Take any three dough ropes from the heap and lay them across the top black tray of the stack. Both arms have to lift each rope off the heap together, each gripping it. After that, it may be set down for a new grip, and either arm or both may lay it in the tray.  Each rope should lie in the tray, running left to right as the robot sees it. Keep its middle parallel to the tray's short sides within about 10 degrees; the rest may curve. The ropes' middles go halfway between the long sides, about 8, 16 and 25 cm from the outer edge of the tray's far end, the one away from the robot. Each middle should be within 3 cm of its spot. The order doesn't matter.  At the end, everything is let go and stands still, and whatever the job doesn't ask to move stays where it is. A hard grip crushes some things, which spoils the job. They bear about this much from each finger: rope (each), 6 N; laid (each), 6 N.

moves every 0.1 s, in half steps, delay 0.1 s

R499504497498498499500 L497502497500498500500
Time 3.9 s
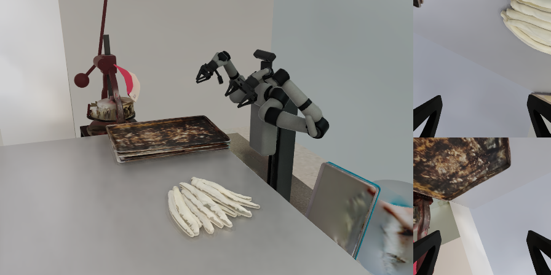C520 R483611780429564472503463407089e552640847 L526611666427563475558538428089e623639659

R500506496496496499500 L495506490499496497500
R497516490492488499500 L487512482499490497500
R497530486488482498500 L480516473498486495500
R494542483484478496500 L473524464496480492500
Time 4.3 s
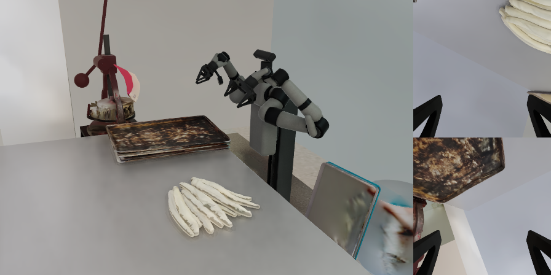C520 R483613778431564466508460409089e553641847 L524611664428563471561538431089e622638658

R493548478482472497500 L467528458495478490500
R494554476480470497460 L464530453496474488460
R494554476480468497460 L463532450496474488460
R495554475480468497463 L462534452494474487468
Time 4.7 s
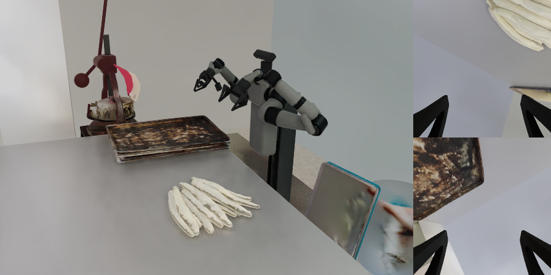C520 R482623773441559445525449418064e556647845 L517614655436565459573535441065e619633654

R495552475478468496484 L463536450494472487488
R496550475478468496500 L463532450496472488500
R495548475480468497500 L462534452496472488500
R495544475479468499500 L463532450495472490500
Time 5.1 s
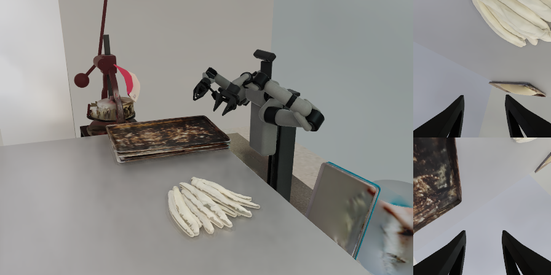C520 R481635767459552425541437434037e555652843 L509619645449568446585528456042e613626649

R492542476479468499500 L463532450496474488500
R493542474479470499500e469528480 L463532450496472488500
R491540473480472497500e466528477 L463530450496472488500
R495536462483478489500 L468532454496474488500
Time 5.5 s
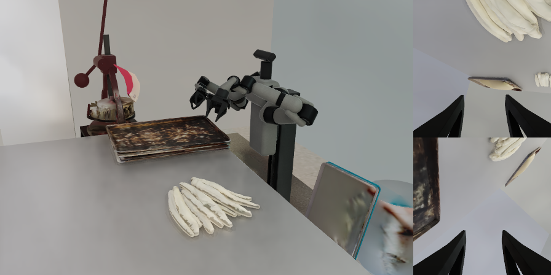C520 R480646762479542412552428454037e550658840 L501623634465569437593523473042e604618645

R492530452485484484500 L472532453495472490500
R492522442491494478500 L484518458496472492500
R488518436497504473500 L491494467496474499500
R493512455502504484500 L495476479494484504500
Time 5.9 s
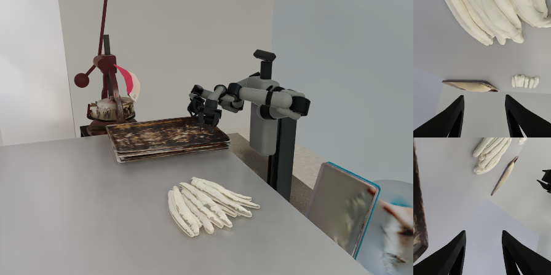C520 R480652752493536407545418465037e544659838 L497633625484572433599515493042e596608643

R500512453503502482500 L507492481497482501500
R494514440502508473500 L522514476504476500500
R499514446503504475500 L517504483504482501500
R496510447504506478500 L518484485502482507500
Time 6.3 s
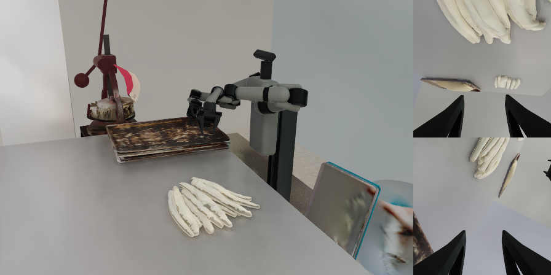C520 R479656741496537407530412463037e538654840 L499634620494574432599515508042e593599643

R493512438503508474500 L536504479506474502500
R499510446504504478500 L530506488506480502500e505456510
R495506449503506480500e469504480 L525488486502480505500
R491508439503510474500e467516468 L530494483504476506500
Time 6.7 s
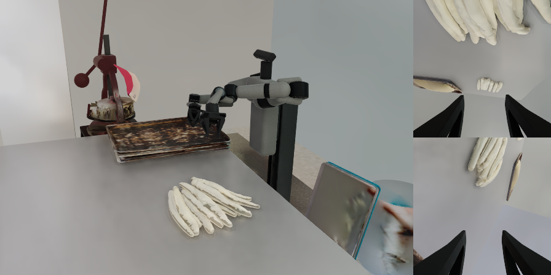C520 R479659730500540409513409460037e532650840 L505635616503576436596517524042e594593644

R495506445498506476500 L532508484506480502500
R490506447499508478500 L531514486509480503500
R484506439503510475500 L532508484510478508500e504458517
R497508445502506477500 L526508486509482505500e501452520
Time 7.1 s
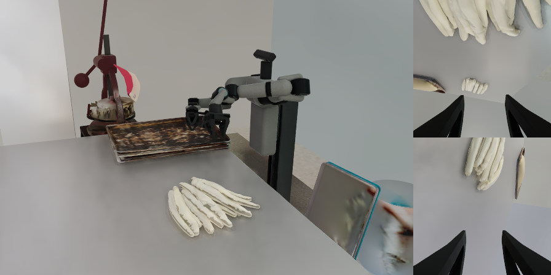C520 R479661719503541409495409459037e527653834 L511637613510580441590518539042e596589645

R492506446507508481500 L526512486509484505500
R496510437510510478500 L527522484512484509500
R506508445509506482500 L527528491515486506500
R501508445513508488500 L519530494516490508500e508478514
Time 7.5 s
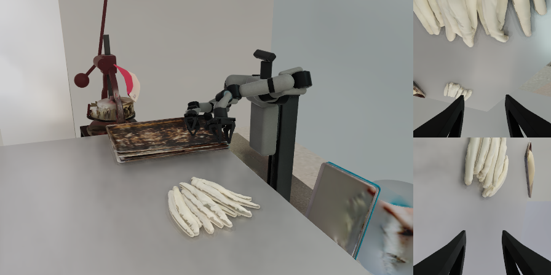C520 R480664707506545411478414455037e522657826 L518641609514585448584518552042e597583648

R504514437520510486500 L519532494517490513500e512476515
R512508440514506486500 L527532491514490507500
R508504443517508489500 L521534495515492510500
R506514438524510488500 L517538496518492515500
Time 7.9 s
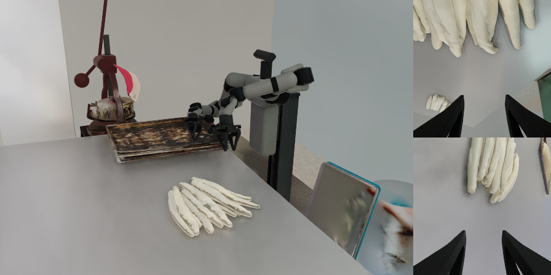C520 R481667697506555417467422447037e518660817 L522648608511590459578518559042e599580650

R518508440519506488500 L517536496519492513500
R509504441519508490500 L514536497519494513500
R511510436524510488500 L517538496520494514500
R516510440519506488500 L518538498517494511500
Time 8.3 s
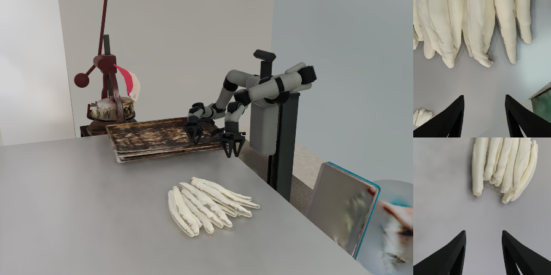C520 R483671686506567426457435437037e513661805 L526655606504596471573517566042e602578652

R514502439519506490500 L518538498517494511500
R511510436524508488500 L518542496520494514500
R516508440519506488500 L522540493517492511500
R519500437519506490500 L518538496517492511500
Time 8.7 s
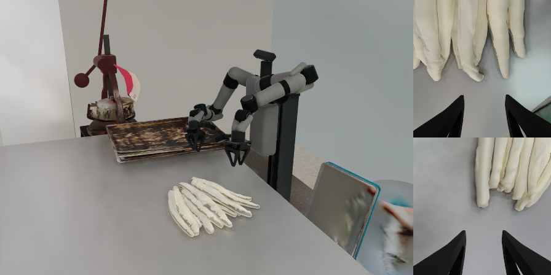C520 R486674674510577437448450431037e508659790 L530663605497599484568514572042e604578652

R515510435524508488500 L518540498520492514500
R518510440521506489500 L521540495517492511500
R519502439519506490500 L520542497517494511500
R518506434524508488500 L520546499520494514500
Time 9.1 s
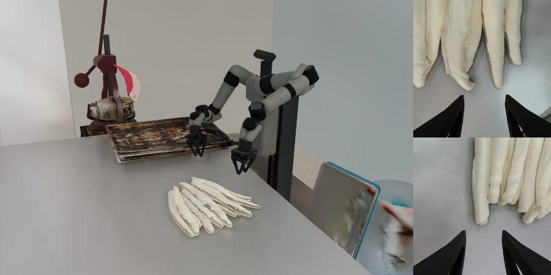C520 R489677663514584448441465427037e506654774 L534670603489599494563511577042e604579652

R520508441521506489500e493448421 L524544498517492511500
R522498440516504491500e497444422 L518546503518494509500
R516500444516506491500 L511542504517496511500
R515506448518506492500 L518544503516494508500
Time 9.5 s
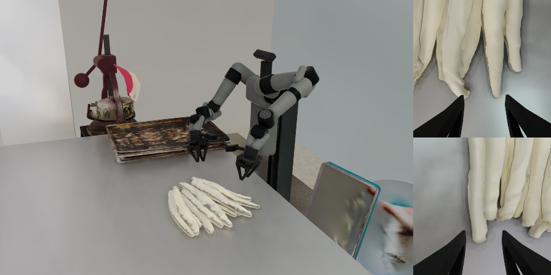C520 R491680652519590460435481426037e505646759 L537676601480598504558509581042e604581652

R518500464511502493500 L515534506513496505500
R511496470508502495500 L508526507511498504500
R507500475510504495500e506456460 L508524507511498504500
R504502478510504495500e506452462 L512528509510498502500
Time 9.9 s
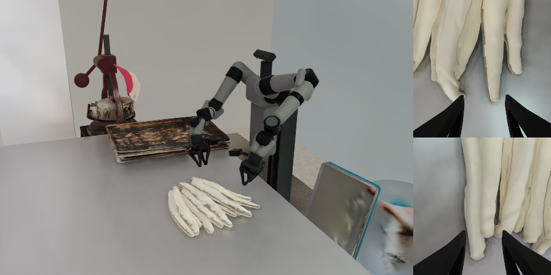C520 R494682645524592468433492426037e508639748 L539680600475596510555506583042e604583651

R505492476504502500500 L509526510510498502500
R508494478503502499500 L507522511509500503500
R504500484 L507520511508500501500
R501498485503502499500 L508522512506500500500
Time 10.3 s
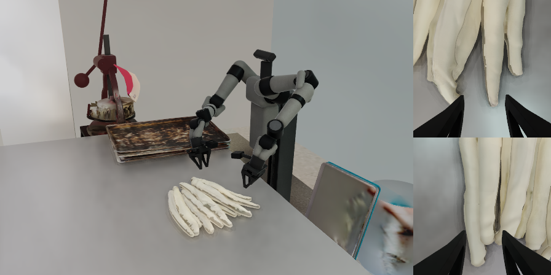C520 R496682642526593472431497427037e509633742 L540682599472595512554505584042e603585650

R499498485504502500500e510462474 L508520512508500501500
R502496484504502500500e513458471 L509520510508498501500
R503492486 L507518509506500500500
R503492491 L503516514506502500500
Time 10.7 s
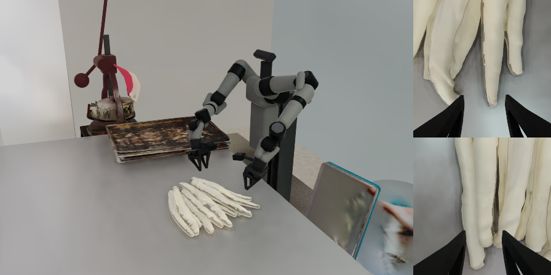C520 R495683640526593475430501429037e511628738 L541684599471595514552504585042e603586649

R500496496 L504514512
L504512512
R499498497 L504512512
R499496497 L501512513
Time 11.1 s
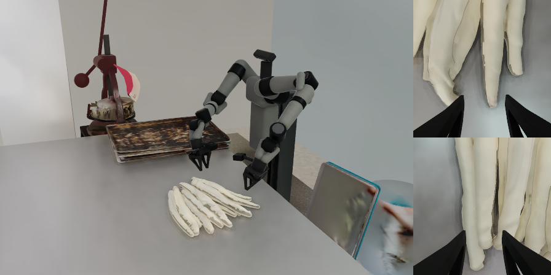C520 R496683640526593475430500429037e512627738 L541684599470594515553503585042e603586649

R499496497 L503510510
L500504506
hold
hold
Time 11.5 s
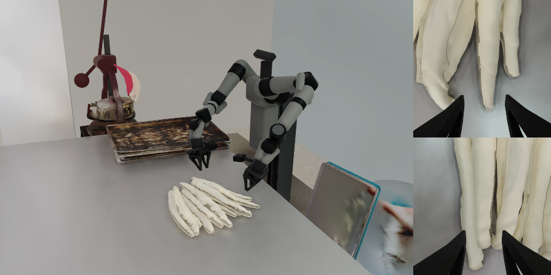C520 R495682640526593474430500429037e512627737 L542686600471594517553502585042e603587649

hold
R500508500 L499506502
R501514498 L499514504
R503528497 L495532507
R506540496 L494544511
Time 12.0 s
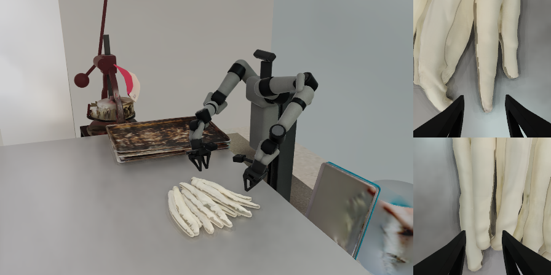C520 R495684639526593474430499429037e512627737 L541687601471594517553501585042e603588649

R505548498 L493552512499502497500
R505546498 L495550509
R505528498 L496534505
R506524496 L494526498
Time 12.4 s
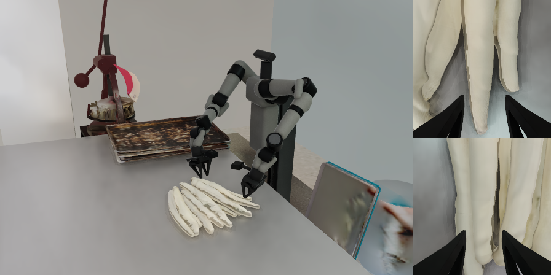C520 R496692639526593475430500429037e514629735 L540697605472594519554499584042e601593647

R504526495 L495522492
R505528498 L496522492
R503522497 L494522498
R503518497 L494516493
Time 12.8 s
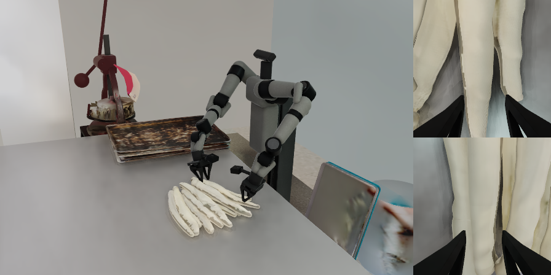C520 R497697638526593474430500429037e516629733 L540702605472594519554499584042e601596645

R503516497 L495512492
R503518499 L496512492
R502514501 L498512495
R504516501500498500494 L498512495497500501492
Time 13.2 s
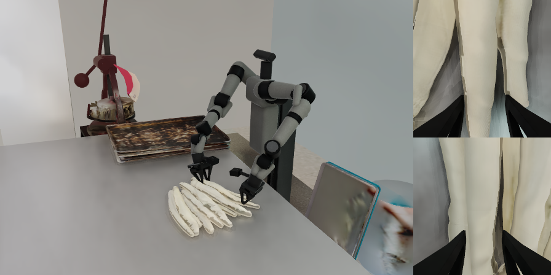C520 R497699637526593474430499429037e517628731 L539704605472594519553499585042e600598645

R502516501500498500494 L498514495497500501492
R502512501e504518500 L501512498498502499495
R503504499e504518501 L500506500
R503504503
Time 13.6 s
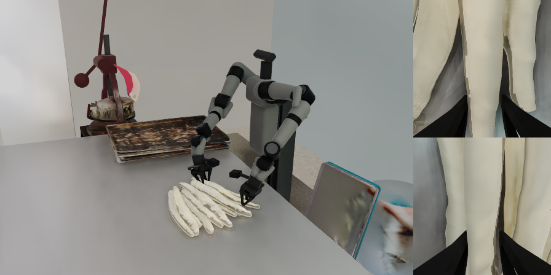C520 R498701636526593473431498428031e518629731 L539706604471594518553500585034e600599644

R500506506 L502504501
R500506506
R500506506
R499502504
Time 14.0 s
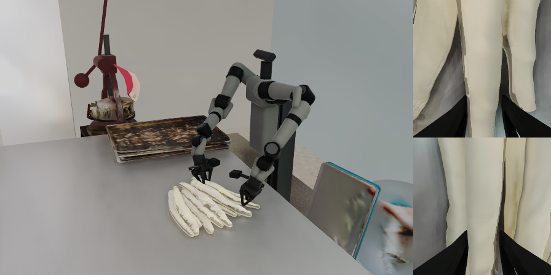C520 R498701636526593473431498427031e518630731 L539706604471594518553500585034e600600644

hold
hold
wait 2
R499502502502500501495 L500500500498500499495
R500500500500500500495 L500500500500500500495
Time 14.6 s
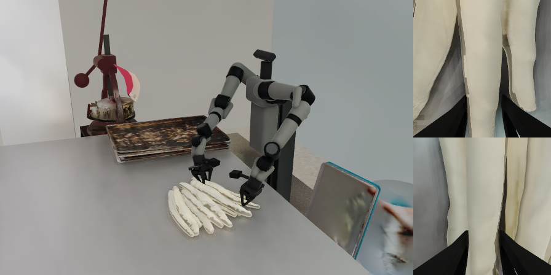C520 R498701637526593474431499427030e518630731 L539706604472594517554501584034e600600644

hold
hold
hold
hold
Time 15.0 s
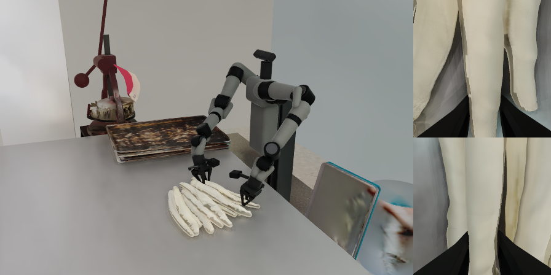C520 R498701637526593474431499428026e518630731 L539706604472594517554501584030e600600644

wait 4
R500500500500500500494 L500500500500500500494
R500500500500500500494 L500500500500500500494
hold
hold
hold
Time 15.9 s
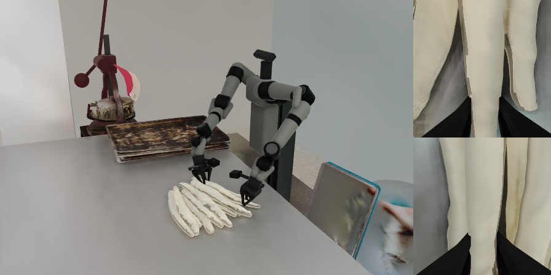C520 R498701637527593474431499428023e518630731 L539706604472594517554501584026e600600644

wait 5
R500496500 L500496500
R500490500 L500490500
R500480500 L499478497
R500470500 L496466499
R498456499 L495452496
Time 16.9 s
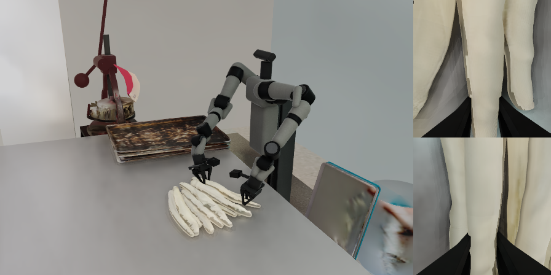C520 R498700637527593474431500428023e517631732 L539705605472594518554500584026e600599645

R499448497 L495440492
R496452499 L495444492
R497460501 L496452494
R499472502 L497466497
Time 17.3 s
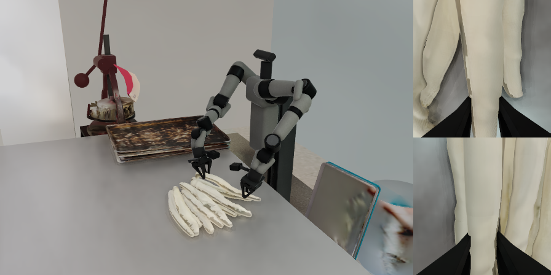C520 R498691637526593474431499428023e515630734 L539697605472594518555500584026e601593646

R499482502 L494474498
R500490500 L495484496
R500496500 L495488496
L495490496
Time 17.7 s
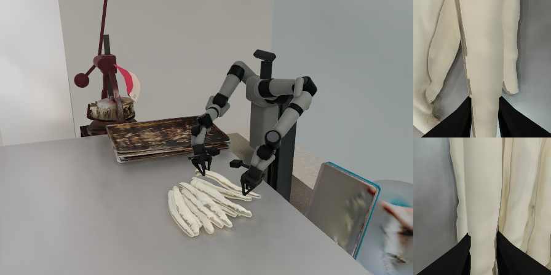C520 R498688637526593474431499428023e515630735 L539694605472594518555500584026e602591647

L495490496
R497496501 L495490496
R497496501 L495490496
L496492499
L498496499
hold
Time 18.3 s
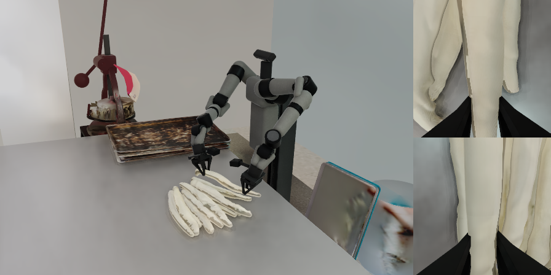C520 R498688637526593474431499428023e514630735 L539693604472594518554500584026e602590647

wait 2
R495498509 L492498505
R488498515502502501500 L484496513
R473492533501504503500 L468492529497502503500
R463490548500504506500 L458490540496504505500
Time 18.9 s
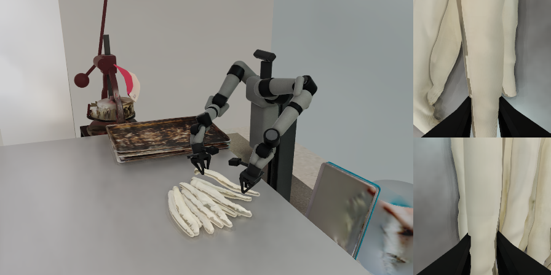C520 R496687639526593474430500428023e513631737 L537692607472594518554500584026e602590648

R453488557498506506500 L446486548496506505500
R452492561500506504500e460504562 L445486550496506505500
R460494549500504504500e467492548 L456488537496506505500
R457490548500504506500 L453486536496506505500
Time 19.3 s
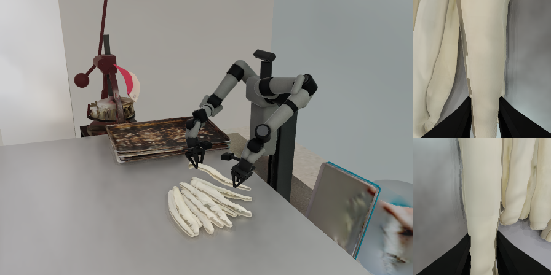C520 R488685650523594474428498430023e506634748 L529690616470594517556502583026e602589648

R453488551499506508500 L449484539494504504500
R459488547500506506500 L453486536494504504500
R458494550500506504500 L451488539496506505500
R458490555500506504500 L449488539496506505500
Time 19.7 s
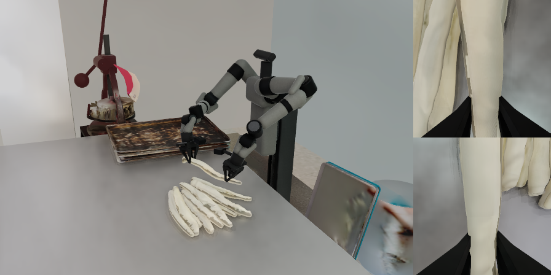C520 R481682659518595473426494433023e501633757 L520688625469594517558505582026e602590647

R463488548500506504500e478482547 L453486536496506505500
R460490551500506504500e480478548 L451486539496506505500
R455484552497506507500 L449484541493506506500
R460488545497504507500 L453488536493506506500
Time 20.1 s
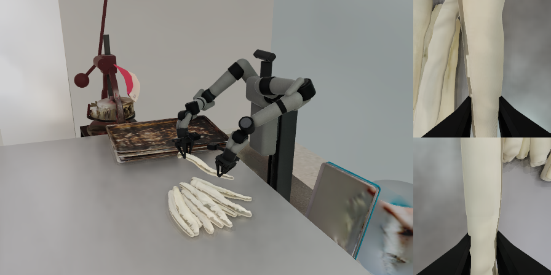C520 R474680669515595473424493435023e497631766 L512686633468593516560507580026e600593646

R460492549500506506500 L451486539496506505500
R455486552498506506500 L447484540494506504500
R458482544498506506500 L450484537495506507500
R457486548498506506500 L450486543497506507500
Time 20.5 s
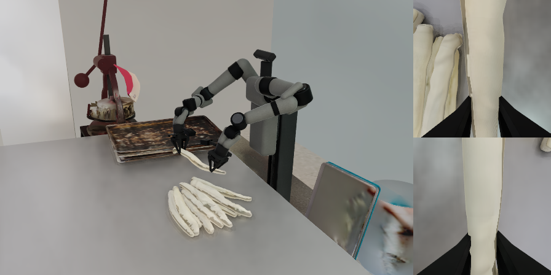C520 R466679679511596473422491438022e495630775 L504684641467593516562509578026e597598644

R460486551498504506500e493478548 L450488541494504504500
R462482544498504506500e493476542 L453484536493504506500
R456482550499506508500 L450484543497506509500
R458484550497504507500 L448484543495504507500
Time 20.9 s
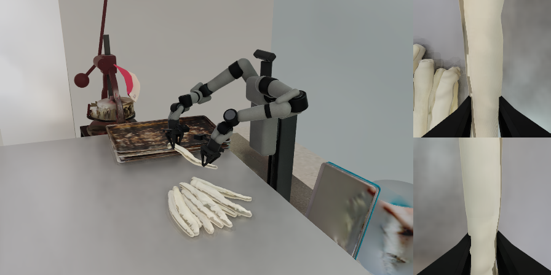C520 R459677689507596473420489441022e494626784 L496682650465592516564511576026e593605642

R463484542495504507500 L451484533495504507500e472550494
R456486550497506507500 L450484543497506507500e467554496
R460488551498504506500 L450492548496506505500
R464488544498504506500 L460498545
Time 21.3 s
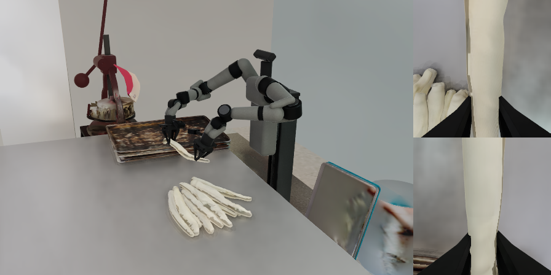C520 R452674698503596472419486443022e494625791 L486679657462591513566517574026e587613642

R458490549498506506500 L456494550499506504500
R460490549497504507500 L450492548496506505500
R464490544495504507500 L455494541498504506500
R460492551498506506500 L454494549500504504500
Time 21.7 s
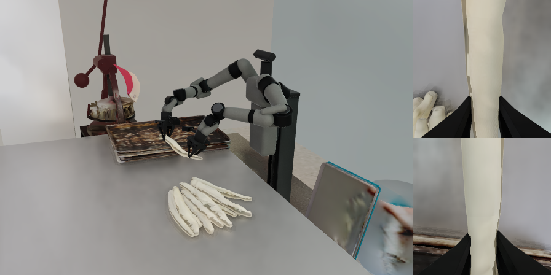C520 R445672708498596472418483446022e494623798 L478678667460591513568519571026e578621643

R462496552498504506500 L451496546496504505500
R464494546498504506500 L455496541496504505500
R460494551497504507500 L455494547498506506500
R459496553497504507500 L451498546496504505500
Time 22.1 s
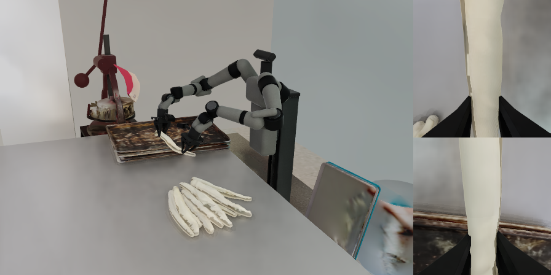C520 R438672718495596472417480448022e496622804 L470678676459590514570521569026e569625646

R465498547498504506500 L456498543497504503500
R462498550498506506500 L457496548498504506500
R459498553497506507500 L448496547495504507500
R465498547497504507500 L455498545496504505500
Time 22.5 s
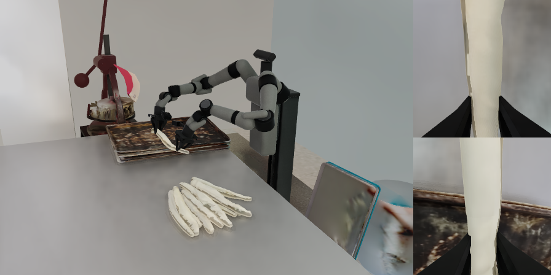C520 R431671728490595472416477451022e497621810 L462678685457590513571524566026e560628650

R463500553498504506500 L455496552498504506500
R458498555498504506500 L450496550495504507500
R464498546498506506500 L454496545496504505500
R464498551498506506500e509510521 L457496548496504505500
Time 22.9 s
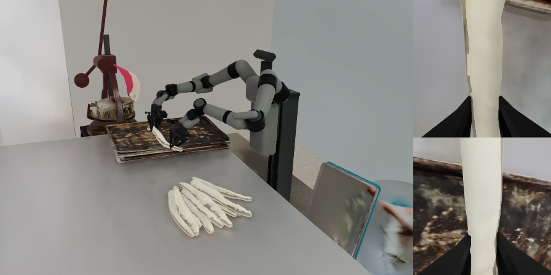C520 R424671738486595472415474453022e499620814 L454678695456589513572526564025e551630656

R461496554497504507500e509512521 L450496548495504507500
R467500549500504506500 L457498546498504506500
R469506555500506504500 L458498550498506506500
R462500556499504508500 L449494551495504507500
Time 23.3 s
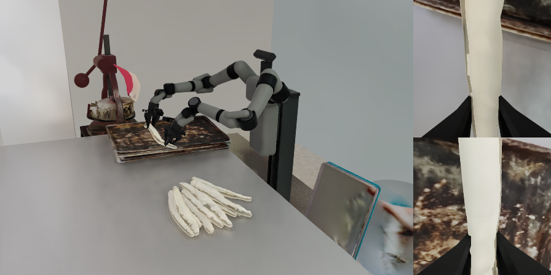C520 R418671748483595472415472456022e500621817 L447678703455588513573528562025e543630663

R464496551497504507500 L457494548495504507500
R463498554499506508500 L456494554497506507500
R460500556499506508500 L452498555495506507500
R467500548498504506500 L458500544496504505500
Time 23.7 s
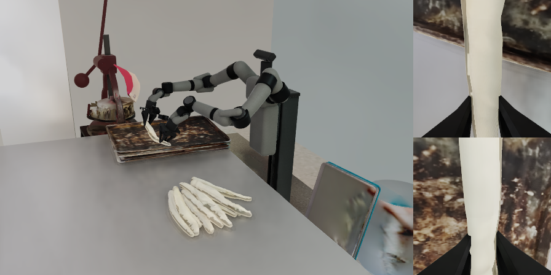C520 R412671758478594472414468459022e501621819 L438678712453587513574531559025e536630671

R463500554500506506500e504514506 L459500553498506506500
R459504557499504508500e502518505 L452502555495506507500
R468506552500504506500 L461504547496504505500
R470510553500506506500 L462504550496504505500
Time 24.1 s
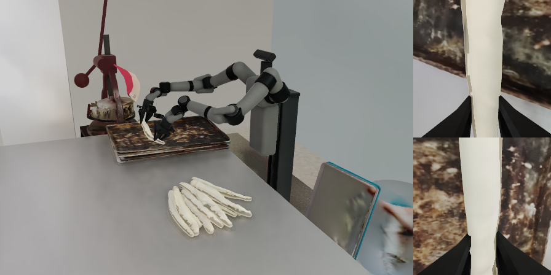C520 R405672769475593473414465462022e501623820 L430679722451586513575534556025e529630681

R462504556499506508500 L453504553495504507500
R464502551499506508500 L458502549497504507500
R465498553499506508500 L459494553497506507500
R465494549499504508500 L457496548496504505500
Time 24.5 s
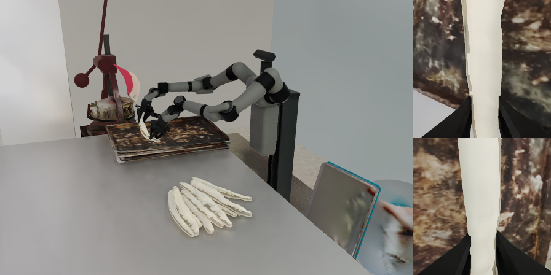C520 R400674779471592474414463465022e501624820 L423681732450585513576537553025e524629692

R465496549499504508500 L460498545497502503500
R476492530500502506500 L477492532e490498539
R480490520498502506500 L483492523499502504500e493498530
R480490520498502506500e495508490 L482498521
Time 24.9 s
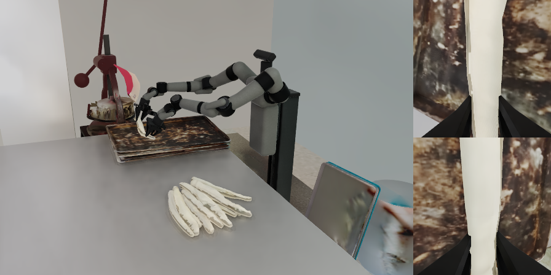C520 R395674788468592475414461468022e500624818 L417679739448584512576540550025e521626702

R479492522498502506500 L482506521499502502500
R486494520 L482498519
R490498515 L486498516
R489492513500500504500 L488498510
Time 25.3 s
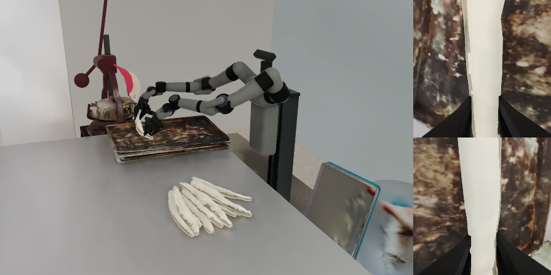C520 R392674792466591475414459469022e499624816 L414680743448584514577540550025e520624708

R489492511 L488498508
R489492511 L489496511497502503500
R486492514499502504500 L489496513
R488490510 L490496509
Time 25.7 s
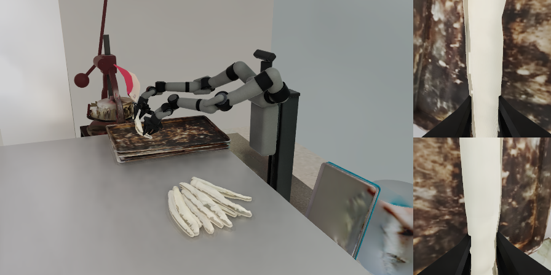C520 R391674794466591475414459469022e498624815 L412680745447584513577541549025e519622712

R490490503 L495498502
R494490500
R494492498 L497500497
R494492498 L497500497
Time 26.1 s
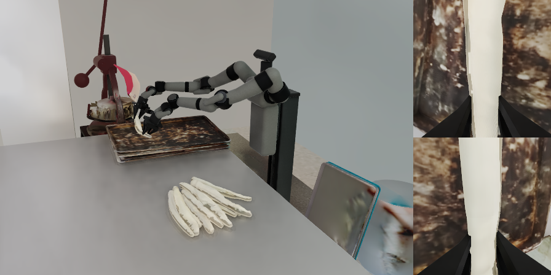C520 R390674795466591476414459470022e498623814 L412680747447584513577541549025e519621714

R494494498 L497500497
R496494499
R496494499
hold
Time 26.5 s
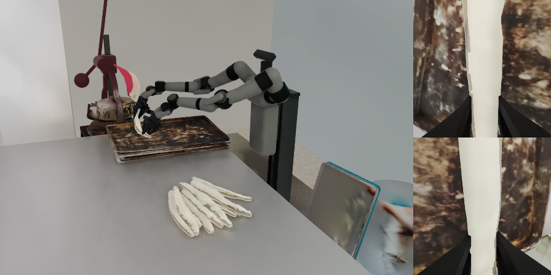C520 R390673795465590475414458470022e498623814 L411680746447584513577542549025e519621715

hold
hold
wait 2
R501508503 L501510498
R502518501 L503518499
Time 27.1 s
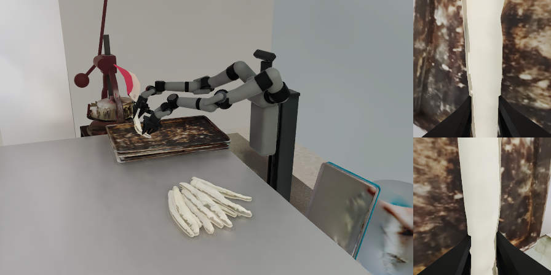C520 R390673795464590475415457470022e498624814 L411680746446583513577542548025e519621715

R504536501 L504534500
R508552501 L506552500
R507560503503502499500 L509556499
R506562502 L509548503
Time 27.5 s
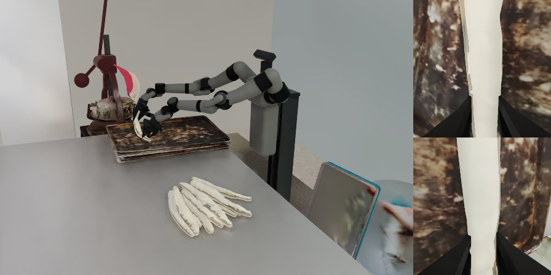C520 R389678794463589475416456470022e498625813 L411686746446583512576543548025e519622716

R500556500506504500500 L505528504
R496548500508506501500 L503512503e503520497
R496534499508504501500 Le503518493
R498526499505504498500 L502502505
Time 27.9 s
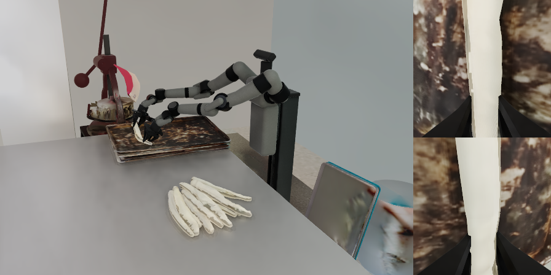C520 R389686794461589479416456469022e497629811 L412690746446583512576543548025e519625717

R501516498503502499518 L504504501501500498519
R503512497501500498518e501510498 L504504501501500498519
R505508498501500498512 L504504501501500498512
R506508500
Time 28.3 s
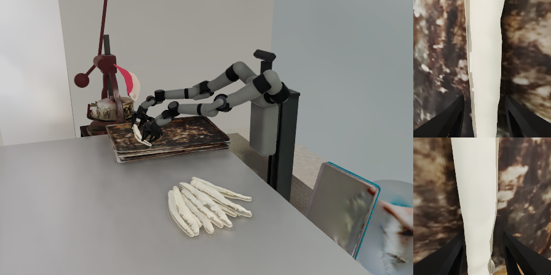C520 R388687794459589480416455469039e497629809 L412690746446583512576543548043e519626717

R509516499
R507516503
R506512500
R505506498
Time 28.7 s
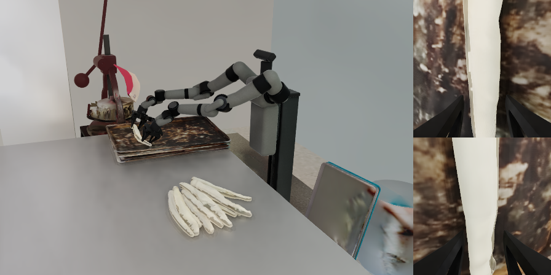C520 R388688795460590481416456470039e497630809 L412690746446583512576542549043e519626716

R503504497
R503496499 L503492499
R503486503 L505486498
R507464505 L508468495
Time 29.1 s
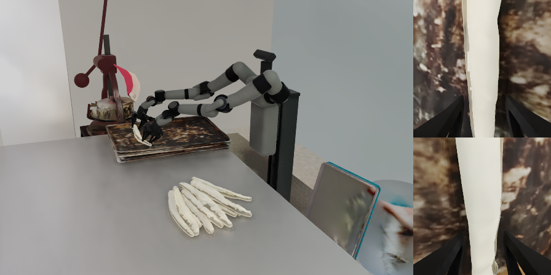C520 R388688794461590481415456469039e497630810 L413690747446583513577542549043e519627715

R509450510 L508452490
R513452511496508500500 L511450487
R516462508492516499500 L514460480500498500500
R520486497487522495500 L519474471
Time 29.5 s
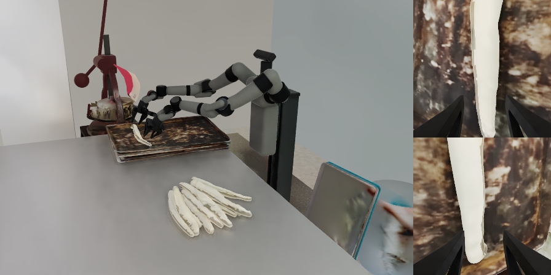C520 R390678794459589479415455474039e500629817 L416682746446583513577542549043e520628708

R521500491484528496500 L521476465
R523506485481530495537 L523480466501498498500
R521508484480530497537e519534518 L525482462503496499500
R518504485479532499524e517536511 L525486460e516516451
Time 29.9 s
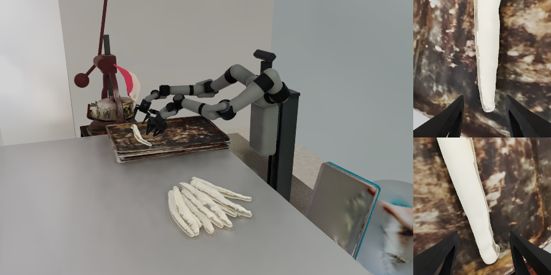C520 R394677791458588477410456496062e504631822 L420678740447584513576540551043e522630699

R517502483479534499505 L528490459501496498500
R517502478479532499500 L532496461
R515498482479532499500 L531496458501496496500
R513496481477532500500 L533498463503496497500
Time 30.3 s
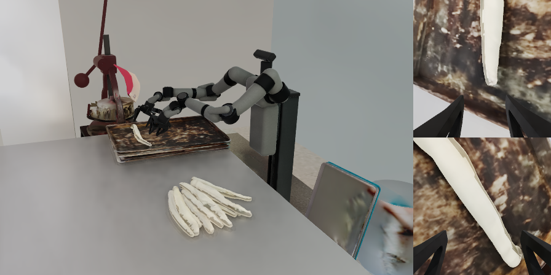C520 R398678788455586475411460523076e507637824 L426675733447584513575539553043e526632689

R515500476477532500500 L532496461503496497500
R517502478477532498500 L530494460503496497500
R517502477477532498500 L528494459501496496500
R515498478479532499500 L529494462503496497500
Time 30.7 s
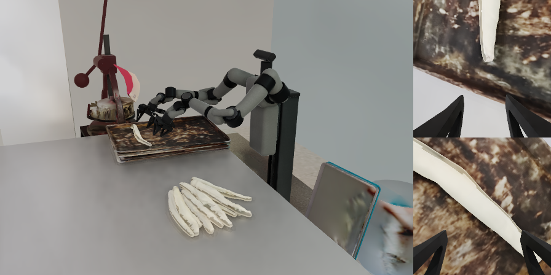C520 R401678784450582473419467549076e508644822 L432674726449585513575537555043e530634681

R515500476479532499500 L531492462
R516500474477532498500 L530492460503496497500
R517500477477532500500 L529492457503494497500
R515510476477532498500 L528488459503494497500
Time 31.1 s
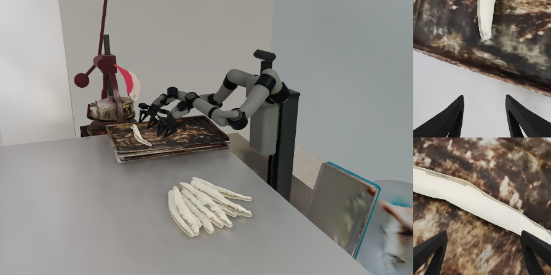C520 R404678780445579473433477570076e510652816 L439672719450585514575535557043e534634674

R513520477477530498500 L530490460503496497500
R511532476479528499500 L524490464503496497500
R509534482484524498500 L520492469
R507528486488518498500 L514494480
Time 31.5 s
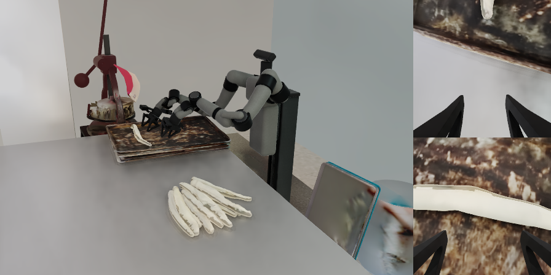C520 R407682776441576473448489585076e512661806 L444671713451586514574532559043e539634668

R503520493492516499500 L510496485503498499500
R500516500494516500500 L507496488
R503516499494512500500 L506494489
R504514501496512500500 L505494491
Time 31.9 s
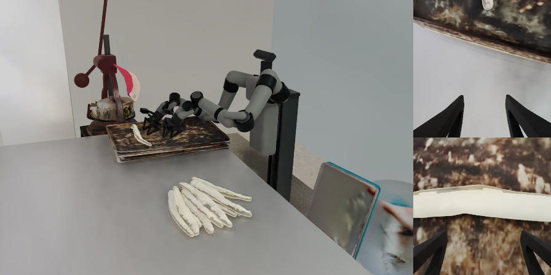C520 R407686773439575473456495589076e514666799 L446670710452586514574531560043e541633665

R500514504496512500500 L503496491
R501508503498508499500 L500496494
R499506504498506499500 L502494494502498501500
R500508504497508501500 L505494493
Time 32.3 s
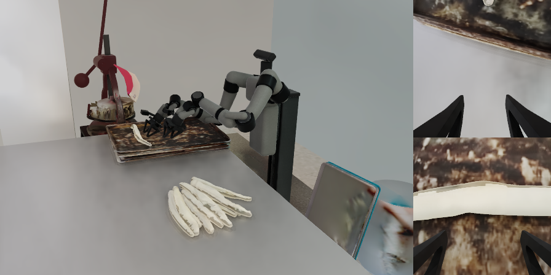C520 R408688772438574474460499592076e515669795 L447670709452586514573531560043e542633664

R500508504497508501500 L503496491
R500506504 L500498494
R497498507 L499496497e499490497
R497496509 L498494499
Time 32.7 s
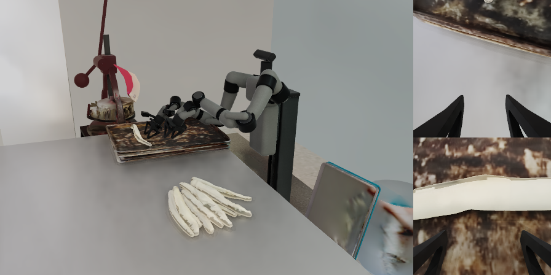C520 R409691771438574474462501593076e516670793 L449670708452587515573530561043e543633663

R497496509 L496492494
R497496509 L491490497
R498498506 L494494498
L496494499
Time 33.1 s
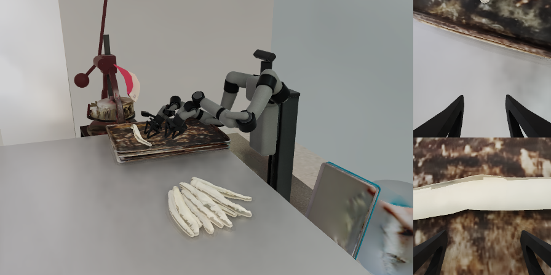C520 R409690772438574475463500593076e516670793 L449670708453587515574529561043e543633663

L498496499
hold
hold
hold
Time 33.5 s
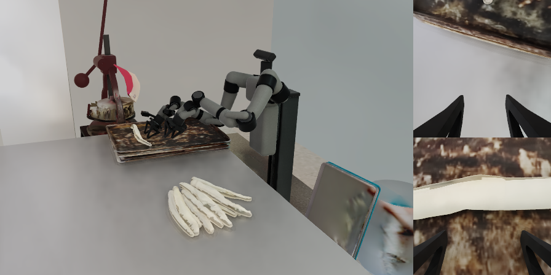C520 R408690772437574476464500593076e516670793 L448670708452586515573531561043e543632663

R494500498
R491500497
R478498492
R466494487499500504500
R460492481
R460494481499502504500
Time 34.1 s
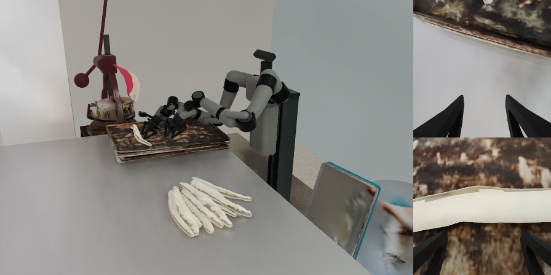C520 R404691771437574476464500593076e513667790 L448669708452586515573531561043e543632663

R458494482
R458494480498502506500
R458494480
R460494481
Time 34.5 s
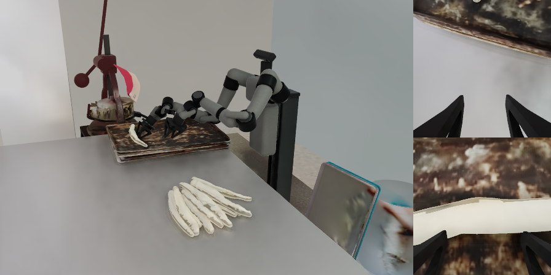C520 R396690768435572477466500594076e508663786 L448670708452586515573530561043e543632663

R463498480499500504500
R466496481
R476498485
R480500484
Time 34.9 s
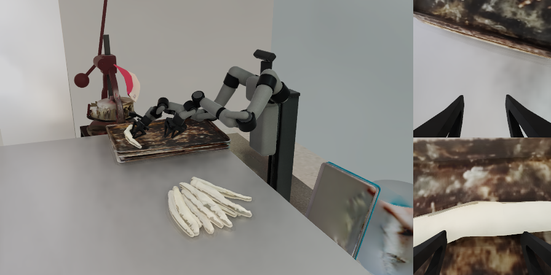C520 R389689766433571477467499594076e504657782 L448670708452586515573530561043e543632663

R481498487
R485500488497500501500
R485498488
R487500489
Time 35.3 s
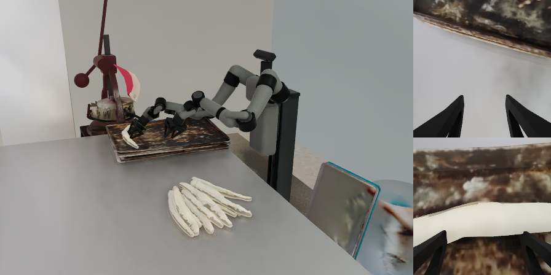C520 R386689765433570477468500595076e501653780 L448670708452586515573530561043e543632663

R490504488
R487500489499498504500
R493500491
R498500493
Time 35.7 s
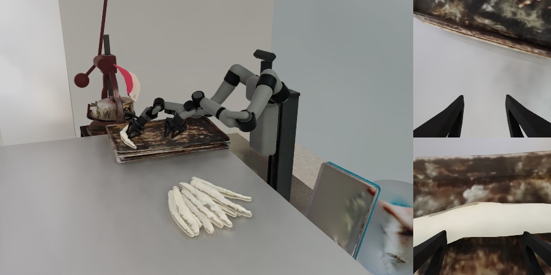C520 R383689764432569477467500595076e500650779 L448670708452586515573530561043e543632663

R500500494
R500502494
R500502494
R500500494
R500502496
R501502496
hold
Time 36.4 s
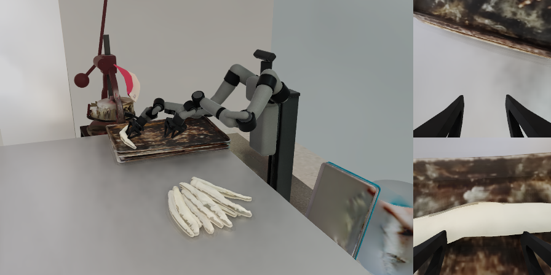C520 R383688764431569476467500595076e500650779 L448670708452586515573530561043e543632663

R504494500 L503502497501498496500
R510490502 L507502492500498494500
R519476501501498498500 L515504482498500489500
R527468497501494498500 L522506476497500484500
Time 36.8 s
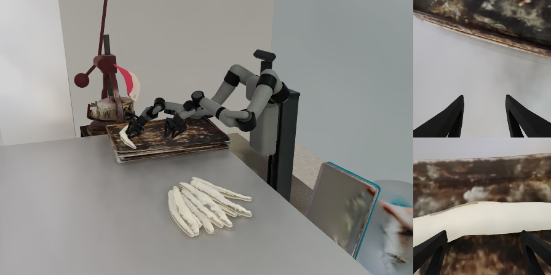C520 R384687763431569476467500595076e501652779 L449669707453587515574529561043e543631663

R536464490501486496500 L532510461494498476500
R543468488502482494500 L543516458494500470500
R545476470503472493466 L548512452494500470505
R546480457503466493466 L548508445493498472505
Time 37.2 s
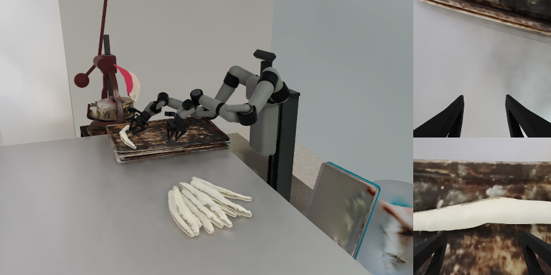C520 R391680758436570469457501590069e503655784 L455671701468594512577519561044e544623660

R547486454505464493479 L550510446495498473500
R546486455505464493500 L549510448496500477500
R531492475503478493500 L530506466497500486500
R528490476502478494500 L533508468500500489500e522472487
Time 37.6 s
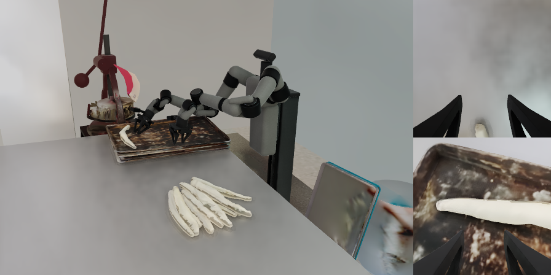C520 R400678747449573455436502577041e503654791 L463672691482598509579509561047e547614657

R536482460502468494500 L544510463500502489500
R530486466503474497500 L533508463498500493500
R526482469503476497500 L532506461500498496500
R534482459504470495500 L541506464
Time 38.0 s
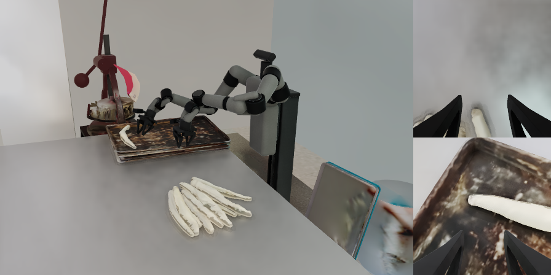C520 R407677740461576448424505565041e501651795 L469673684487599509579505561047e552610654

R527484467501476496500 L536508473
R526484469503476497500 L537514465502498494500
R536488460508470496500 L542512467504502495500
R532492467506476496500 L536510473502500494500
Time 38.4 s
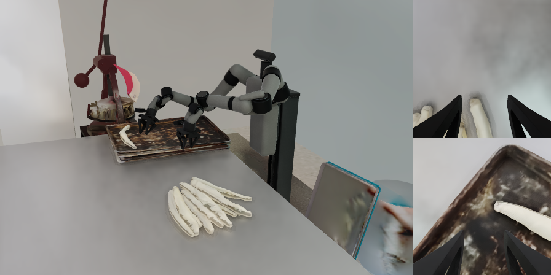C520 R413674732473578443414506550041e499647797 L475673679488599509580504560047e559608651

R529488468507480498500 L535510464502498494500
R537494463513476499500 L539508470
R535496464511478500500 L538508472
R532492467512480502500 L537510465502498494500
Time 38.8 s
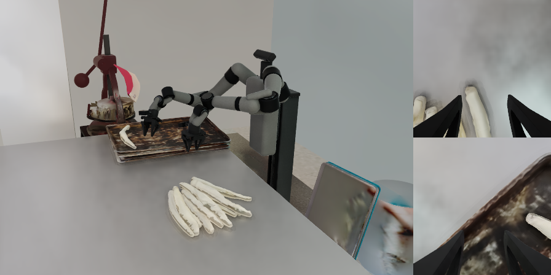C520 R421674723485581444406506535041e497641797 L481674672490599510580502560047e566606648

R539496465518478503500 L538510467
R539500463518480503500 L535508475
R537496463516482502500 L538510467
R540500461520480503500 L540508468504500495500
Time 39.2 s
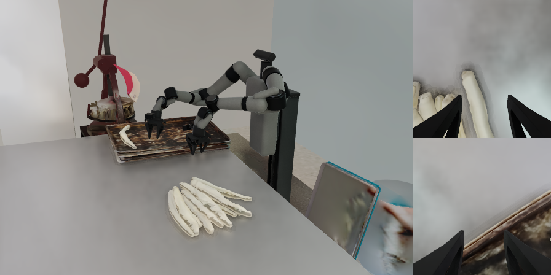C520 R428674715491587451402502521041e496636794 L487675666491599511580501560047e573603646

R539500463516480502500 L537508469
R541496460516480502500 L539508465
R540498461520480503500 L540510468
R537498465518482503500 L536510471502500494500
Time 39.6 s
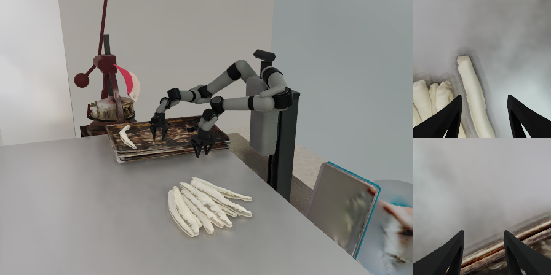C520 R437675707496592461400499506041e494630789 L493675659492599512580499559047e579601645

R540494455516480504500 L537510469
R541498458518478503500 L540510466503498497500
R537502465516482502500 L540512466503496497500
R539496459516480504500 L538512467504496500500
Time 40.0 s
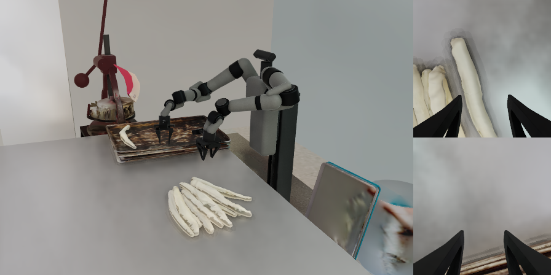C520 R446676698501596472400498492041e493624781 L500676653494599513580497560047e586598645

R541496458519478505500 L536512466506496502500e539494499
R540498461516480502500 L536512466504494501500e534496500
R541496453514478503500 L540520466506490502500
R540500455516476504500 L541522470509490505500
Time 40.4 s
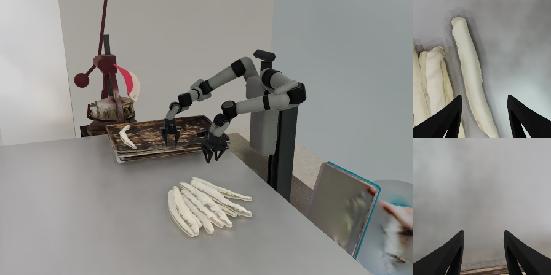C520 R454676689502598483403499478041e494619771 L505677646490598516578498562047e592596645

R537504465515480501500 L537518469507490505500
R542502456510478502500 L537518465507488505500
R538506454507476503500 L539520465508488507500
R537512463508480501500 L540522468507488505500
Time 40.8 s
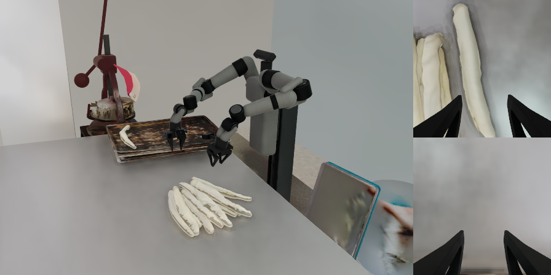C520 R462677681503600491407500463041e497616762 L510678641482596520575500566047e598592647

R541512460504478500500e516486463 L542524467509486505500
R540516455503474499500e517490466 L540522468511486511500
R534512459500478500500 L542524469508486507500
R538512456497476501500 L544524467509486505500
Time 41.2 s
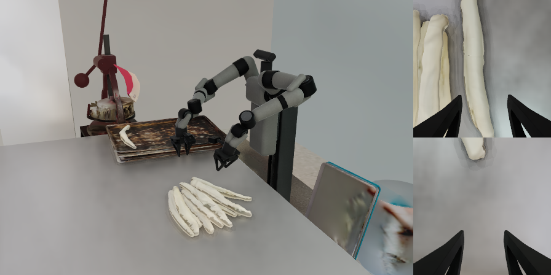C520 R471680672506600494415502448041e500615755 L516681634473593524569501572047e602589649

R540520455498474499500 L539520470510486508500
R534522461498478499500 L539522470509486505500
R534518459498478499500 L539524470509488505500
R531516462498478499500 L532520478508490507500
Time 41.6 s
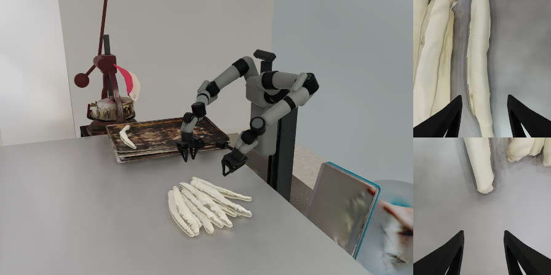C520 R479683663508599493425501434041e503617749 L521683628464590526563502578047e604588650

R530516464500482500500 L534522476507490505500
R519510477500488500500e515494478 L527518484506492502500
R515508482500490500500 L521514489504494501500
R512508485499490502500 L522514493504494501500
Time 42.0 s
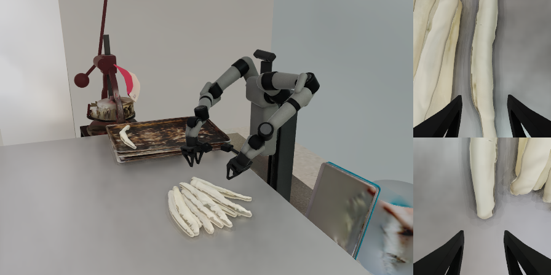C520 R485685656510599493433502425041e507618743 L525684624458587528558502581047e605587650

R510508485499492502500 L522516491504494501500
R509506486499492502500 L522514493504496500500
R505506491500494500500 L517514494504496500500
R500506494 L516512497
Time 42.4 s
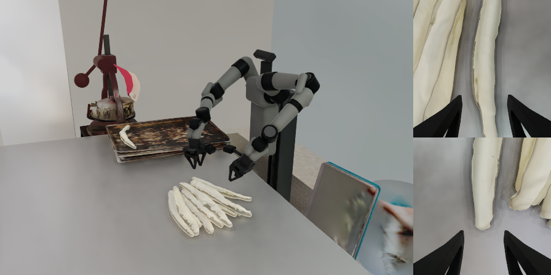C520 R488686653510599494438501421041e509617741 L526685621455585528556503583047e605588650

R502506494500496500500 L518514498505498498500
R505504493 L517514500504498500500
R503502491497496501500 L518514498
R500502496 L516514504
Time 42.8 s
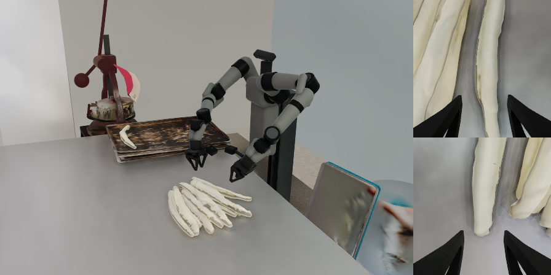C520 R489687651510599494441501419041e510617739 L527686620453584528555503584047e605588650

R494502500e503492497 L514510503
R492502504e503492499 L511510504
R492500504 L511510504
R495500502 L511510504
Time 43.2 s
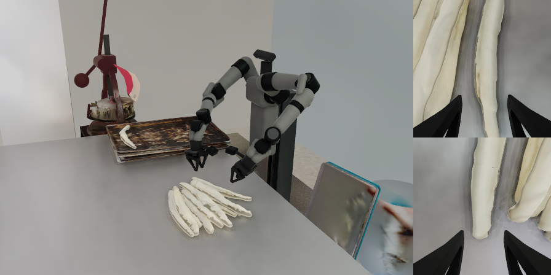C520 R490688651511599493441501419041e510617739 L528686620453584528555503584047e605588650

R495500502 L511510506
R495500502 L509508503
R495500502 L504504501
hold
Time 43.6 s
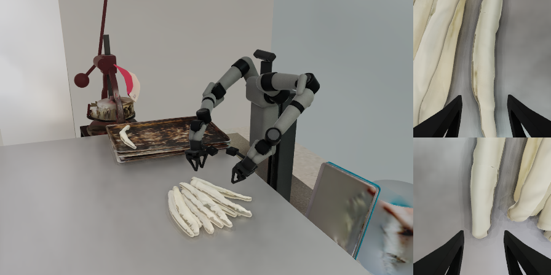C520 R489688651510599493441500419041e510617739 L529687620454584528554501584047e605588650

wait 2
R500510500 L499510502
R500520500 L497518503502498501500
R499540502 L492538504
R504552500502500501500 L484550509
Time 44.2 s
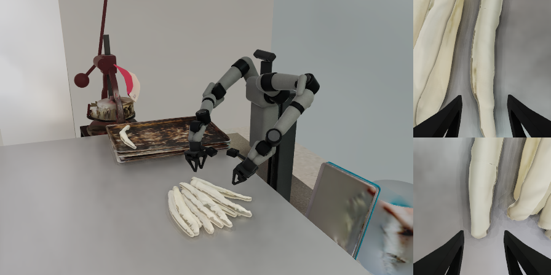C520 R488690651510599493441500419041e511617738 L530689620454584528553501585047e604589650

R506536500 L487540512
R510530497 L486532510
R506530496 L487528501
R508532496499500497500 L491530501
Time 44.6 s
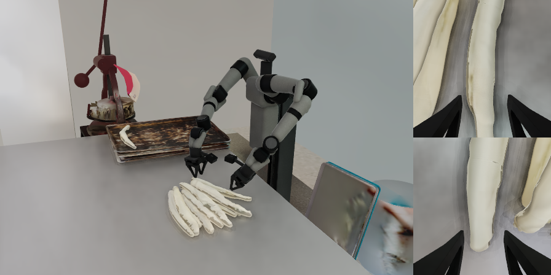C520 R489697651509599494441500420041e512620737 L528697621454584529553499585047e602594647

R503526499e503522499 L488526508
R501520498e503522499 L488520504
R507518498 L490516498
R510514497 L489514500
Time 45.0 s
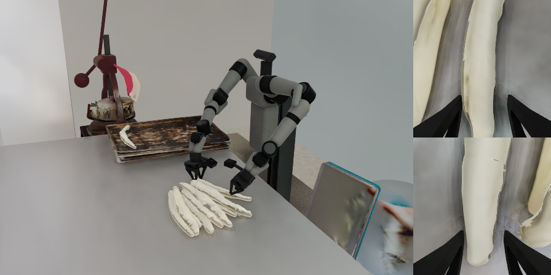C520 R489703651509599493440500420041e514624736 L528702623454584530553499585047e601597646

R505512498 L487510500
R503512499500500500491 L487510500497502501492
R503512499500500500491 L487510500497502501492
R503510497498500499495 L489508500497500501495
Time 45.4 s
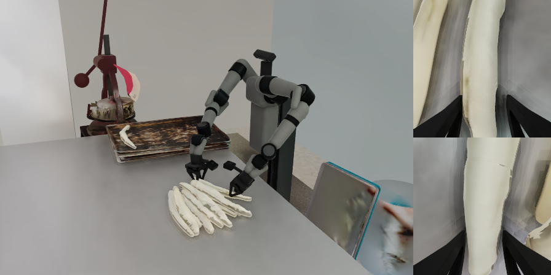C520 R489705651509599494440501420035e515625735 L527704622454584529553499585042e600599646

R501504496e499516504 L492508504
Re497514503 L495504502
L495502502
R500502504 L495502502
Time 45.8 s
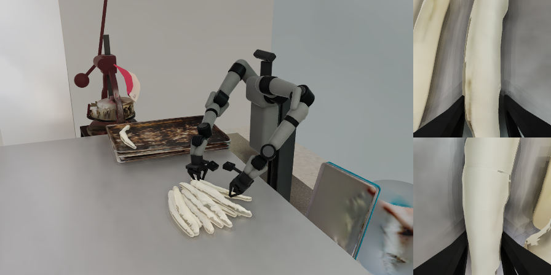C520 R490706650509599492441499419032e515626735 L526705622454584529552500585039e599600645

R500502504 L496502500
L496500500
hold
hold
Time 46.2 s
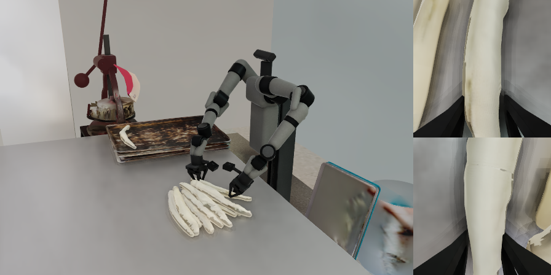C520 R490706651509599493441500419032e514626735 L526705622454584528552500585039e599600645

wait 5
R500500500503500499495 L500500500500500500494
R500500500500500500495 L500500500500500500494
hold
R506498496
hold
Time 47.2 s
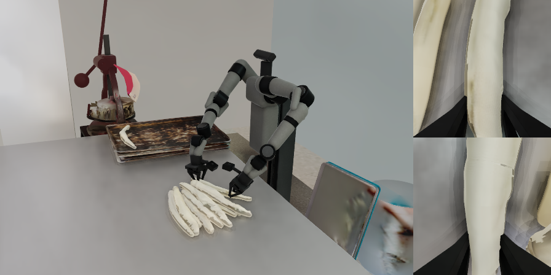C520 R489706651510599493441500419027e514627736 L526705622454584528552500585034e599600645

hold
R501498496
R501498496
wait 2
R501500498500500500494 L500500500500500500494
R500500500500500500494 L500500500500500500494
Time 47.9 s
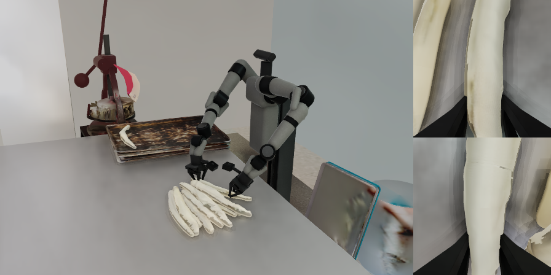C520 R490706651510599493441500420026e514627735 L526705622454584528552500585033e599600645

L500500500500500500495
hold
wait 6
R500496500 L500494500
R500490500 L500490500
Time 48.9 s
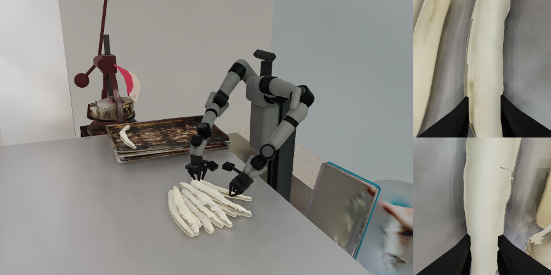C520 R490706651510599493441500420023e514626735 L526705622454584528552500585030e599600645

R500480500 L500478500
R500470500 L497468501
R500458500 L496452499
R500452500 L496446500
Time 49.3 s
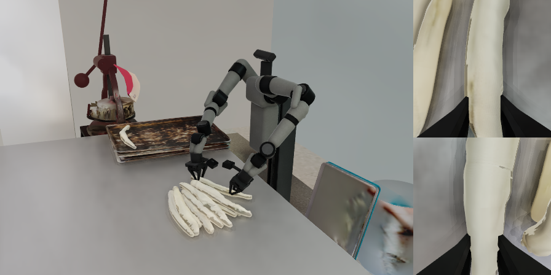C520 R490702651510599492440500420023e513626737 L526702622455585528553501585030e600598646

R497456501 L496448500
R499462502 L497454501
R499476502 L497468501
R499484502 L497478501
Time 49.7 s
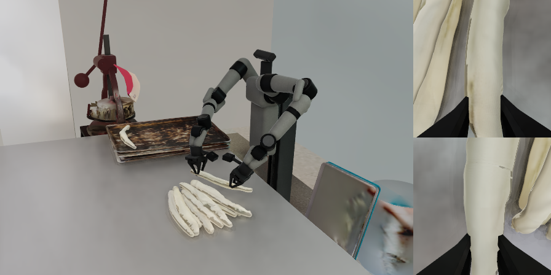C520 R490694650510599492441500419023e511623739 L526694622454585527553501585030e602593648

R499494504 L499486502
R499496502 L497490503
L497492501
L497494501
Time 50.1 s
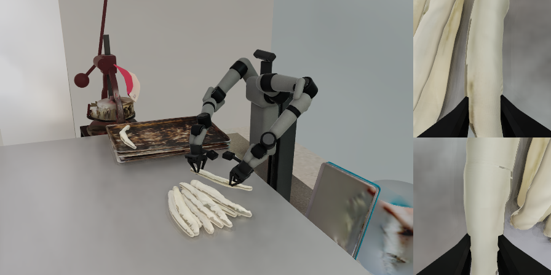C520 R490693651510599492441500419023e510622739 L526693622454585528553501585030e603592648

L497494501
L499494502
L497494501
L497496501
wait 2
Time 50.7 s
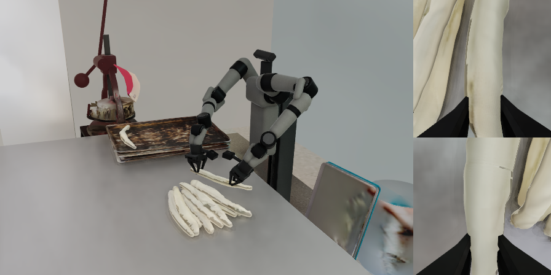C520 R489693651510599493441500420023e510622739 L526692622454584528553500585030e603592648

hold
R496498505 L493496506499502502500
R491496514 L487494512
R476490531499504502500 L471490527499504504500
R463490548499506504500 L460488539499506504500
R456486556497506503500 L448486549498508506500
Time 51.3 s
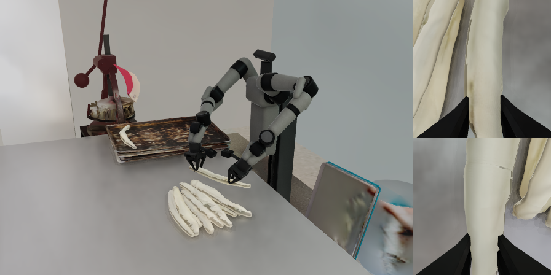C520 R487691654509599492440499420023e507622743 L523690625454584528553501585030e603591649

R449488562499506504500 L442486553497508507500
R459492547499506504500 L456488537498506506500
R460490545498506506500 L457488535498506506500
R458486550496506505500 L453484540496506505500
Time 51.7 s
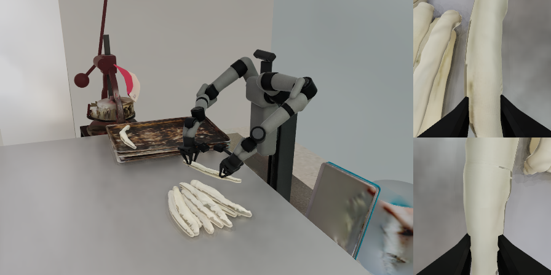C520 R480688664507599491437498423023e501621754 L515688635453583530556502583030e602592648

R462488544496504505500 L454484536495508507500
R458492549497506503500 L449480539495508509500
R455486552496506505500 L449484539495506507500
R462486546496506505500 L454486536496506505500
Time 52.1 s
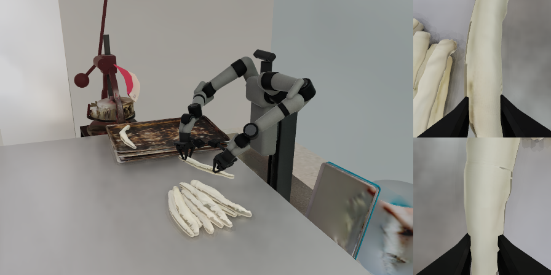C520 R473686673504599490435495424023e497620763 L507686642452582531559504581030e600593647

R459486547496508505500 L449482539497508507500
R456482550494508504500 L449482541495506507500
R461482543495506502500 L455484535495506507500
R459484547496506505500 L451480539497508509500
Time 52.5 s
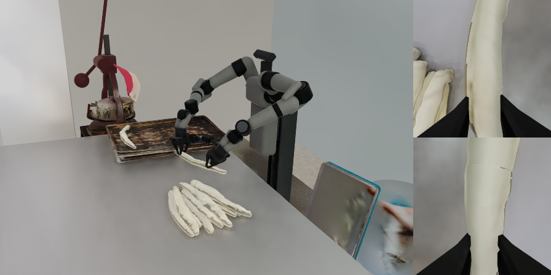C520 R466684683502599488432493427023e495618772 L499683651451581532562506578030e597596646

R455482552496506505500 L451482539495506507500
R461482541496504505500 L457486535496504505500e483530487
R457484546496506505500 L451482539495506507500e481534489
R460484551496504505500 L457494542496506505500
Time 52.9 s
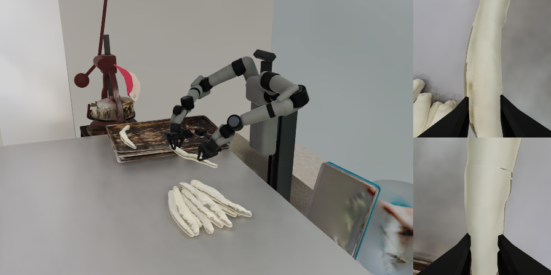C520 R459681692499599487429490431023e494616781 L489678659448579533565511575030e594600644

R470484540495502502500 L470506534
R462484546494504504500 L461496537498504506500
R455482554493506506500 L454492543495506507500
R460484545495506507500 L458488538497506507500
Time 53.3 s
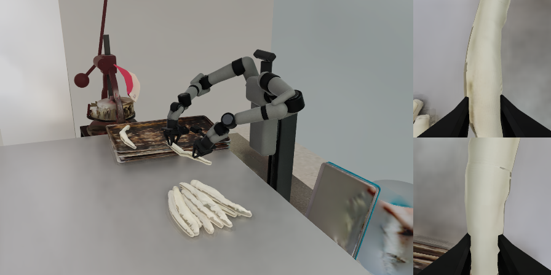C520 R454679700497599485428488432023e494615788 L483679666449579534567512574030e589605643

R458488549496506505500 L455486541497506507500
R455486552495506507500 L450490543495506507500
R462488546495506507500 L456492537497504507500e466542500
R460494551496506505500e506506541 L455490541499506508500e465546502
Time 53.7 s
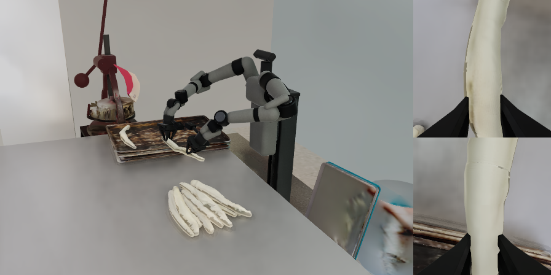C520 R446677710494599484425485435023e494613795 L475676675447578535569515571030e582611643

R459494553494506504500e507510543 L454500545498506506500
R465498547496504505500 L463510542
R466504556499504504500 L459506547499506504500
R460498556495506507500 L454506545496504505500
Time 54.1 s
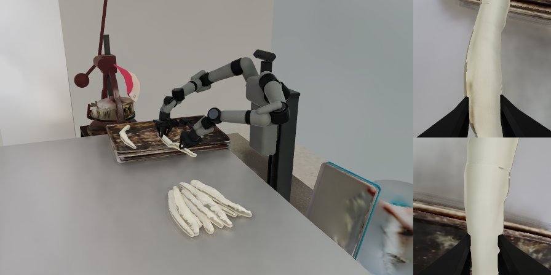C520 R440676719491598482423482439023e495613802 L467675683446576536571518568030e575618644

R464496546496506505500 L460502539498504506500
R462496550496506505500 L459500542498506506500
R458496555495504507500 L454504545496506505500
R465498549496504505500 L461502543498504506500
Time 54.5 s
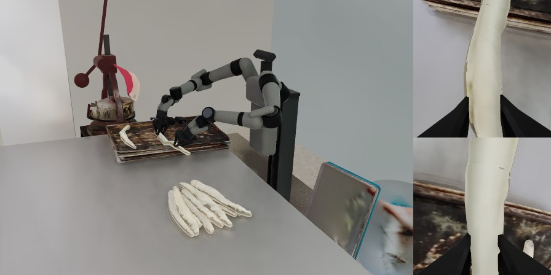C520 R434675728487597480422478441023e497613807 L459675691445575537573521565030e567623647

R465502555497506503500 L459498547498506506500e460534521
R459498557496508505500 L453502546495506507500e453536528
R465496549496506505500e509510527 L461504543500504504500
R465498553496506505500e509514527 L462502546500504504500
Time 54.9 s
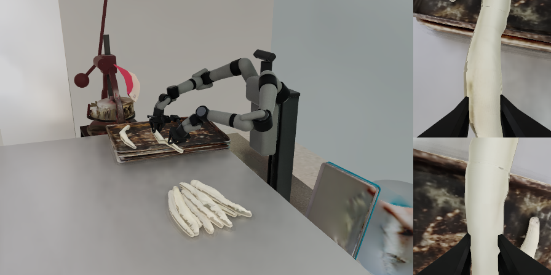C520 R427676738485597479420476445023e498613812 L451675701444574538575525561030e558628651

R461500560496506505500 L457506548498504506500
R470502553498504506500 L461504541498504506500
R466500556498506506500 L462498546498506506500
R459496559495508507500 L455498547496506505500
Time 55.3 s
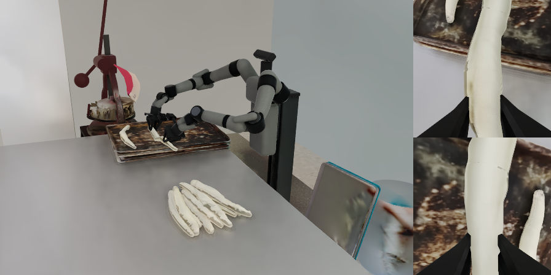C520 R422676747482596478419473447023e500614816 L444675709443572540576527560030e551632657

R466496551496506505500 L461500541496504505500
R468500558499506504500 L462496550498506506500
R462498561496506505500 L455500552497506507500
R466496551496506505500e507512515 L461502541498506506500
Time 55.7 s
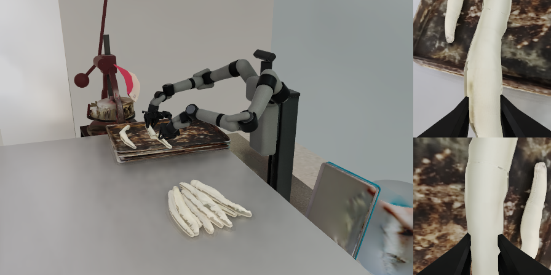C520 R416675756479595477418470451023e501614818 L437675717443571541577530556030e544633663

R468500557498506506500e507514515 L464500546498506506500
R466504564498506506500 L458504550496506505500e463516548
R472506553499506504500 L464506544498504506500e469516542
R468504558499508504500 L464504551500506506500
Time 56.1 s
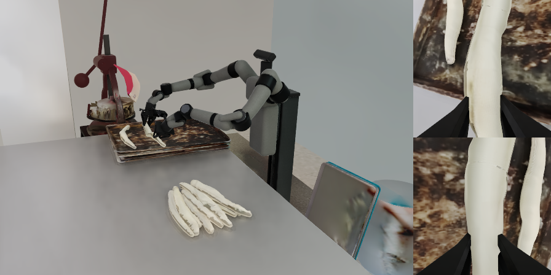C520 R410676765476594476417467455023e502616820 L429676726442570541578534552030e537634671

R464504561497506507500 L458510550500506506500
R468502552497506507500 L465512538
R469504555498506506500 L465504547499504504500
R464502561498506506500 L457506552498506506500
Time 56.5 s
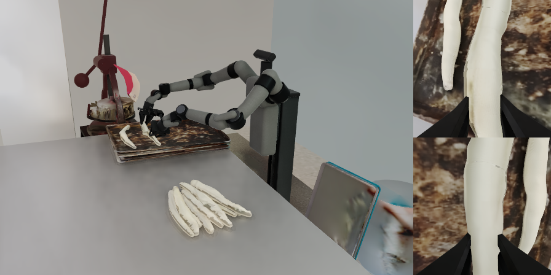C520 R404677775473593475416465459023e502618821 L423678735442569543579536550030e531635679

R469500555500506506500 L464502544498506506500
R470498551498506506500e498518499 L467496543498504506500
R469496550497504507500e497520497 L462496539498504506500
R472498552498506506500 L463498542499504504500
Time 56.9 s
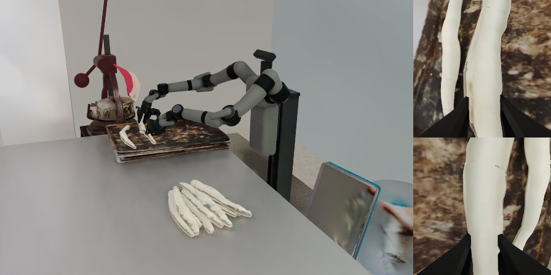C520 R398677784469592474416461462023e501620820 L416678743441567545580539547030e526634689

R487504534 L483498530
R485496529 L483494522499502504500e491500529
R484494526499502504500 L481498516
R485496529 L480500518499500504500
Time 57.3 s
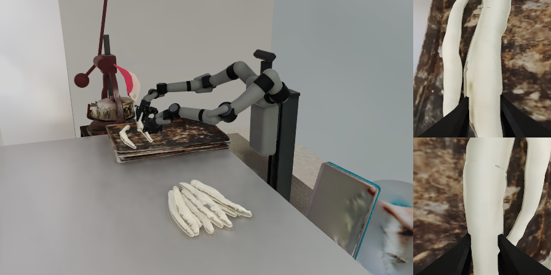C520 R395678790468591474415460464023e500621818 L411677749441567546580540544030e523632696

R488496526 L486500520
R490494522 L487500512499502502500
R492492516501502503500 L489504507
R492492516 L489502507
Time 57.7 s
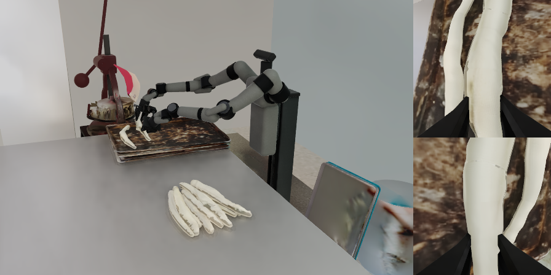C520 R393678794467591475415460466023e499622816 L409677753441566547580541543030e521630702

R489492517499502504500 L490500509
R490492520 L489496511499500504500
R494494517 L493498508
R494494511 L496502500
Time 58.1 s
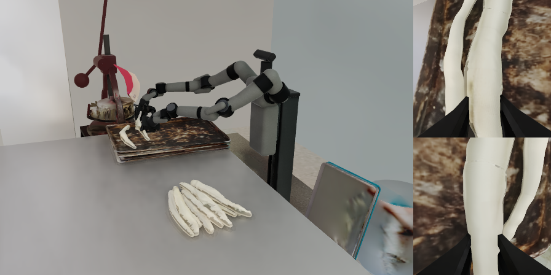C520 R392678796466591474415459467023e498622815 L408677755441566547580542543030e520629705

R495494507 L497502497
R496492505 L497502497
R498490506 L497502497
R497492507 L497502497
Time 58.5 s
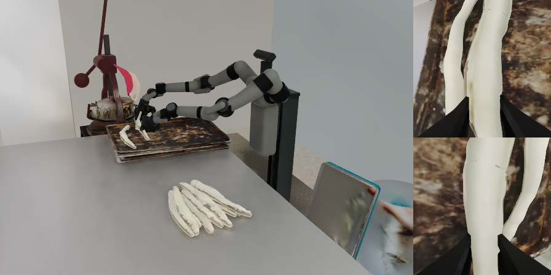C520 R392678797466591474415459467023e498622814 L407677755441566547580542542030e520628706

R498494506 L497502497
R499498504 L499502497
R499496502
R499498502
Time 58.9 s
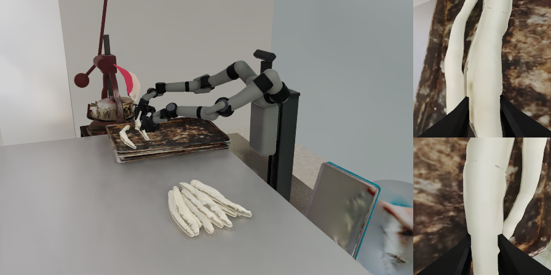C520 R392677797466590474415458466023e498621814 L407677755441566547580542542030e520628706

R500500506 L499504497
R500502504 L501504498
hold
hold
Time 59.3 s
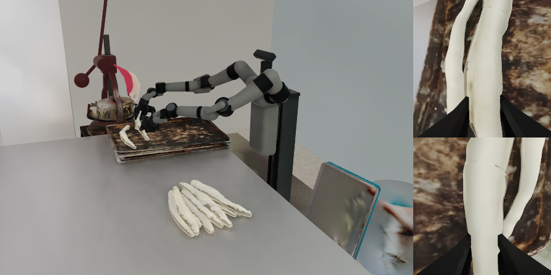C520 R392677797465590474416458466023e498621814 L407677755440565546580543542030e520628706

R500502504
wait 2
R500508500 L500506500
R501514498 L500512500
R501528498 L499528497
R501538496 L500542496
R501544496 L502548494
R502542494 L503542499
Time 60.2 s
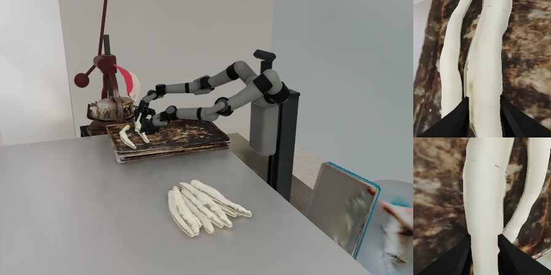C520 R392681797465590474416457466023e497623813 L407682755440565547580543542030e520629708

R501534496 L501534498
R501528496 L500528500
R501520498 L502520501
R503516499 L504516501
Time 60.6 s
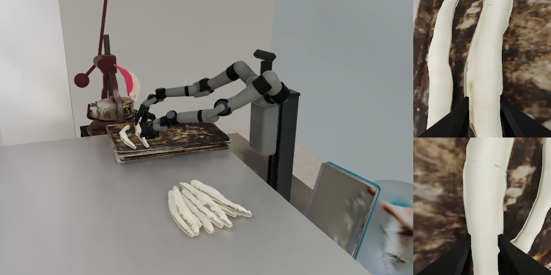C520 R391687797464590474416457466023e497625811 L406688755440565546579543542030e519630711

R501510496501500498519 L502510501499502497519
R501506496500500500519 L503508497499502497519e503512499
R502504494498500499512e503508503 L504506501501502496512e503510497
R502502494 L505506504
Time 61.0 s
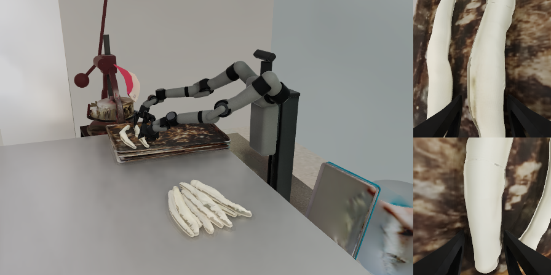C520 R391688797464590475416457467040e496626810 L406688754440565546579544542047e519631712

R505508493 L504510500
R505506493 L503504503
R502504494 L504504501
R502502494
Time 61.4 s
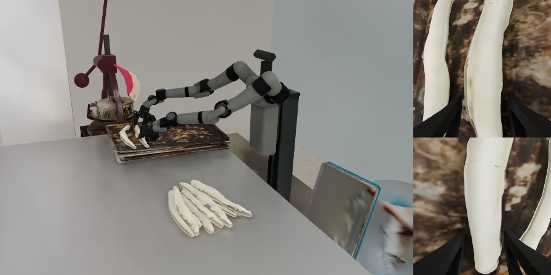C520 R392688797464590474416457467041e497627811 L407689754441566546580543542047e520632711

R503496497 L503494499
R502488501 L505486498
R505474510 L505470487
R506464513 L504454478
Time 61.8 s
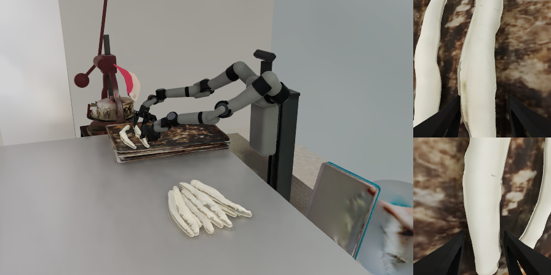C520 R392687796465590473416457467041e497626812 L409689756443566548581540542047e520632709

R508458514 L505452474
R507458515 L509456471
R506470513 L506470477
R505482510 L506480485
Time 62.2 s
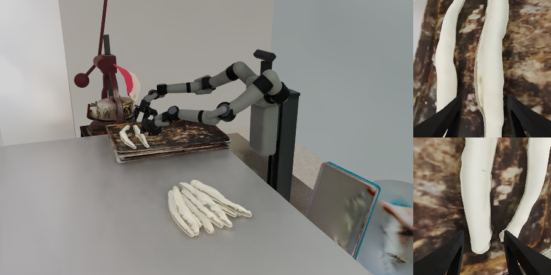C520 R393679797464590473416457467041e500623818 L410680753441566547581542542047e522633701

R505494504 L503490493e504508489
R501498503 L501496496
hold
hold
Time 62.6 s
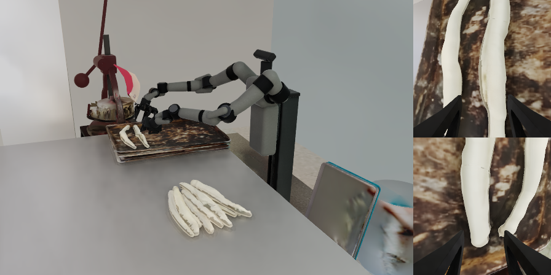C520 R394677798464590473416457467041e500622819 L411678752441566547580542542047e523634699

L500500496
L500500496
hold
hold
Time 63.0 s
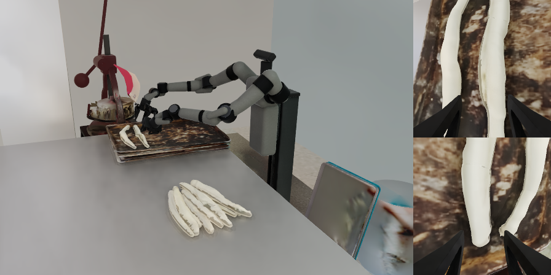C520 R394677798465590474416457467041e500622819 L411678752441566547580542542047e523634698

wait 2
R501500492 L506498489
R503500482503500499500 L511496481500498500500
R505502459 L526496458500496496500
R506502443501500496500 L538500448498496493500
R505498434 L543496437498494493500
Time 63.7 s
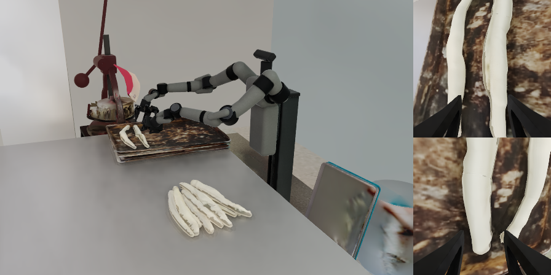C520 R394678794466591476415459466041e500623819 L414675747440566546580542544047e525635692

R505496434501500498500 L543496431498494493500
R504496448 L529498457
R505498451501500498500 L531500458500498496500
R505500446 L538496454500498494500
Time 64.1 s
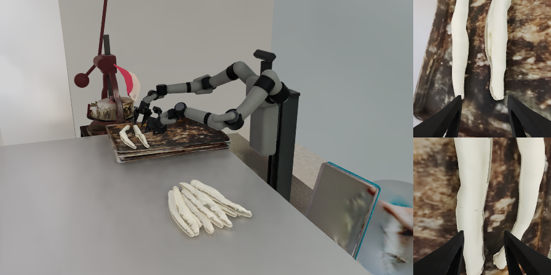C520 R395678784467592477414461466041e500623817 L420673735441568543579540547047e531637681

R504498455501500498500e494514487 L528494466
R505498446501498498500e492516480 L528500453498496493500
R504498444501500498500 L538492450501496492500
R503502458 L528492464e526506469
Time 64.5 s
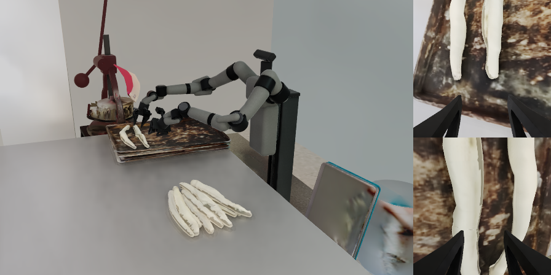C520 R396678776468592479413463467041e499625815 L427672728443570543580536548047e535637674

R506504449501498496500 L526496454500496496500e526508469
R504498444 L534492449500494496500
R503496452 L529498462
R504502455501500498500 L524500453500496496500
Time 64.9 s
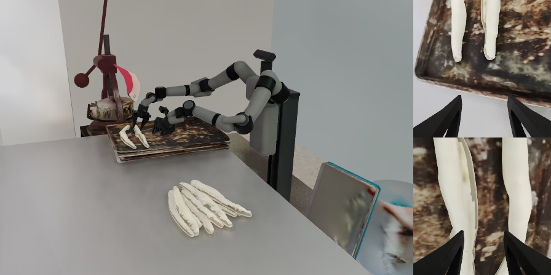C520 R397679767470593480413464466041e497626810 L432670719443572541580535549047e541637667

R503504458 L533496457502496494500
R502506460 L533490457502496494500
R502514471 L525496456500496494500
R496520492 L524500469
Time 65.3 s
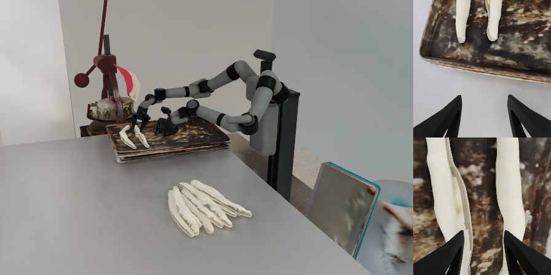C520 R397680760471594480413465466041e496626807 L437668711444573539579533552047e546635661

R494522498 L522494474501498496500
R493520495 L521494473
R495520490 L520498475501498496500
R497518490 L516500480
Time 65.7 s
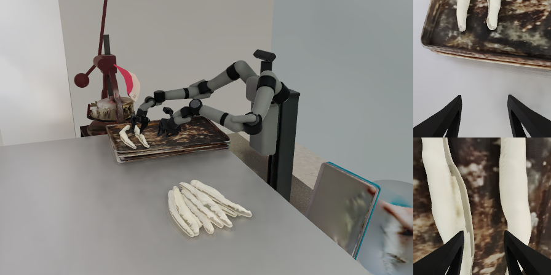C520 R397683760471594482412466467041e495627804 L441667705445574538579531553047e550634657

R498516495 L514498486
R500510496 L508500495
R501506498 L504502500
R503490499 L503502503
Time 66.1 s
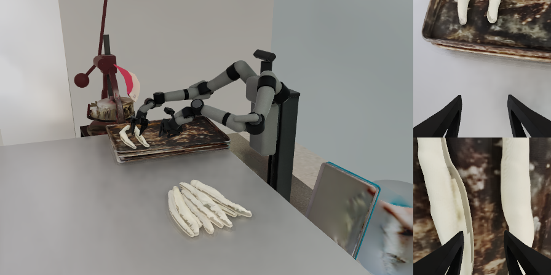C520 R396685760471594481412466467041e495628803 L443666702445574538579531553047e552633656

R504476500e502504511
R504464500e503500514
R503466503
R504470508
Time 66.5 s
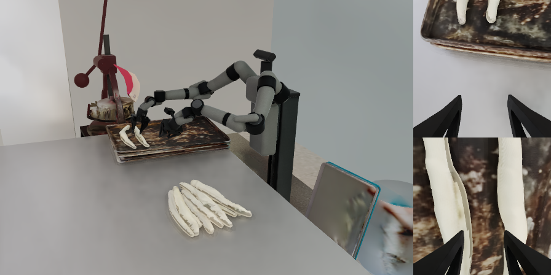C520 R397681759471594481413466465041e496628805 L443667702446575538579530553047e552633656

R502474505
R502478501
R501484498
R501482498
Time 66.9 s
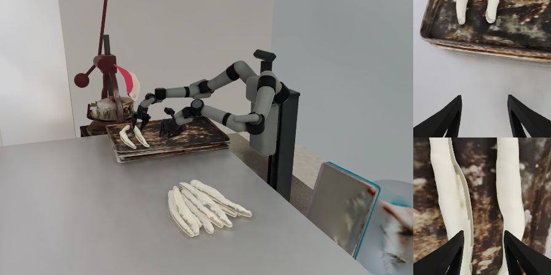C520 R398678760471594481412466466041e496627807 L443667702446575539579530554047e552633656

R503482499
R502480501
R502482501
R501488498
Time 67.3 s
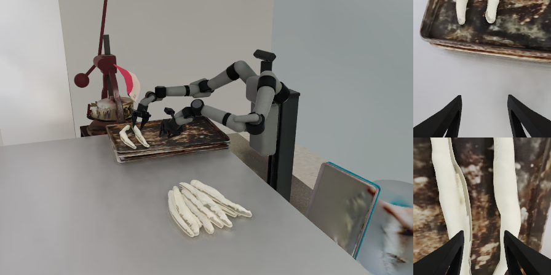C520 R398675760471594481412466466041e496626808 L443667702446575539579530554047e552633656

R501492498
R501496498
R501496498
R501496498
R501496498
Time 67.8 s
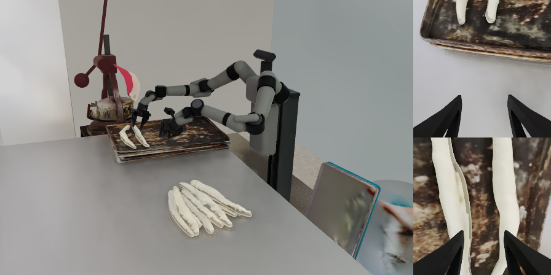C520 R398675760471594481412466466041e496626808 L443667702446575539579530554047e552633656

hold
hold
hold
R503498493501500498500 L502500494500500496500
R506498489500500496500 L506500489
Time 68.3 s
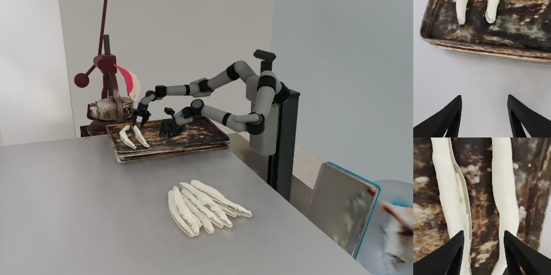C520 R398674760471594481412466466041e496626808 L444667703446575539579529553047e552633655

R516498474500498489500 L517502477498500489500
R525502460499496485500 L525504462494502483500
R537502441498494478500 L531502450492502476500
R543502435496492475500 L538502439491504471500
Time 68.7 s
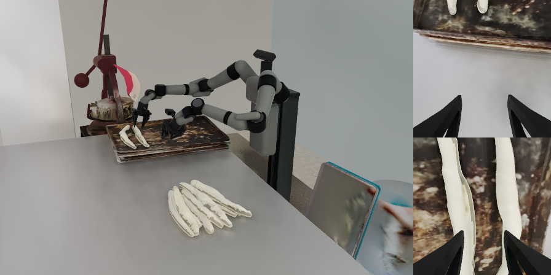C520 R402673756479596480410473465041e495625806 L448667699454580539583523551047e553629654

R530500454497494484500 L527504457492502480500
R531500452498496482500 L526502454492502480500
R537502446498496476500 L535506451493504474500
R531502450496494482500 L527502457492502480500
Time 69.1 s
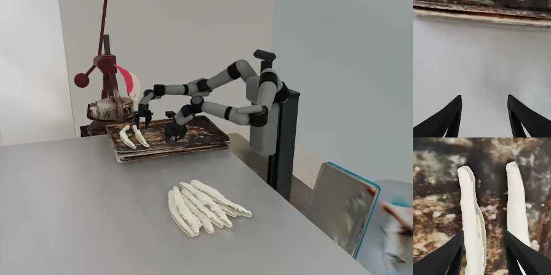C520 R408673747493597478408485463041e494624801 L455669690470588538587509548047e555622652

R535500440495494485500e494480470 L528500448492502480500
R541502441497496484500e494476470 L537506447492504476500
R529498457499498487500 L527504450491502479500
R528496448496498492500 L527500446491500484500
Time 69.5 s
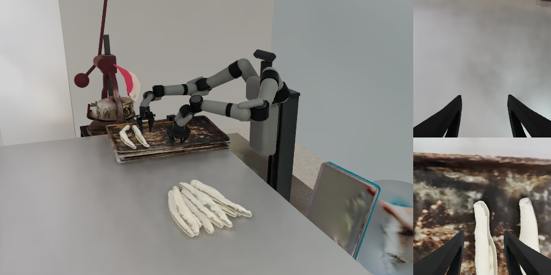C520 R416674737505597476408496461041e493621795 L462670682485592535589496546047e556616651

R536504443496500492500 L533500446491500484500e510482495
R535506451496500492500 L529504451492500486500
R538508444496498494500e500488487 L528506447492496488500
R541512443495502496500e501488492 L533506446491494490500
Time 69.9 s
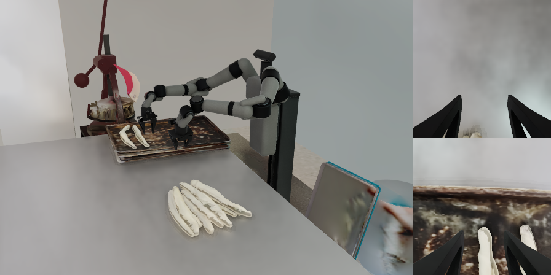C520 R422673727510596473408499461041e492621792 L467671673495595532588489546047e558612650

R527506455 L527502450492494493500
R526500452495502502500 L528504447491494495500
R534504444493504502500 L532506443491494497500
R534508449 L529506451491494497500
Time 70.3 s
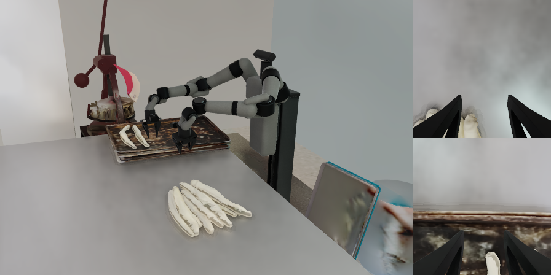C520 R428674718511595471407499464041e493620791 L473672664499596528586487549047e561610649

R535510447496502499500e500502483 L530506449493492497500
R536512443496504499500e499502478 L534508449491492495500
R531508450 L529508457493494497500e520480497
R534500444494500500500 L531510452493494495500
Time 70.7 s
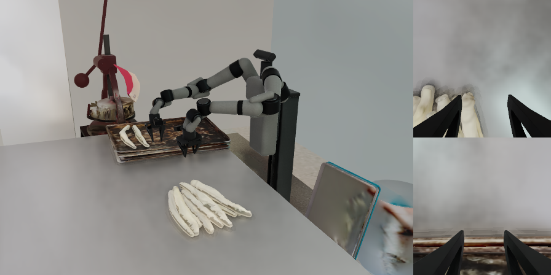C520 R435676709512594468406500466041e493621788 L479673655500597524583487554047e567608647

R537506441494502500500 L531504445493492497500
R533508451 L525498450492492499500
R540510444494500498500 L527500446492492499500
R539510442494504500500 L531504445493492497500
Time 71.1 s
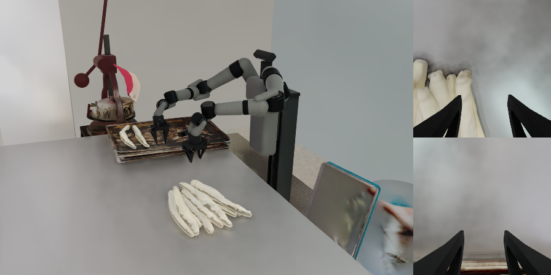C520 R441676699511593465406499467041e493623784 L486675646502598520580487558047e571605646

R533510451 L527506455493494497500
R540510444494500498500 L532508448493492495500
R539508440494504498500 L534510444493492495500
R534508449 L531510452493492495500
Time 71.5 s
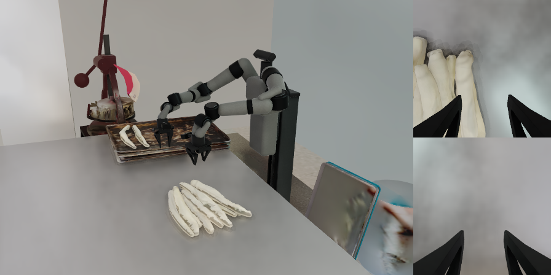C520 R447677690511592462405499470041e493625780 L491675638503598517578487561047e575603645

R540506444494500500500 L534512449491492495500
R539508442494504500500 L537514446491492495500
R535510453 L533512452493492495500
R539508446494500498500 L535512445493492497500
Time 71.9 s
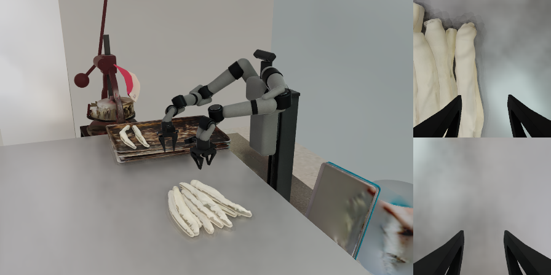C520 R454678680511590459404499472041e495628774 L497676629505599514574487566047e578602645

R536508443494502500500 L536512443493492497500
R529512455 L531510450493492497500
R534508449496498500500 L533508446495492502500
R534508442495498502500 L534508444498494506500
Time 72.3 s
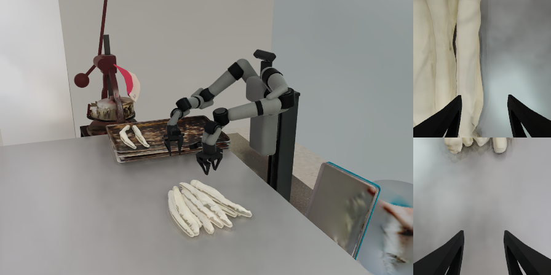C520 R461679670512589455404499472041e496631768 L503678621506599511571488569047e581601645

R533508452 L533510452500492504500
R538506450497490503500 L532506448502490511500
R535508445498486506500 L532504448506492517500
R530508454498488506500 L533504452504492512500
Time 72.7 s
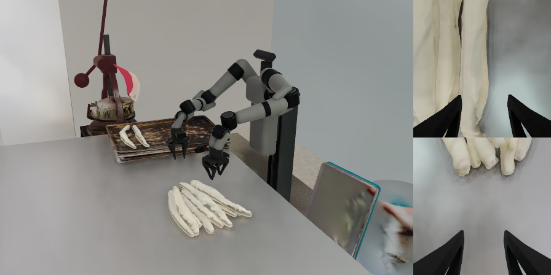C520 R467680661513588454405498469041e499632761 L509679612499599513570491571047e586600644

R539500446496482505500 L540508444505490515500
R539502442495476507500 L532506448511492523500
R535506453498478506500e518502464 L531506456508492518500
R536500454496480505500e519502466 L540508451506490513500
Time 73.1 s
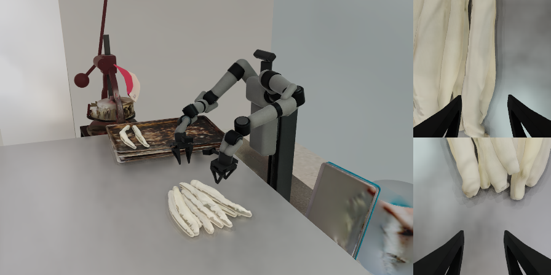C520 R474682652516588455409495458041e501631754 L515680603486597519567495574047e591599644

R536502456496480505500 L525504460506494517500
R531504458497482503500 L524504460507492515500
R522500470499488504500 L524506469504492508500
R520500475499490504500 L516502474504494508500
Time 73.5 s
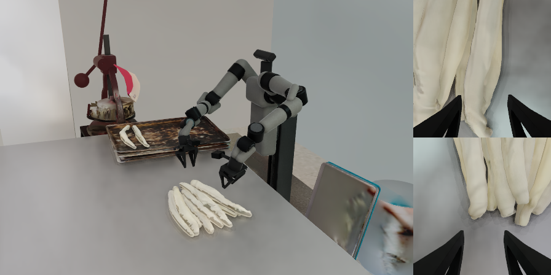C520 R479682644519587455415492448041e504630748 L520681596476594524564497577047e593600644

R517500477499490504500 L510500480503498510500
R514502480499490502500 L513502477502496507500
R515500482499490502500 L511504483502496505500
R513496483497492501500 L508500484502496505500
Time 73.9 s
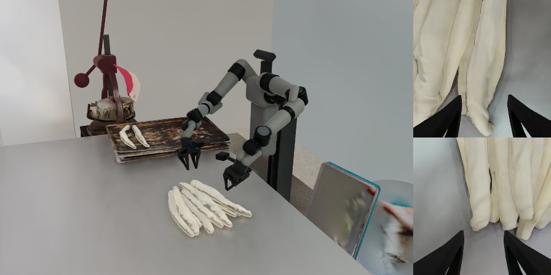C520 R483683641521588456418491443041e506629745 L523682593470592525563499577047e593600644

R507496486497494501500 L507500488
R507498488 L507502488500498504500
R507498486499494502500 L507502488502498505500
R509496486499494504500 L509502486
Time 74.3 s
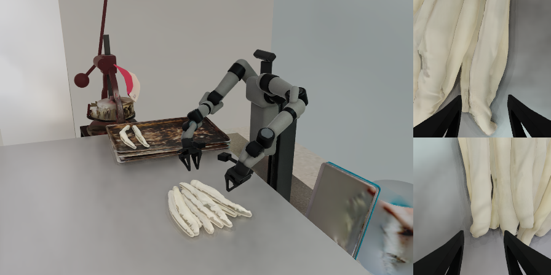C520 R484683639522587457420491441041e507628743 L523682591467591526562500578047e593601643

R506496489 L505500491
R502498494
R502496494
R501498496
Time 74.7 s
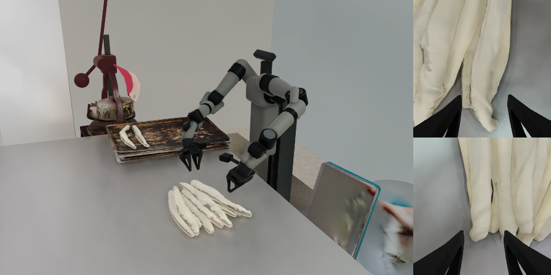C520 R485683638522587457421490440041e508628742 L525682590466590526562500579047e593602643

hold
hold
hold
hold
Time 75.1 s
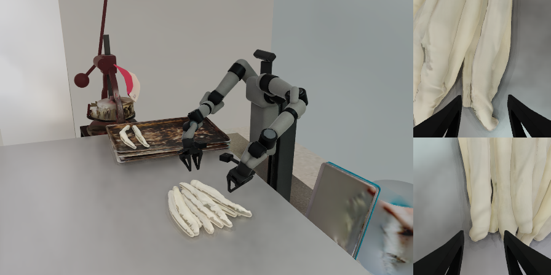C520 R485683638522587457421490440041e508628742 L525681590466590526562500579047e593602643

hold
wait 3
R501506498 L499508502
R501514496 L497516503
R505530493498498499500 L492532504
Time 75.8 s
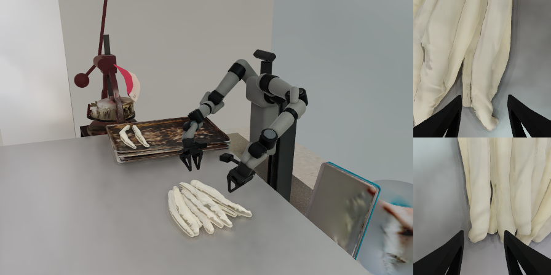C520 R485683637521587456422489439041e509628741 L525682590466590526561500579047e593602643

R506544489 L487542506499500502500
R506550489 L487550506
R509544488 L487550506
R511524489498498499500 L490532503
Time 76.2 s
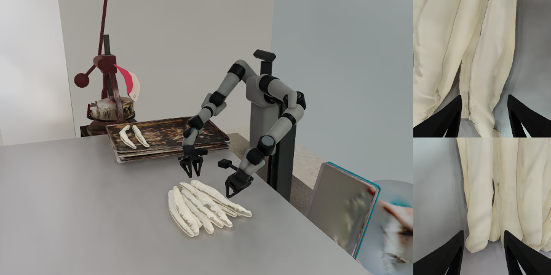C520 R485691635521588457422488438041e511628738 L523690591466590527561500579047e591606643

R510522491 L492526505
R505524493 L493522502
R506526496 L493524502
R506522496e509516493 L495524502
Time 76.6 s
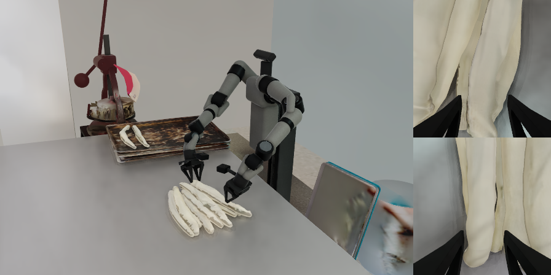C520 R486696634521587456423487437041e514628735 L522695592466590527561500579047e590610642

R507516494e508520495 L494518500
R510518497 L496516499
R510516497 L496514500
R510512497 L496510500
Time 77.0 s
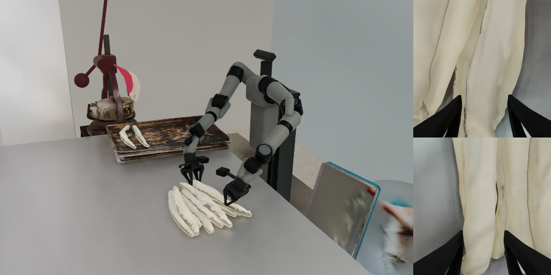C520 R486699633520587455423486438041e515630733 L521698592466590527561500579047e589612642

R509514499501500496492 L496510500499502502489
R509516499501500496492e507524498 L494512498499502502489
R510516502501500496495e506522502 L496510500497500501493
R507510503 L499506504
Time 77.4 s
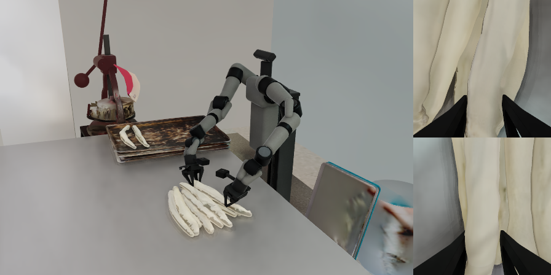C520 R487701632520587456423487438032e517632732 L521700592465590527562501579036e588613642

R501502503
hold
hold
R501502503
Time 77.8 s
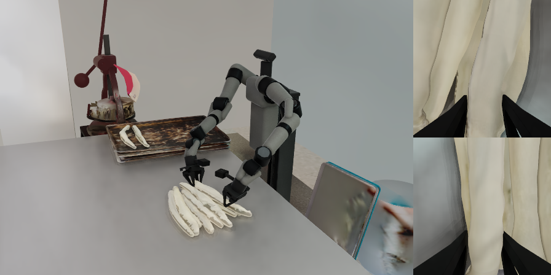C520 R487702632521587456423487438032e517633732 L520700592464590526562501579036e588614642

hold
hold
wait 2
R502500501501500498495 L500502500501500498495
R500500500500500500495 L500502500501500498495
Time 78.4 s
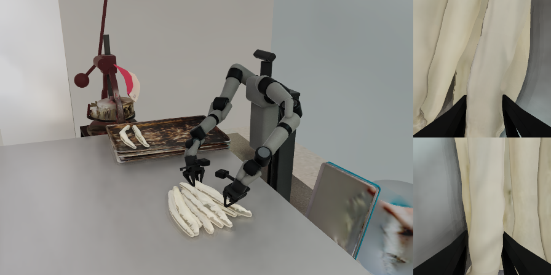C520 R488702632522587456423488438032e517633732 L520700592465590526562501579035e588614642

hold
R499504502
hold
hold
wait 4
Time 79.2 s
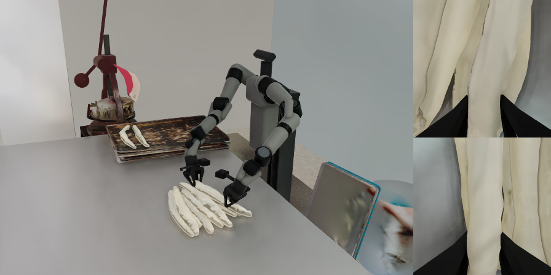C520 R488702632522587456423488438028e517633732 L521701592465590526562501579031e588614642

R500498500500500500494 L500500500502500501494
R500500500500500500494 L500500500502500501494
hold
hold
hold
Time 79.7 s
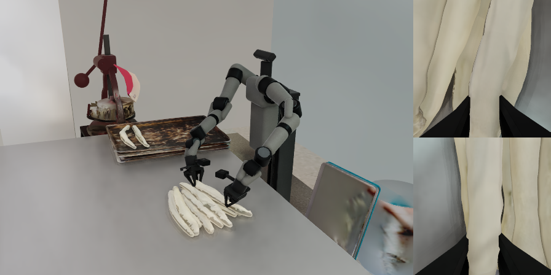C520 R488702632522587456423488437024e517633732 L521701592466590527562500579027e588614642

hold
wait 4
R500494500 L500496500
R500490500 L500490500
R500480500 L500478500
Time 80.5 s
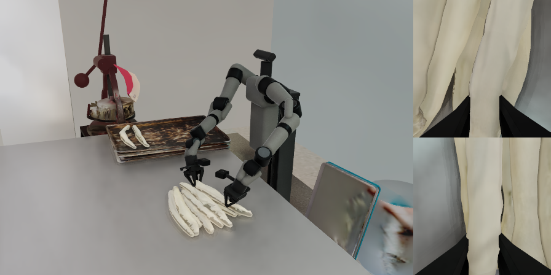C520 R488701632522587456423487437024e517633733 L521700592465590527562500579027e588613642

R498468499 L497466501
R498454499 L498452499
R498448499e490510515 L498442495
R498454499 L498446493
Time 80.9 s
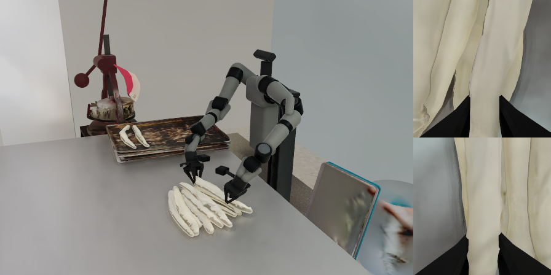C520 R488695633522587456423488437024e515634735 L521696593466590528562499578027e589611642

R500462500 L498452493
R502478501 L499468497
R501484503 L498476499
R502492501 L498484499
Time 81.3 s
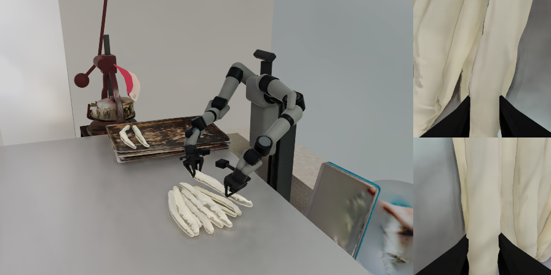C520 R487689632521587455423487437024e514634736 L521689592466590527562500578027e591607642

R502496501 L499486497
L499490497
L499490497
L500490496
R504498500 L500490496
L499492497
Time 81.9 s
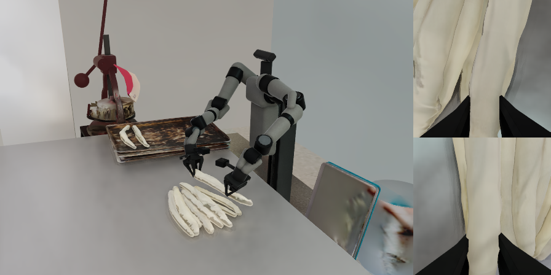C520 R487688632521587455423487437024e514634737 L521688592466590527562500578027e591606643

L499494497
L498496499
hold
hold
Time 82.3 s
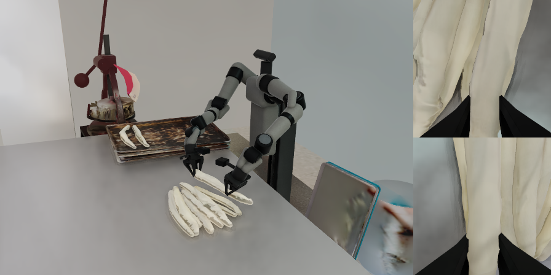C520 R488688632522587456423487437024e514635737 L521687592466590527562500579027e591605643

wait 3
R495498509 L493500508
R489498517 L487498517497502501500
R475494538500504500500 L474496535
R469494555 L464492551499504502500
R461494564501504503500 L457488559
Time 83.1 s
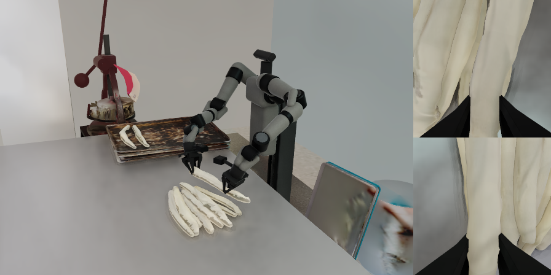C520 R485686637521587455423487438024e511638742 L518687597466590526562501578027e592603643

R460498568503506503500 L455488562
R469498555 L465490549499504502500
R469496555 L463488548
R465496560502504501500 L461490554499504502500
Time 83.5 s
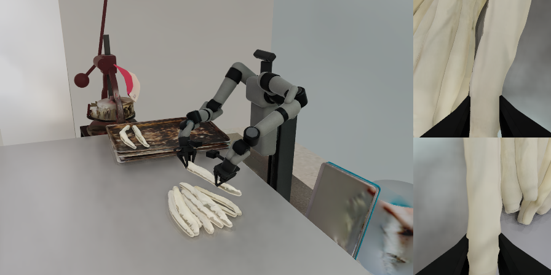C520 R478685649519588456421487440024e506643753 L510685608466590527564501577027e593601644

R465494555501506503500 L463492553
R463496559501506503500 L462492552
R462492563 L460492556499502502500
R463494559502504501500e481494551 L461492554e500510496
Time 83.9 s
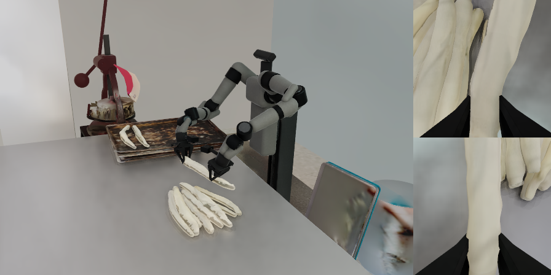C520 R474683660517588456421486441024e503645763 L504683618466590527565502576027e592599644

R459494559501506503500e481488551 L460492556499506502500e496514494
R461488560500506504500 L461496558
R464486551500506504500 L470502551
R462488556501506503500 L465496555499504502500
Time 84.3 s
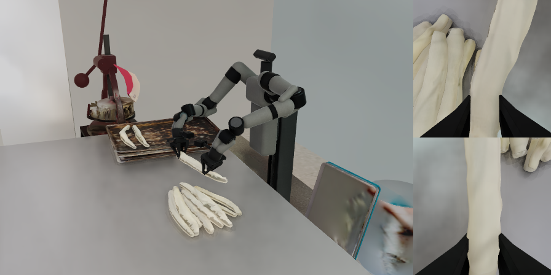C520 R468682671516589457419487443024e500644773 L497681628466590528566502575027e591601644

R457486563501506503500 L458492561499506504500
R460486556 L462492556499506504500
R461490558501504503500 L462492556
R464488561499504502500e491480554 L461494558
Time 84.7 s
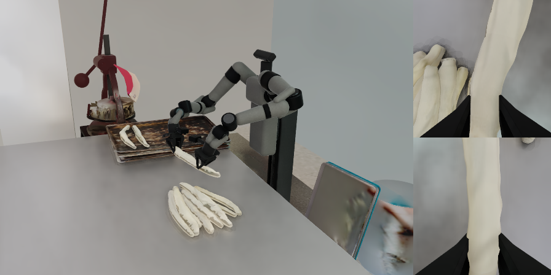C520 R461680682514590458417487445024e498643782 L490680639466589529568503573027e588603643

R464488557499504504500e491476552 L463492553499504502500e478526496
R456490561500506506500 L461492558499506502500e476530495
R458486561500504506500 L459494557497504501500
R465486553500504504500 L467500554
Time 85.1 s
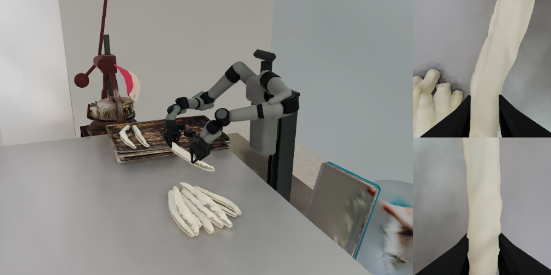C520 R456679694512590458416487447024e497640791 L484678650467590529569502572027e584606643

R461492560500506504500 L462494556499506504500
R464492561 L459492559499506504500
R466492558501504503500e501478543 L463496553
R464498563501506503500e501474543 L463498559499506504500
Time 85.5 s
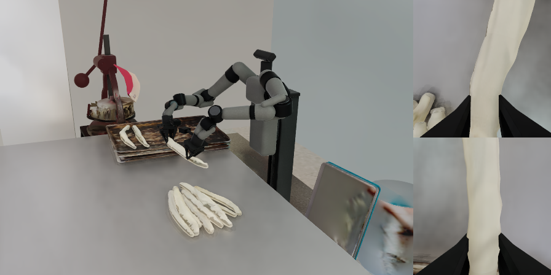C520 R450677705510590458415486449024e498638799 L477677661467589530570503571027e578610643

R462492563500504506500 L461498560497504503500
R466496558500504504500 L463496554e460536509
R461494560500506504500 L461496558499504504500e459538513
R464494561500504504500 L461498560499504504500
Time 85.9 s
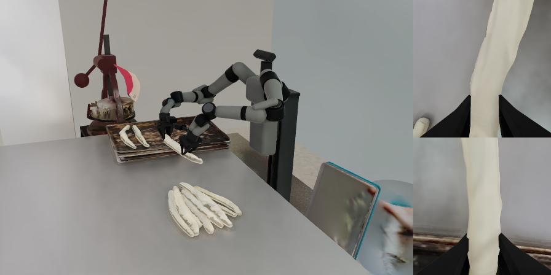C520 R444677717508591459414485451024e499635807 L471677672467590529572504569027e570615645

R468496557 L467504554
R467496560500504504500 L464502557501504503500
R468496563 L461500560499504502500
R470496557500504504500 L465498555
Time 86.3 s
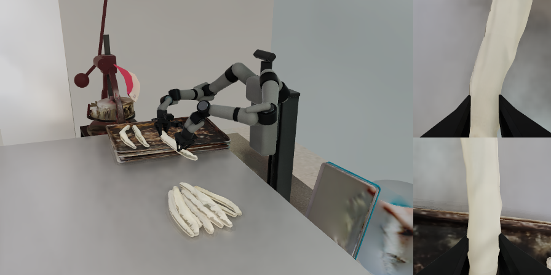C520 R439676728505591459413484453024e500633813 L465677682467589530573504568027e562620648

R467498560501506503500e509478529 L463498559499504504500
R466498562501504503500e509478527 L461498560499504504500
R468498558 L464498557499504504500
R465492560500504506500 L464496561499506504500e456524533
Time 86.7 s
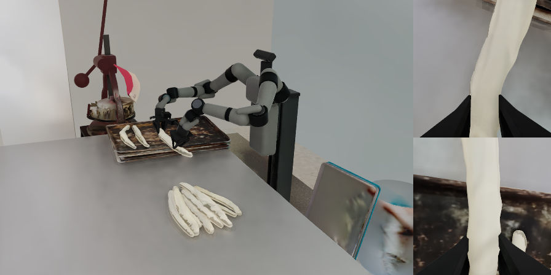C520 R434677739504592461412485455024e502630818 L459677693467589531575504567027e554623653

R466494562499504504500 L462498563e452524538
R468498558499506504500 L469500561
R468500563501506503500 L467498565501504503500
R468498563500504504500 L464502563
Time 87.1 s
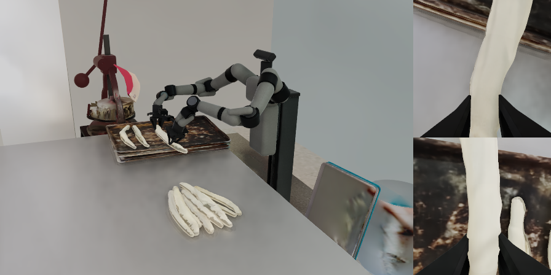C520 R429676750501592461411483457024e504628822 L453677704467589531576505565027e545626659

R470496557 L466498558499504504500
R471496562501504503500 L466496562499506502500
R470498564499504502500 L464498563
R471496560 L468498558499504502500
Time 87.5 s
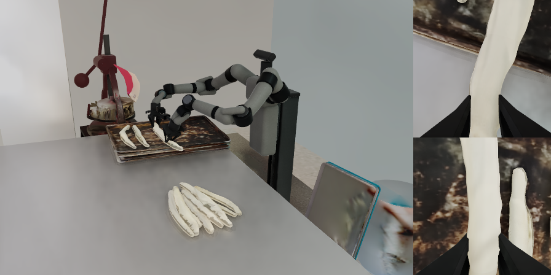C520 R424676761499592461411482458024e505627825 L447678715468589531577506564027e538627667

R470500564500506504500 L471500566500506504500
R472502564500504504500 L465504566
R474504559 L468506558
R470504564501506503500 L469504565499504502500
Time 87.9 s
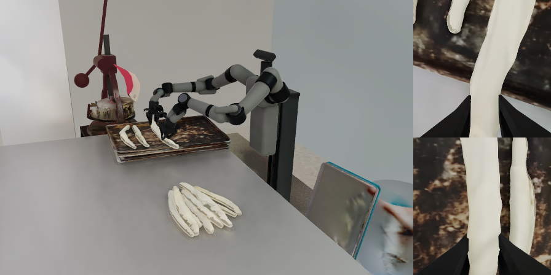C520 R419676773497592462410481461024e505626826 L441679726468589532578506562027e531628676

R469504565503504503500 L467506567499506504500
R471504560502504505500 L470504559499506504500
R473500560500504504500 L470502564
R471496560500504504500 L469500561
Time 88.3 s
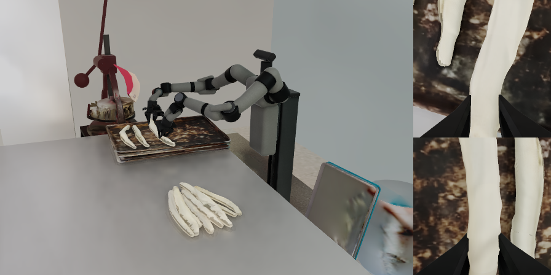C520 R415678785496593463409481463024e505626826 L436680737468589532579507560027e526627686

R473500562503504503500e490488488 L473498562499504502500
R481494534 L483496539
R483490523 L485496529
R485496524500500504500 L485500524
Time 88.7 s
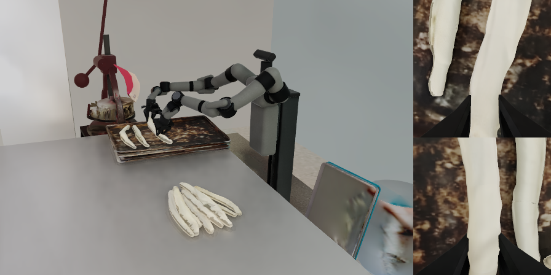C520 R411678794494593464408480465024e504625824 L432681747468589532581508559027e522626696

R486500531 L483500528
R487496529 L486492531501504503500
R488492521501502503500 L487494523e495502524
R487494517e493484491 L489496517
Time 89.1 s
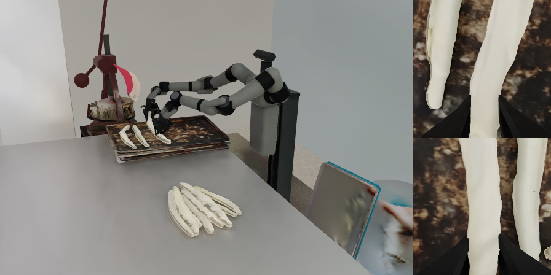C520 R409679799493593464408480465024e502624823 L429681751468589532581508558027e521624701

R490496515e491482490 L491500514
R491496514 L496506518
R489496513499502504500 L493504514
R491496512 L493502512
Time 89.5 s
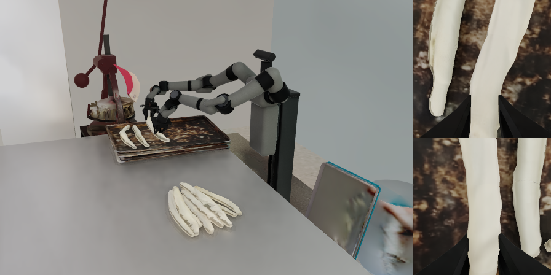C520 R408679801494593465408481466024e501623820 L428681753468589531581509558027e520624704

R493494508 L497502509
R492494504 L498500506
R494492504 L497500503
R497494503
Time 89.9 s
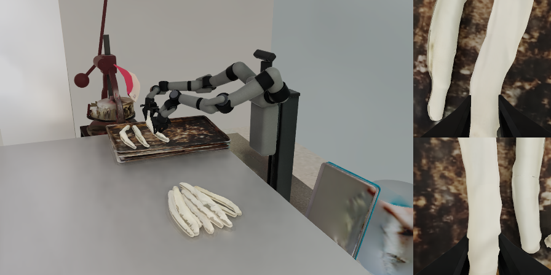C520 R408679802493593464408480467024e500623820 L427681754468589531581509558027e520623706

R497496501
R497498501
R497498501
hold
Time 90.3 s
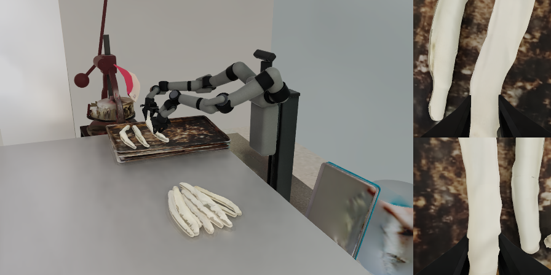C520 R407679802493593464408480467024e500623819 L427681754468589531581509558027e520623706

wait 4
R497508501 L501510503
R497520501501500503500 L501520503
R499538504504502501500 L501538503
R500554500504500501500 L499552497
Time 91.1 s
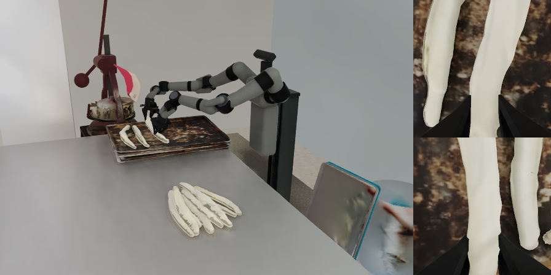C520 R406680804490593465408478467024e500623819 L427683756468589533582508557027e520624707

R501554498 L500550496
R503548499503500499500 L500542496
R500532496 L498526495
R500518496 L498518495
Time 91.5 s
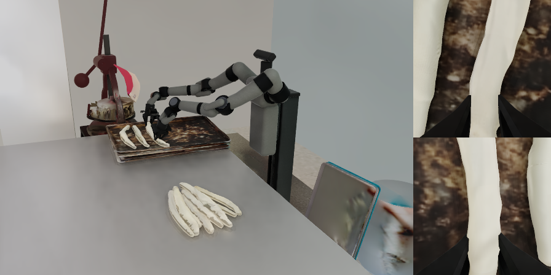C520 R407689804490594467408479466024e499626816 L427691756468589533582508557027e520627709

R499510497500502500518 L500514496499500502519
R500506496500500500519 L502512494498500499519
R502506494501500498512 L502508494498498499512
R503508497 L498502493
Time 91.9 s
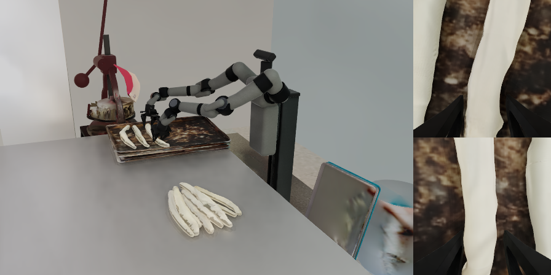C520 R406690804489594467409477466041e499627815 L427693756468589533582508557044e520627710

R503506497 L500500496
R504506495 L500500496
R503504497 L500502496
R503506499
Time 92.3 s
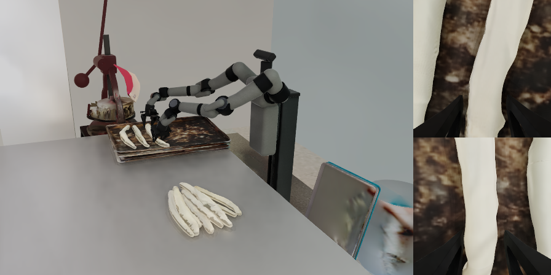C520 R406690804489594467409478466041e499627815 L427693756468589533581508558045e520627710

R501502498
R501494498 L501492496
R501486503 L504484495
R503468510 L507466492
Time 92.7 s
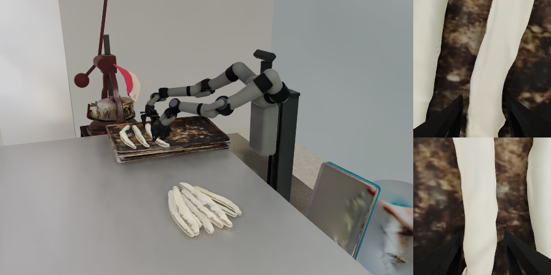C520 R406690803490594467409478466041e499627816 L427692756468589532581508558045e520627709

R504454517 L509450486
R510434525 L524436475
R516422527 L540434468
R525410535 L556438448
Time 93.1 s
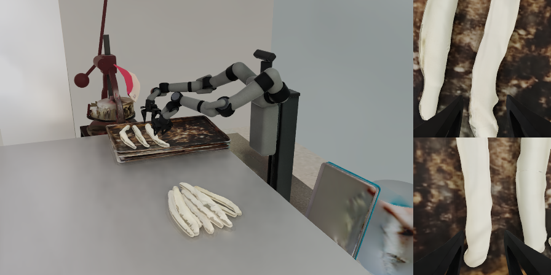C520 R408680804490593466409478466041e502622821 L431681754467588533581509558045e521627701

R533408544 L566442433
R535412545 L570448432
R533420542 L563452438
R524442526 L545464455
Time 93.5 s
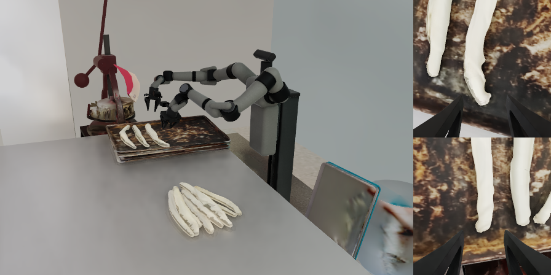C520 R413662810490594466409477466041e508612831 L444669744468589533582508557045e526627685

R516462521 L527474467
R509486510 L511486483
R505500504 L504494495
R504504501
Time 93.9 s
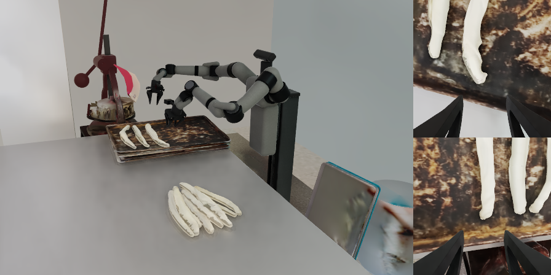C520 R416654813489594467409477466041e512607834 L449665739468589532581509558045e530626678

hold
hold
hold
hold
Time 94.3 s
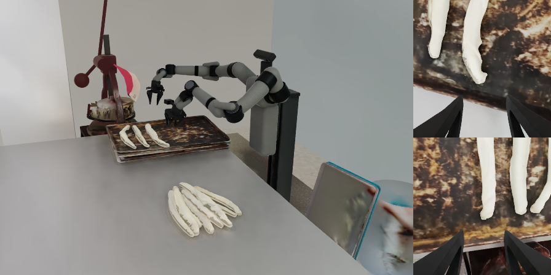C520 R416655813489594467409477466041e512607834 L449665739468589532581509558045e530626678

hold
hold
hold
hold
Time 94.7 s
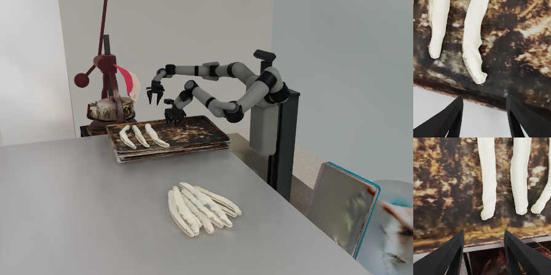C520 R416655813489594467409478466041e512607834 L449665739468589532581509558045e530626678

hold
hold
hold
hold
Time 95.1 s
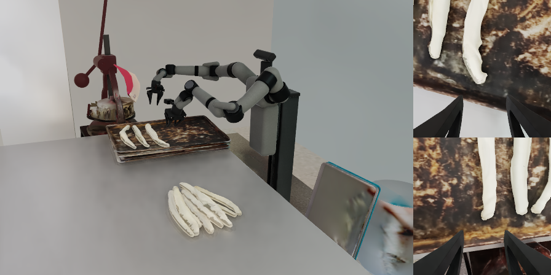C520 R416655813489594467409478466041e512607834 L449664739468589532581509558045e530626678

done
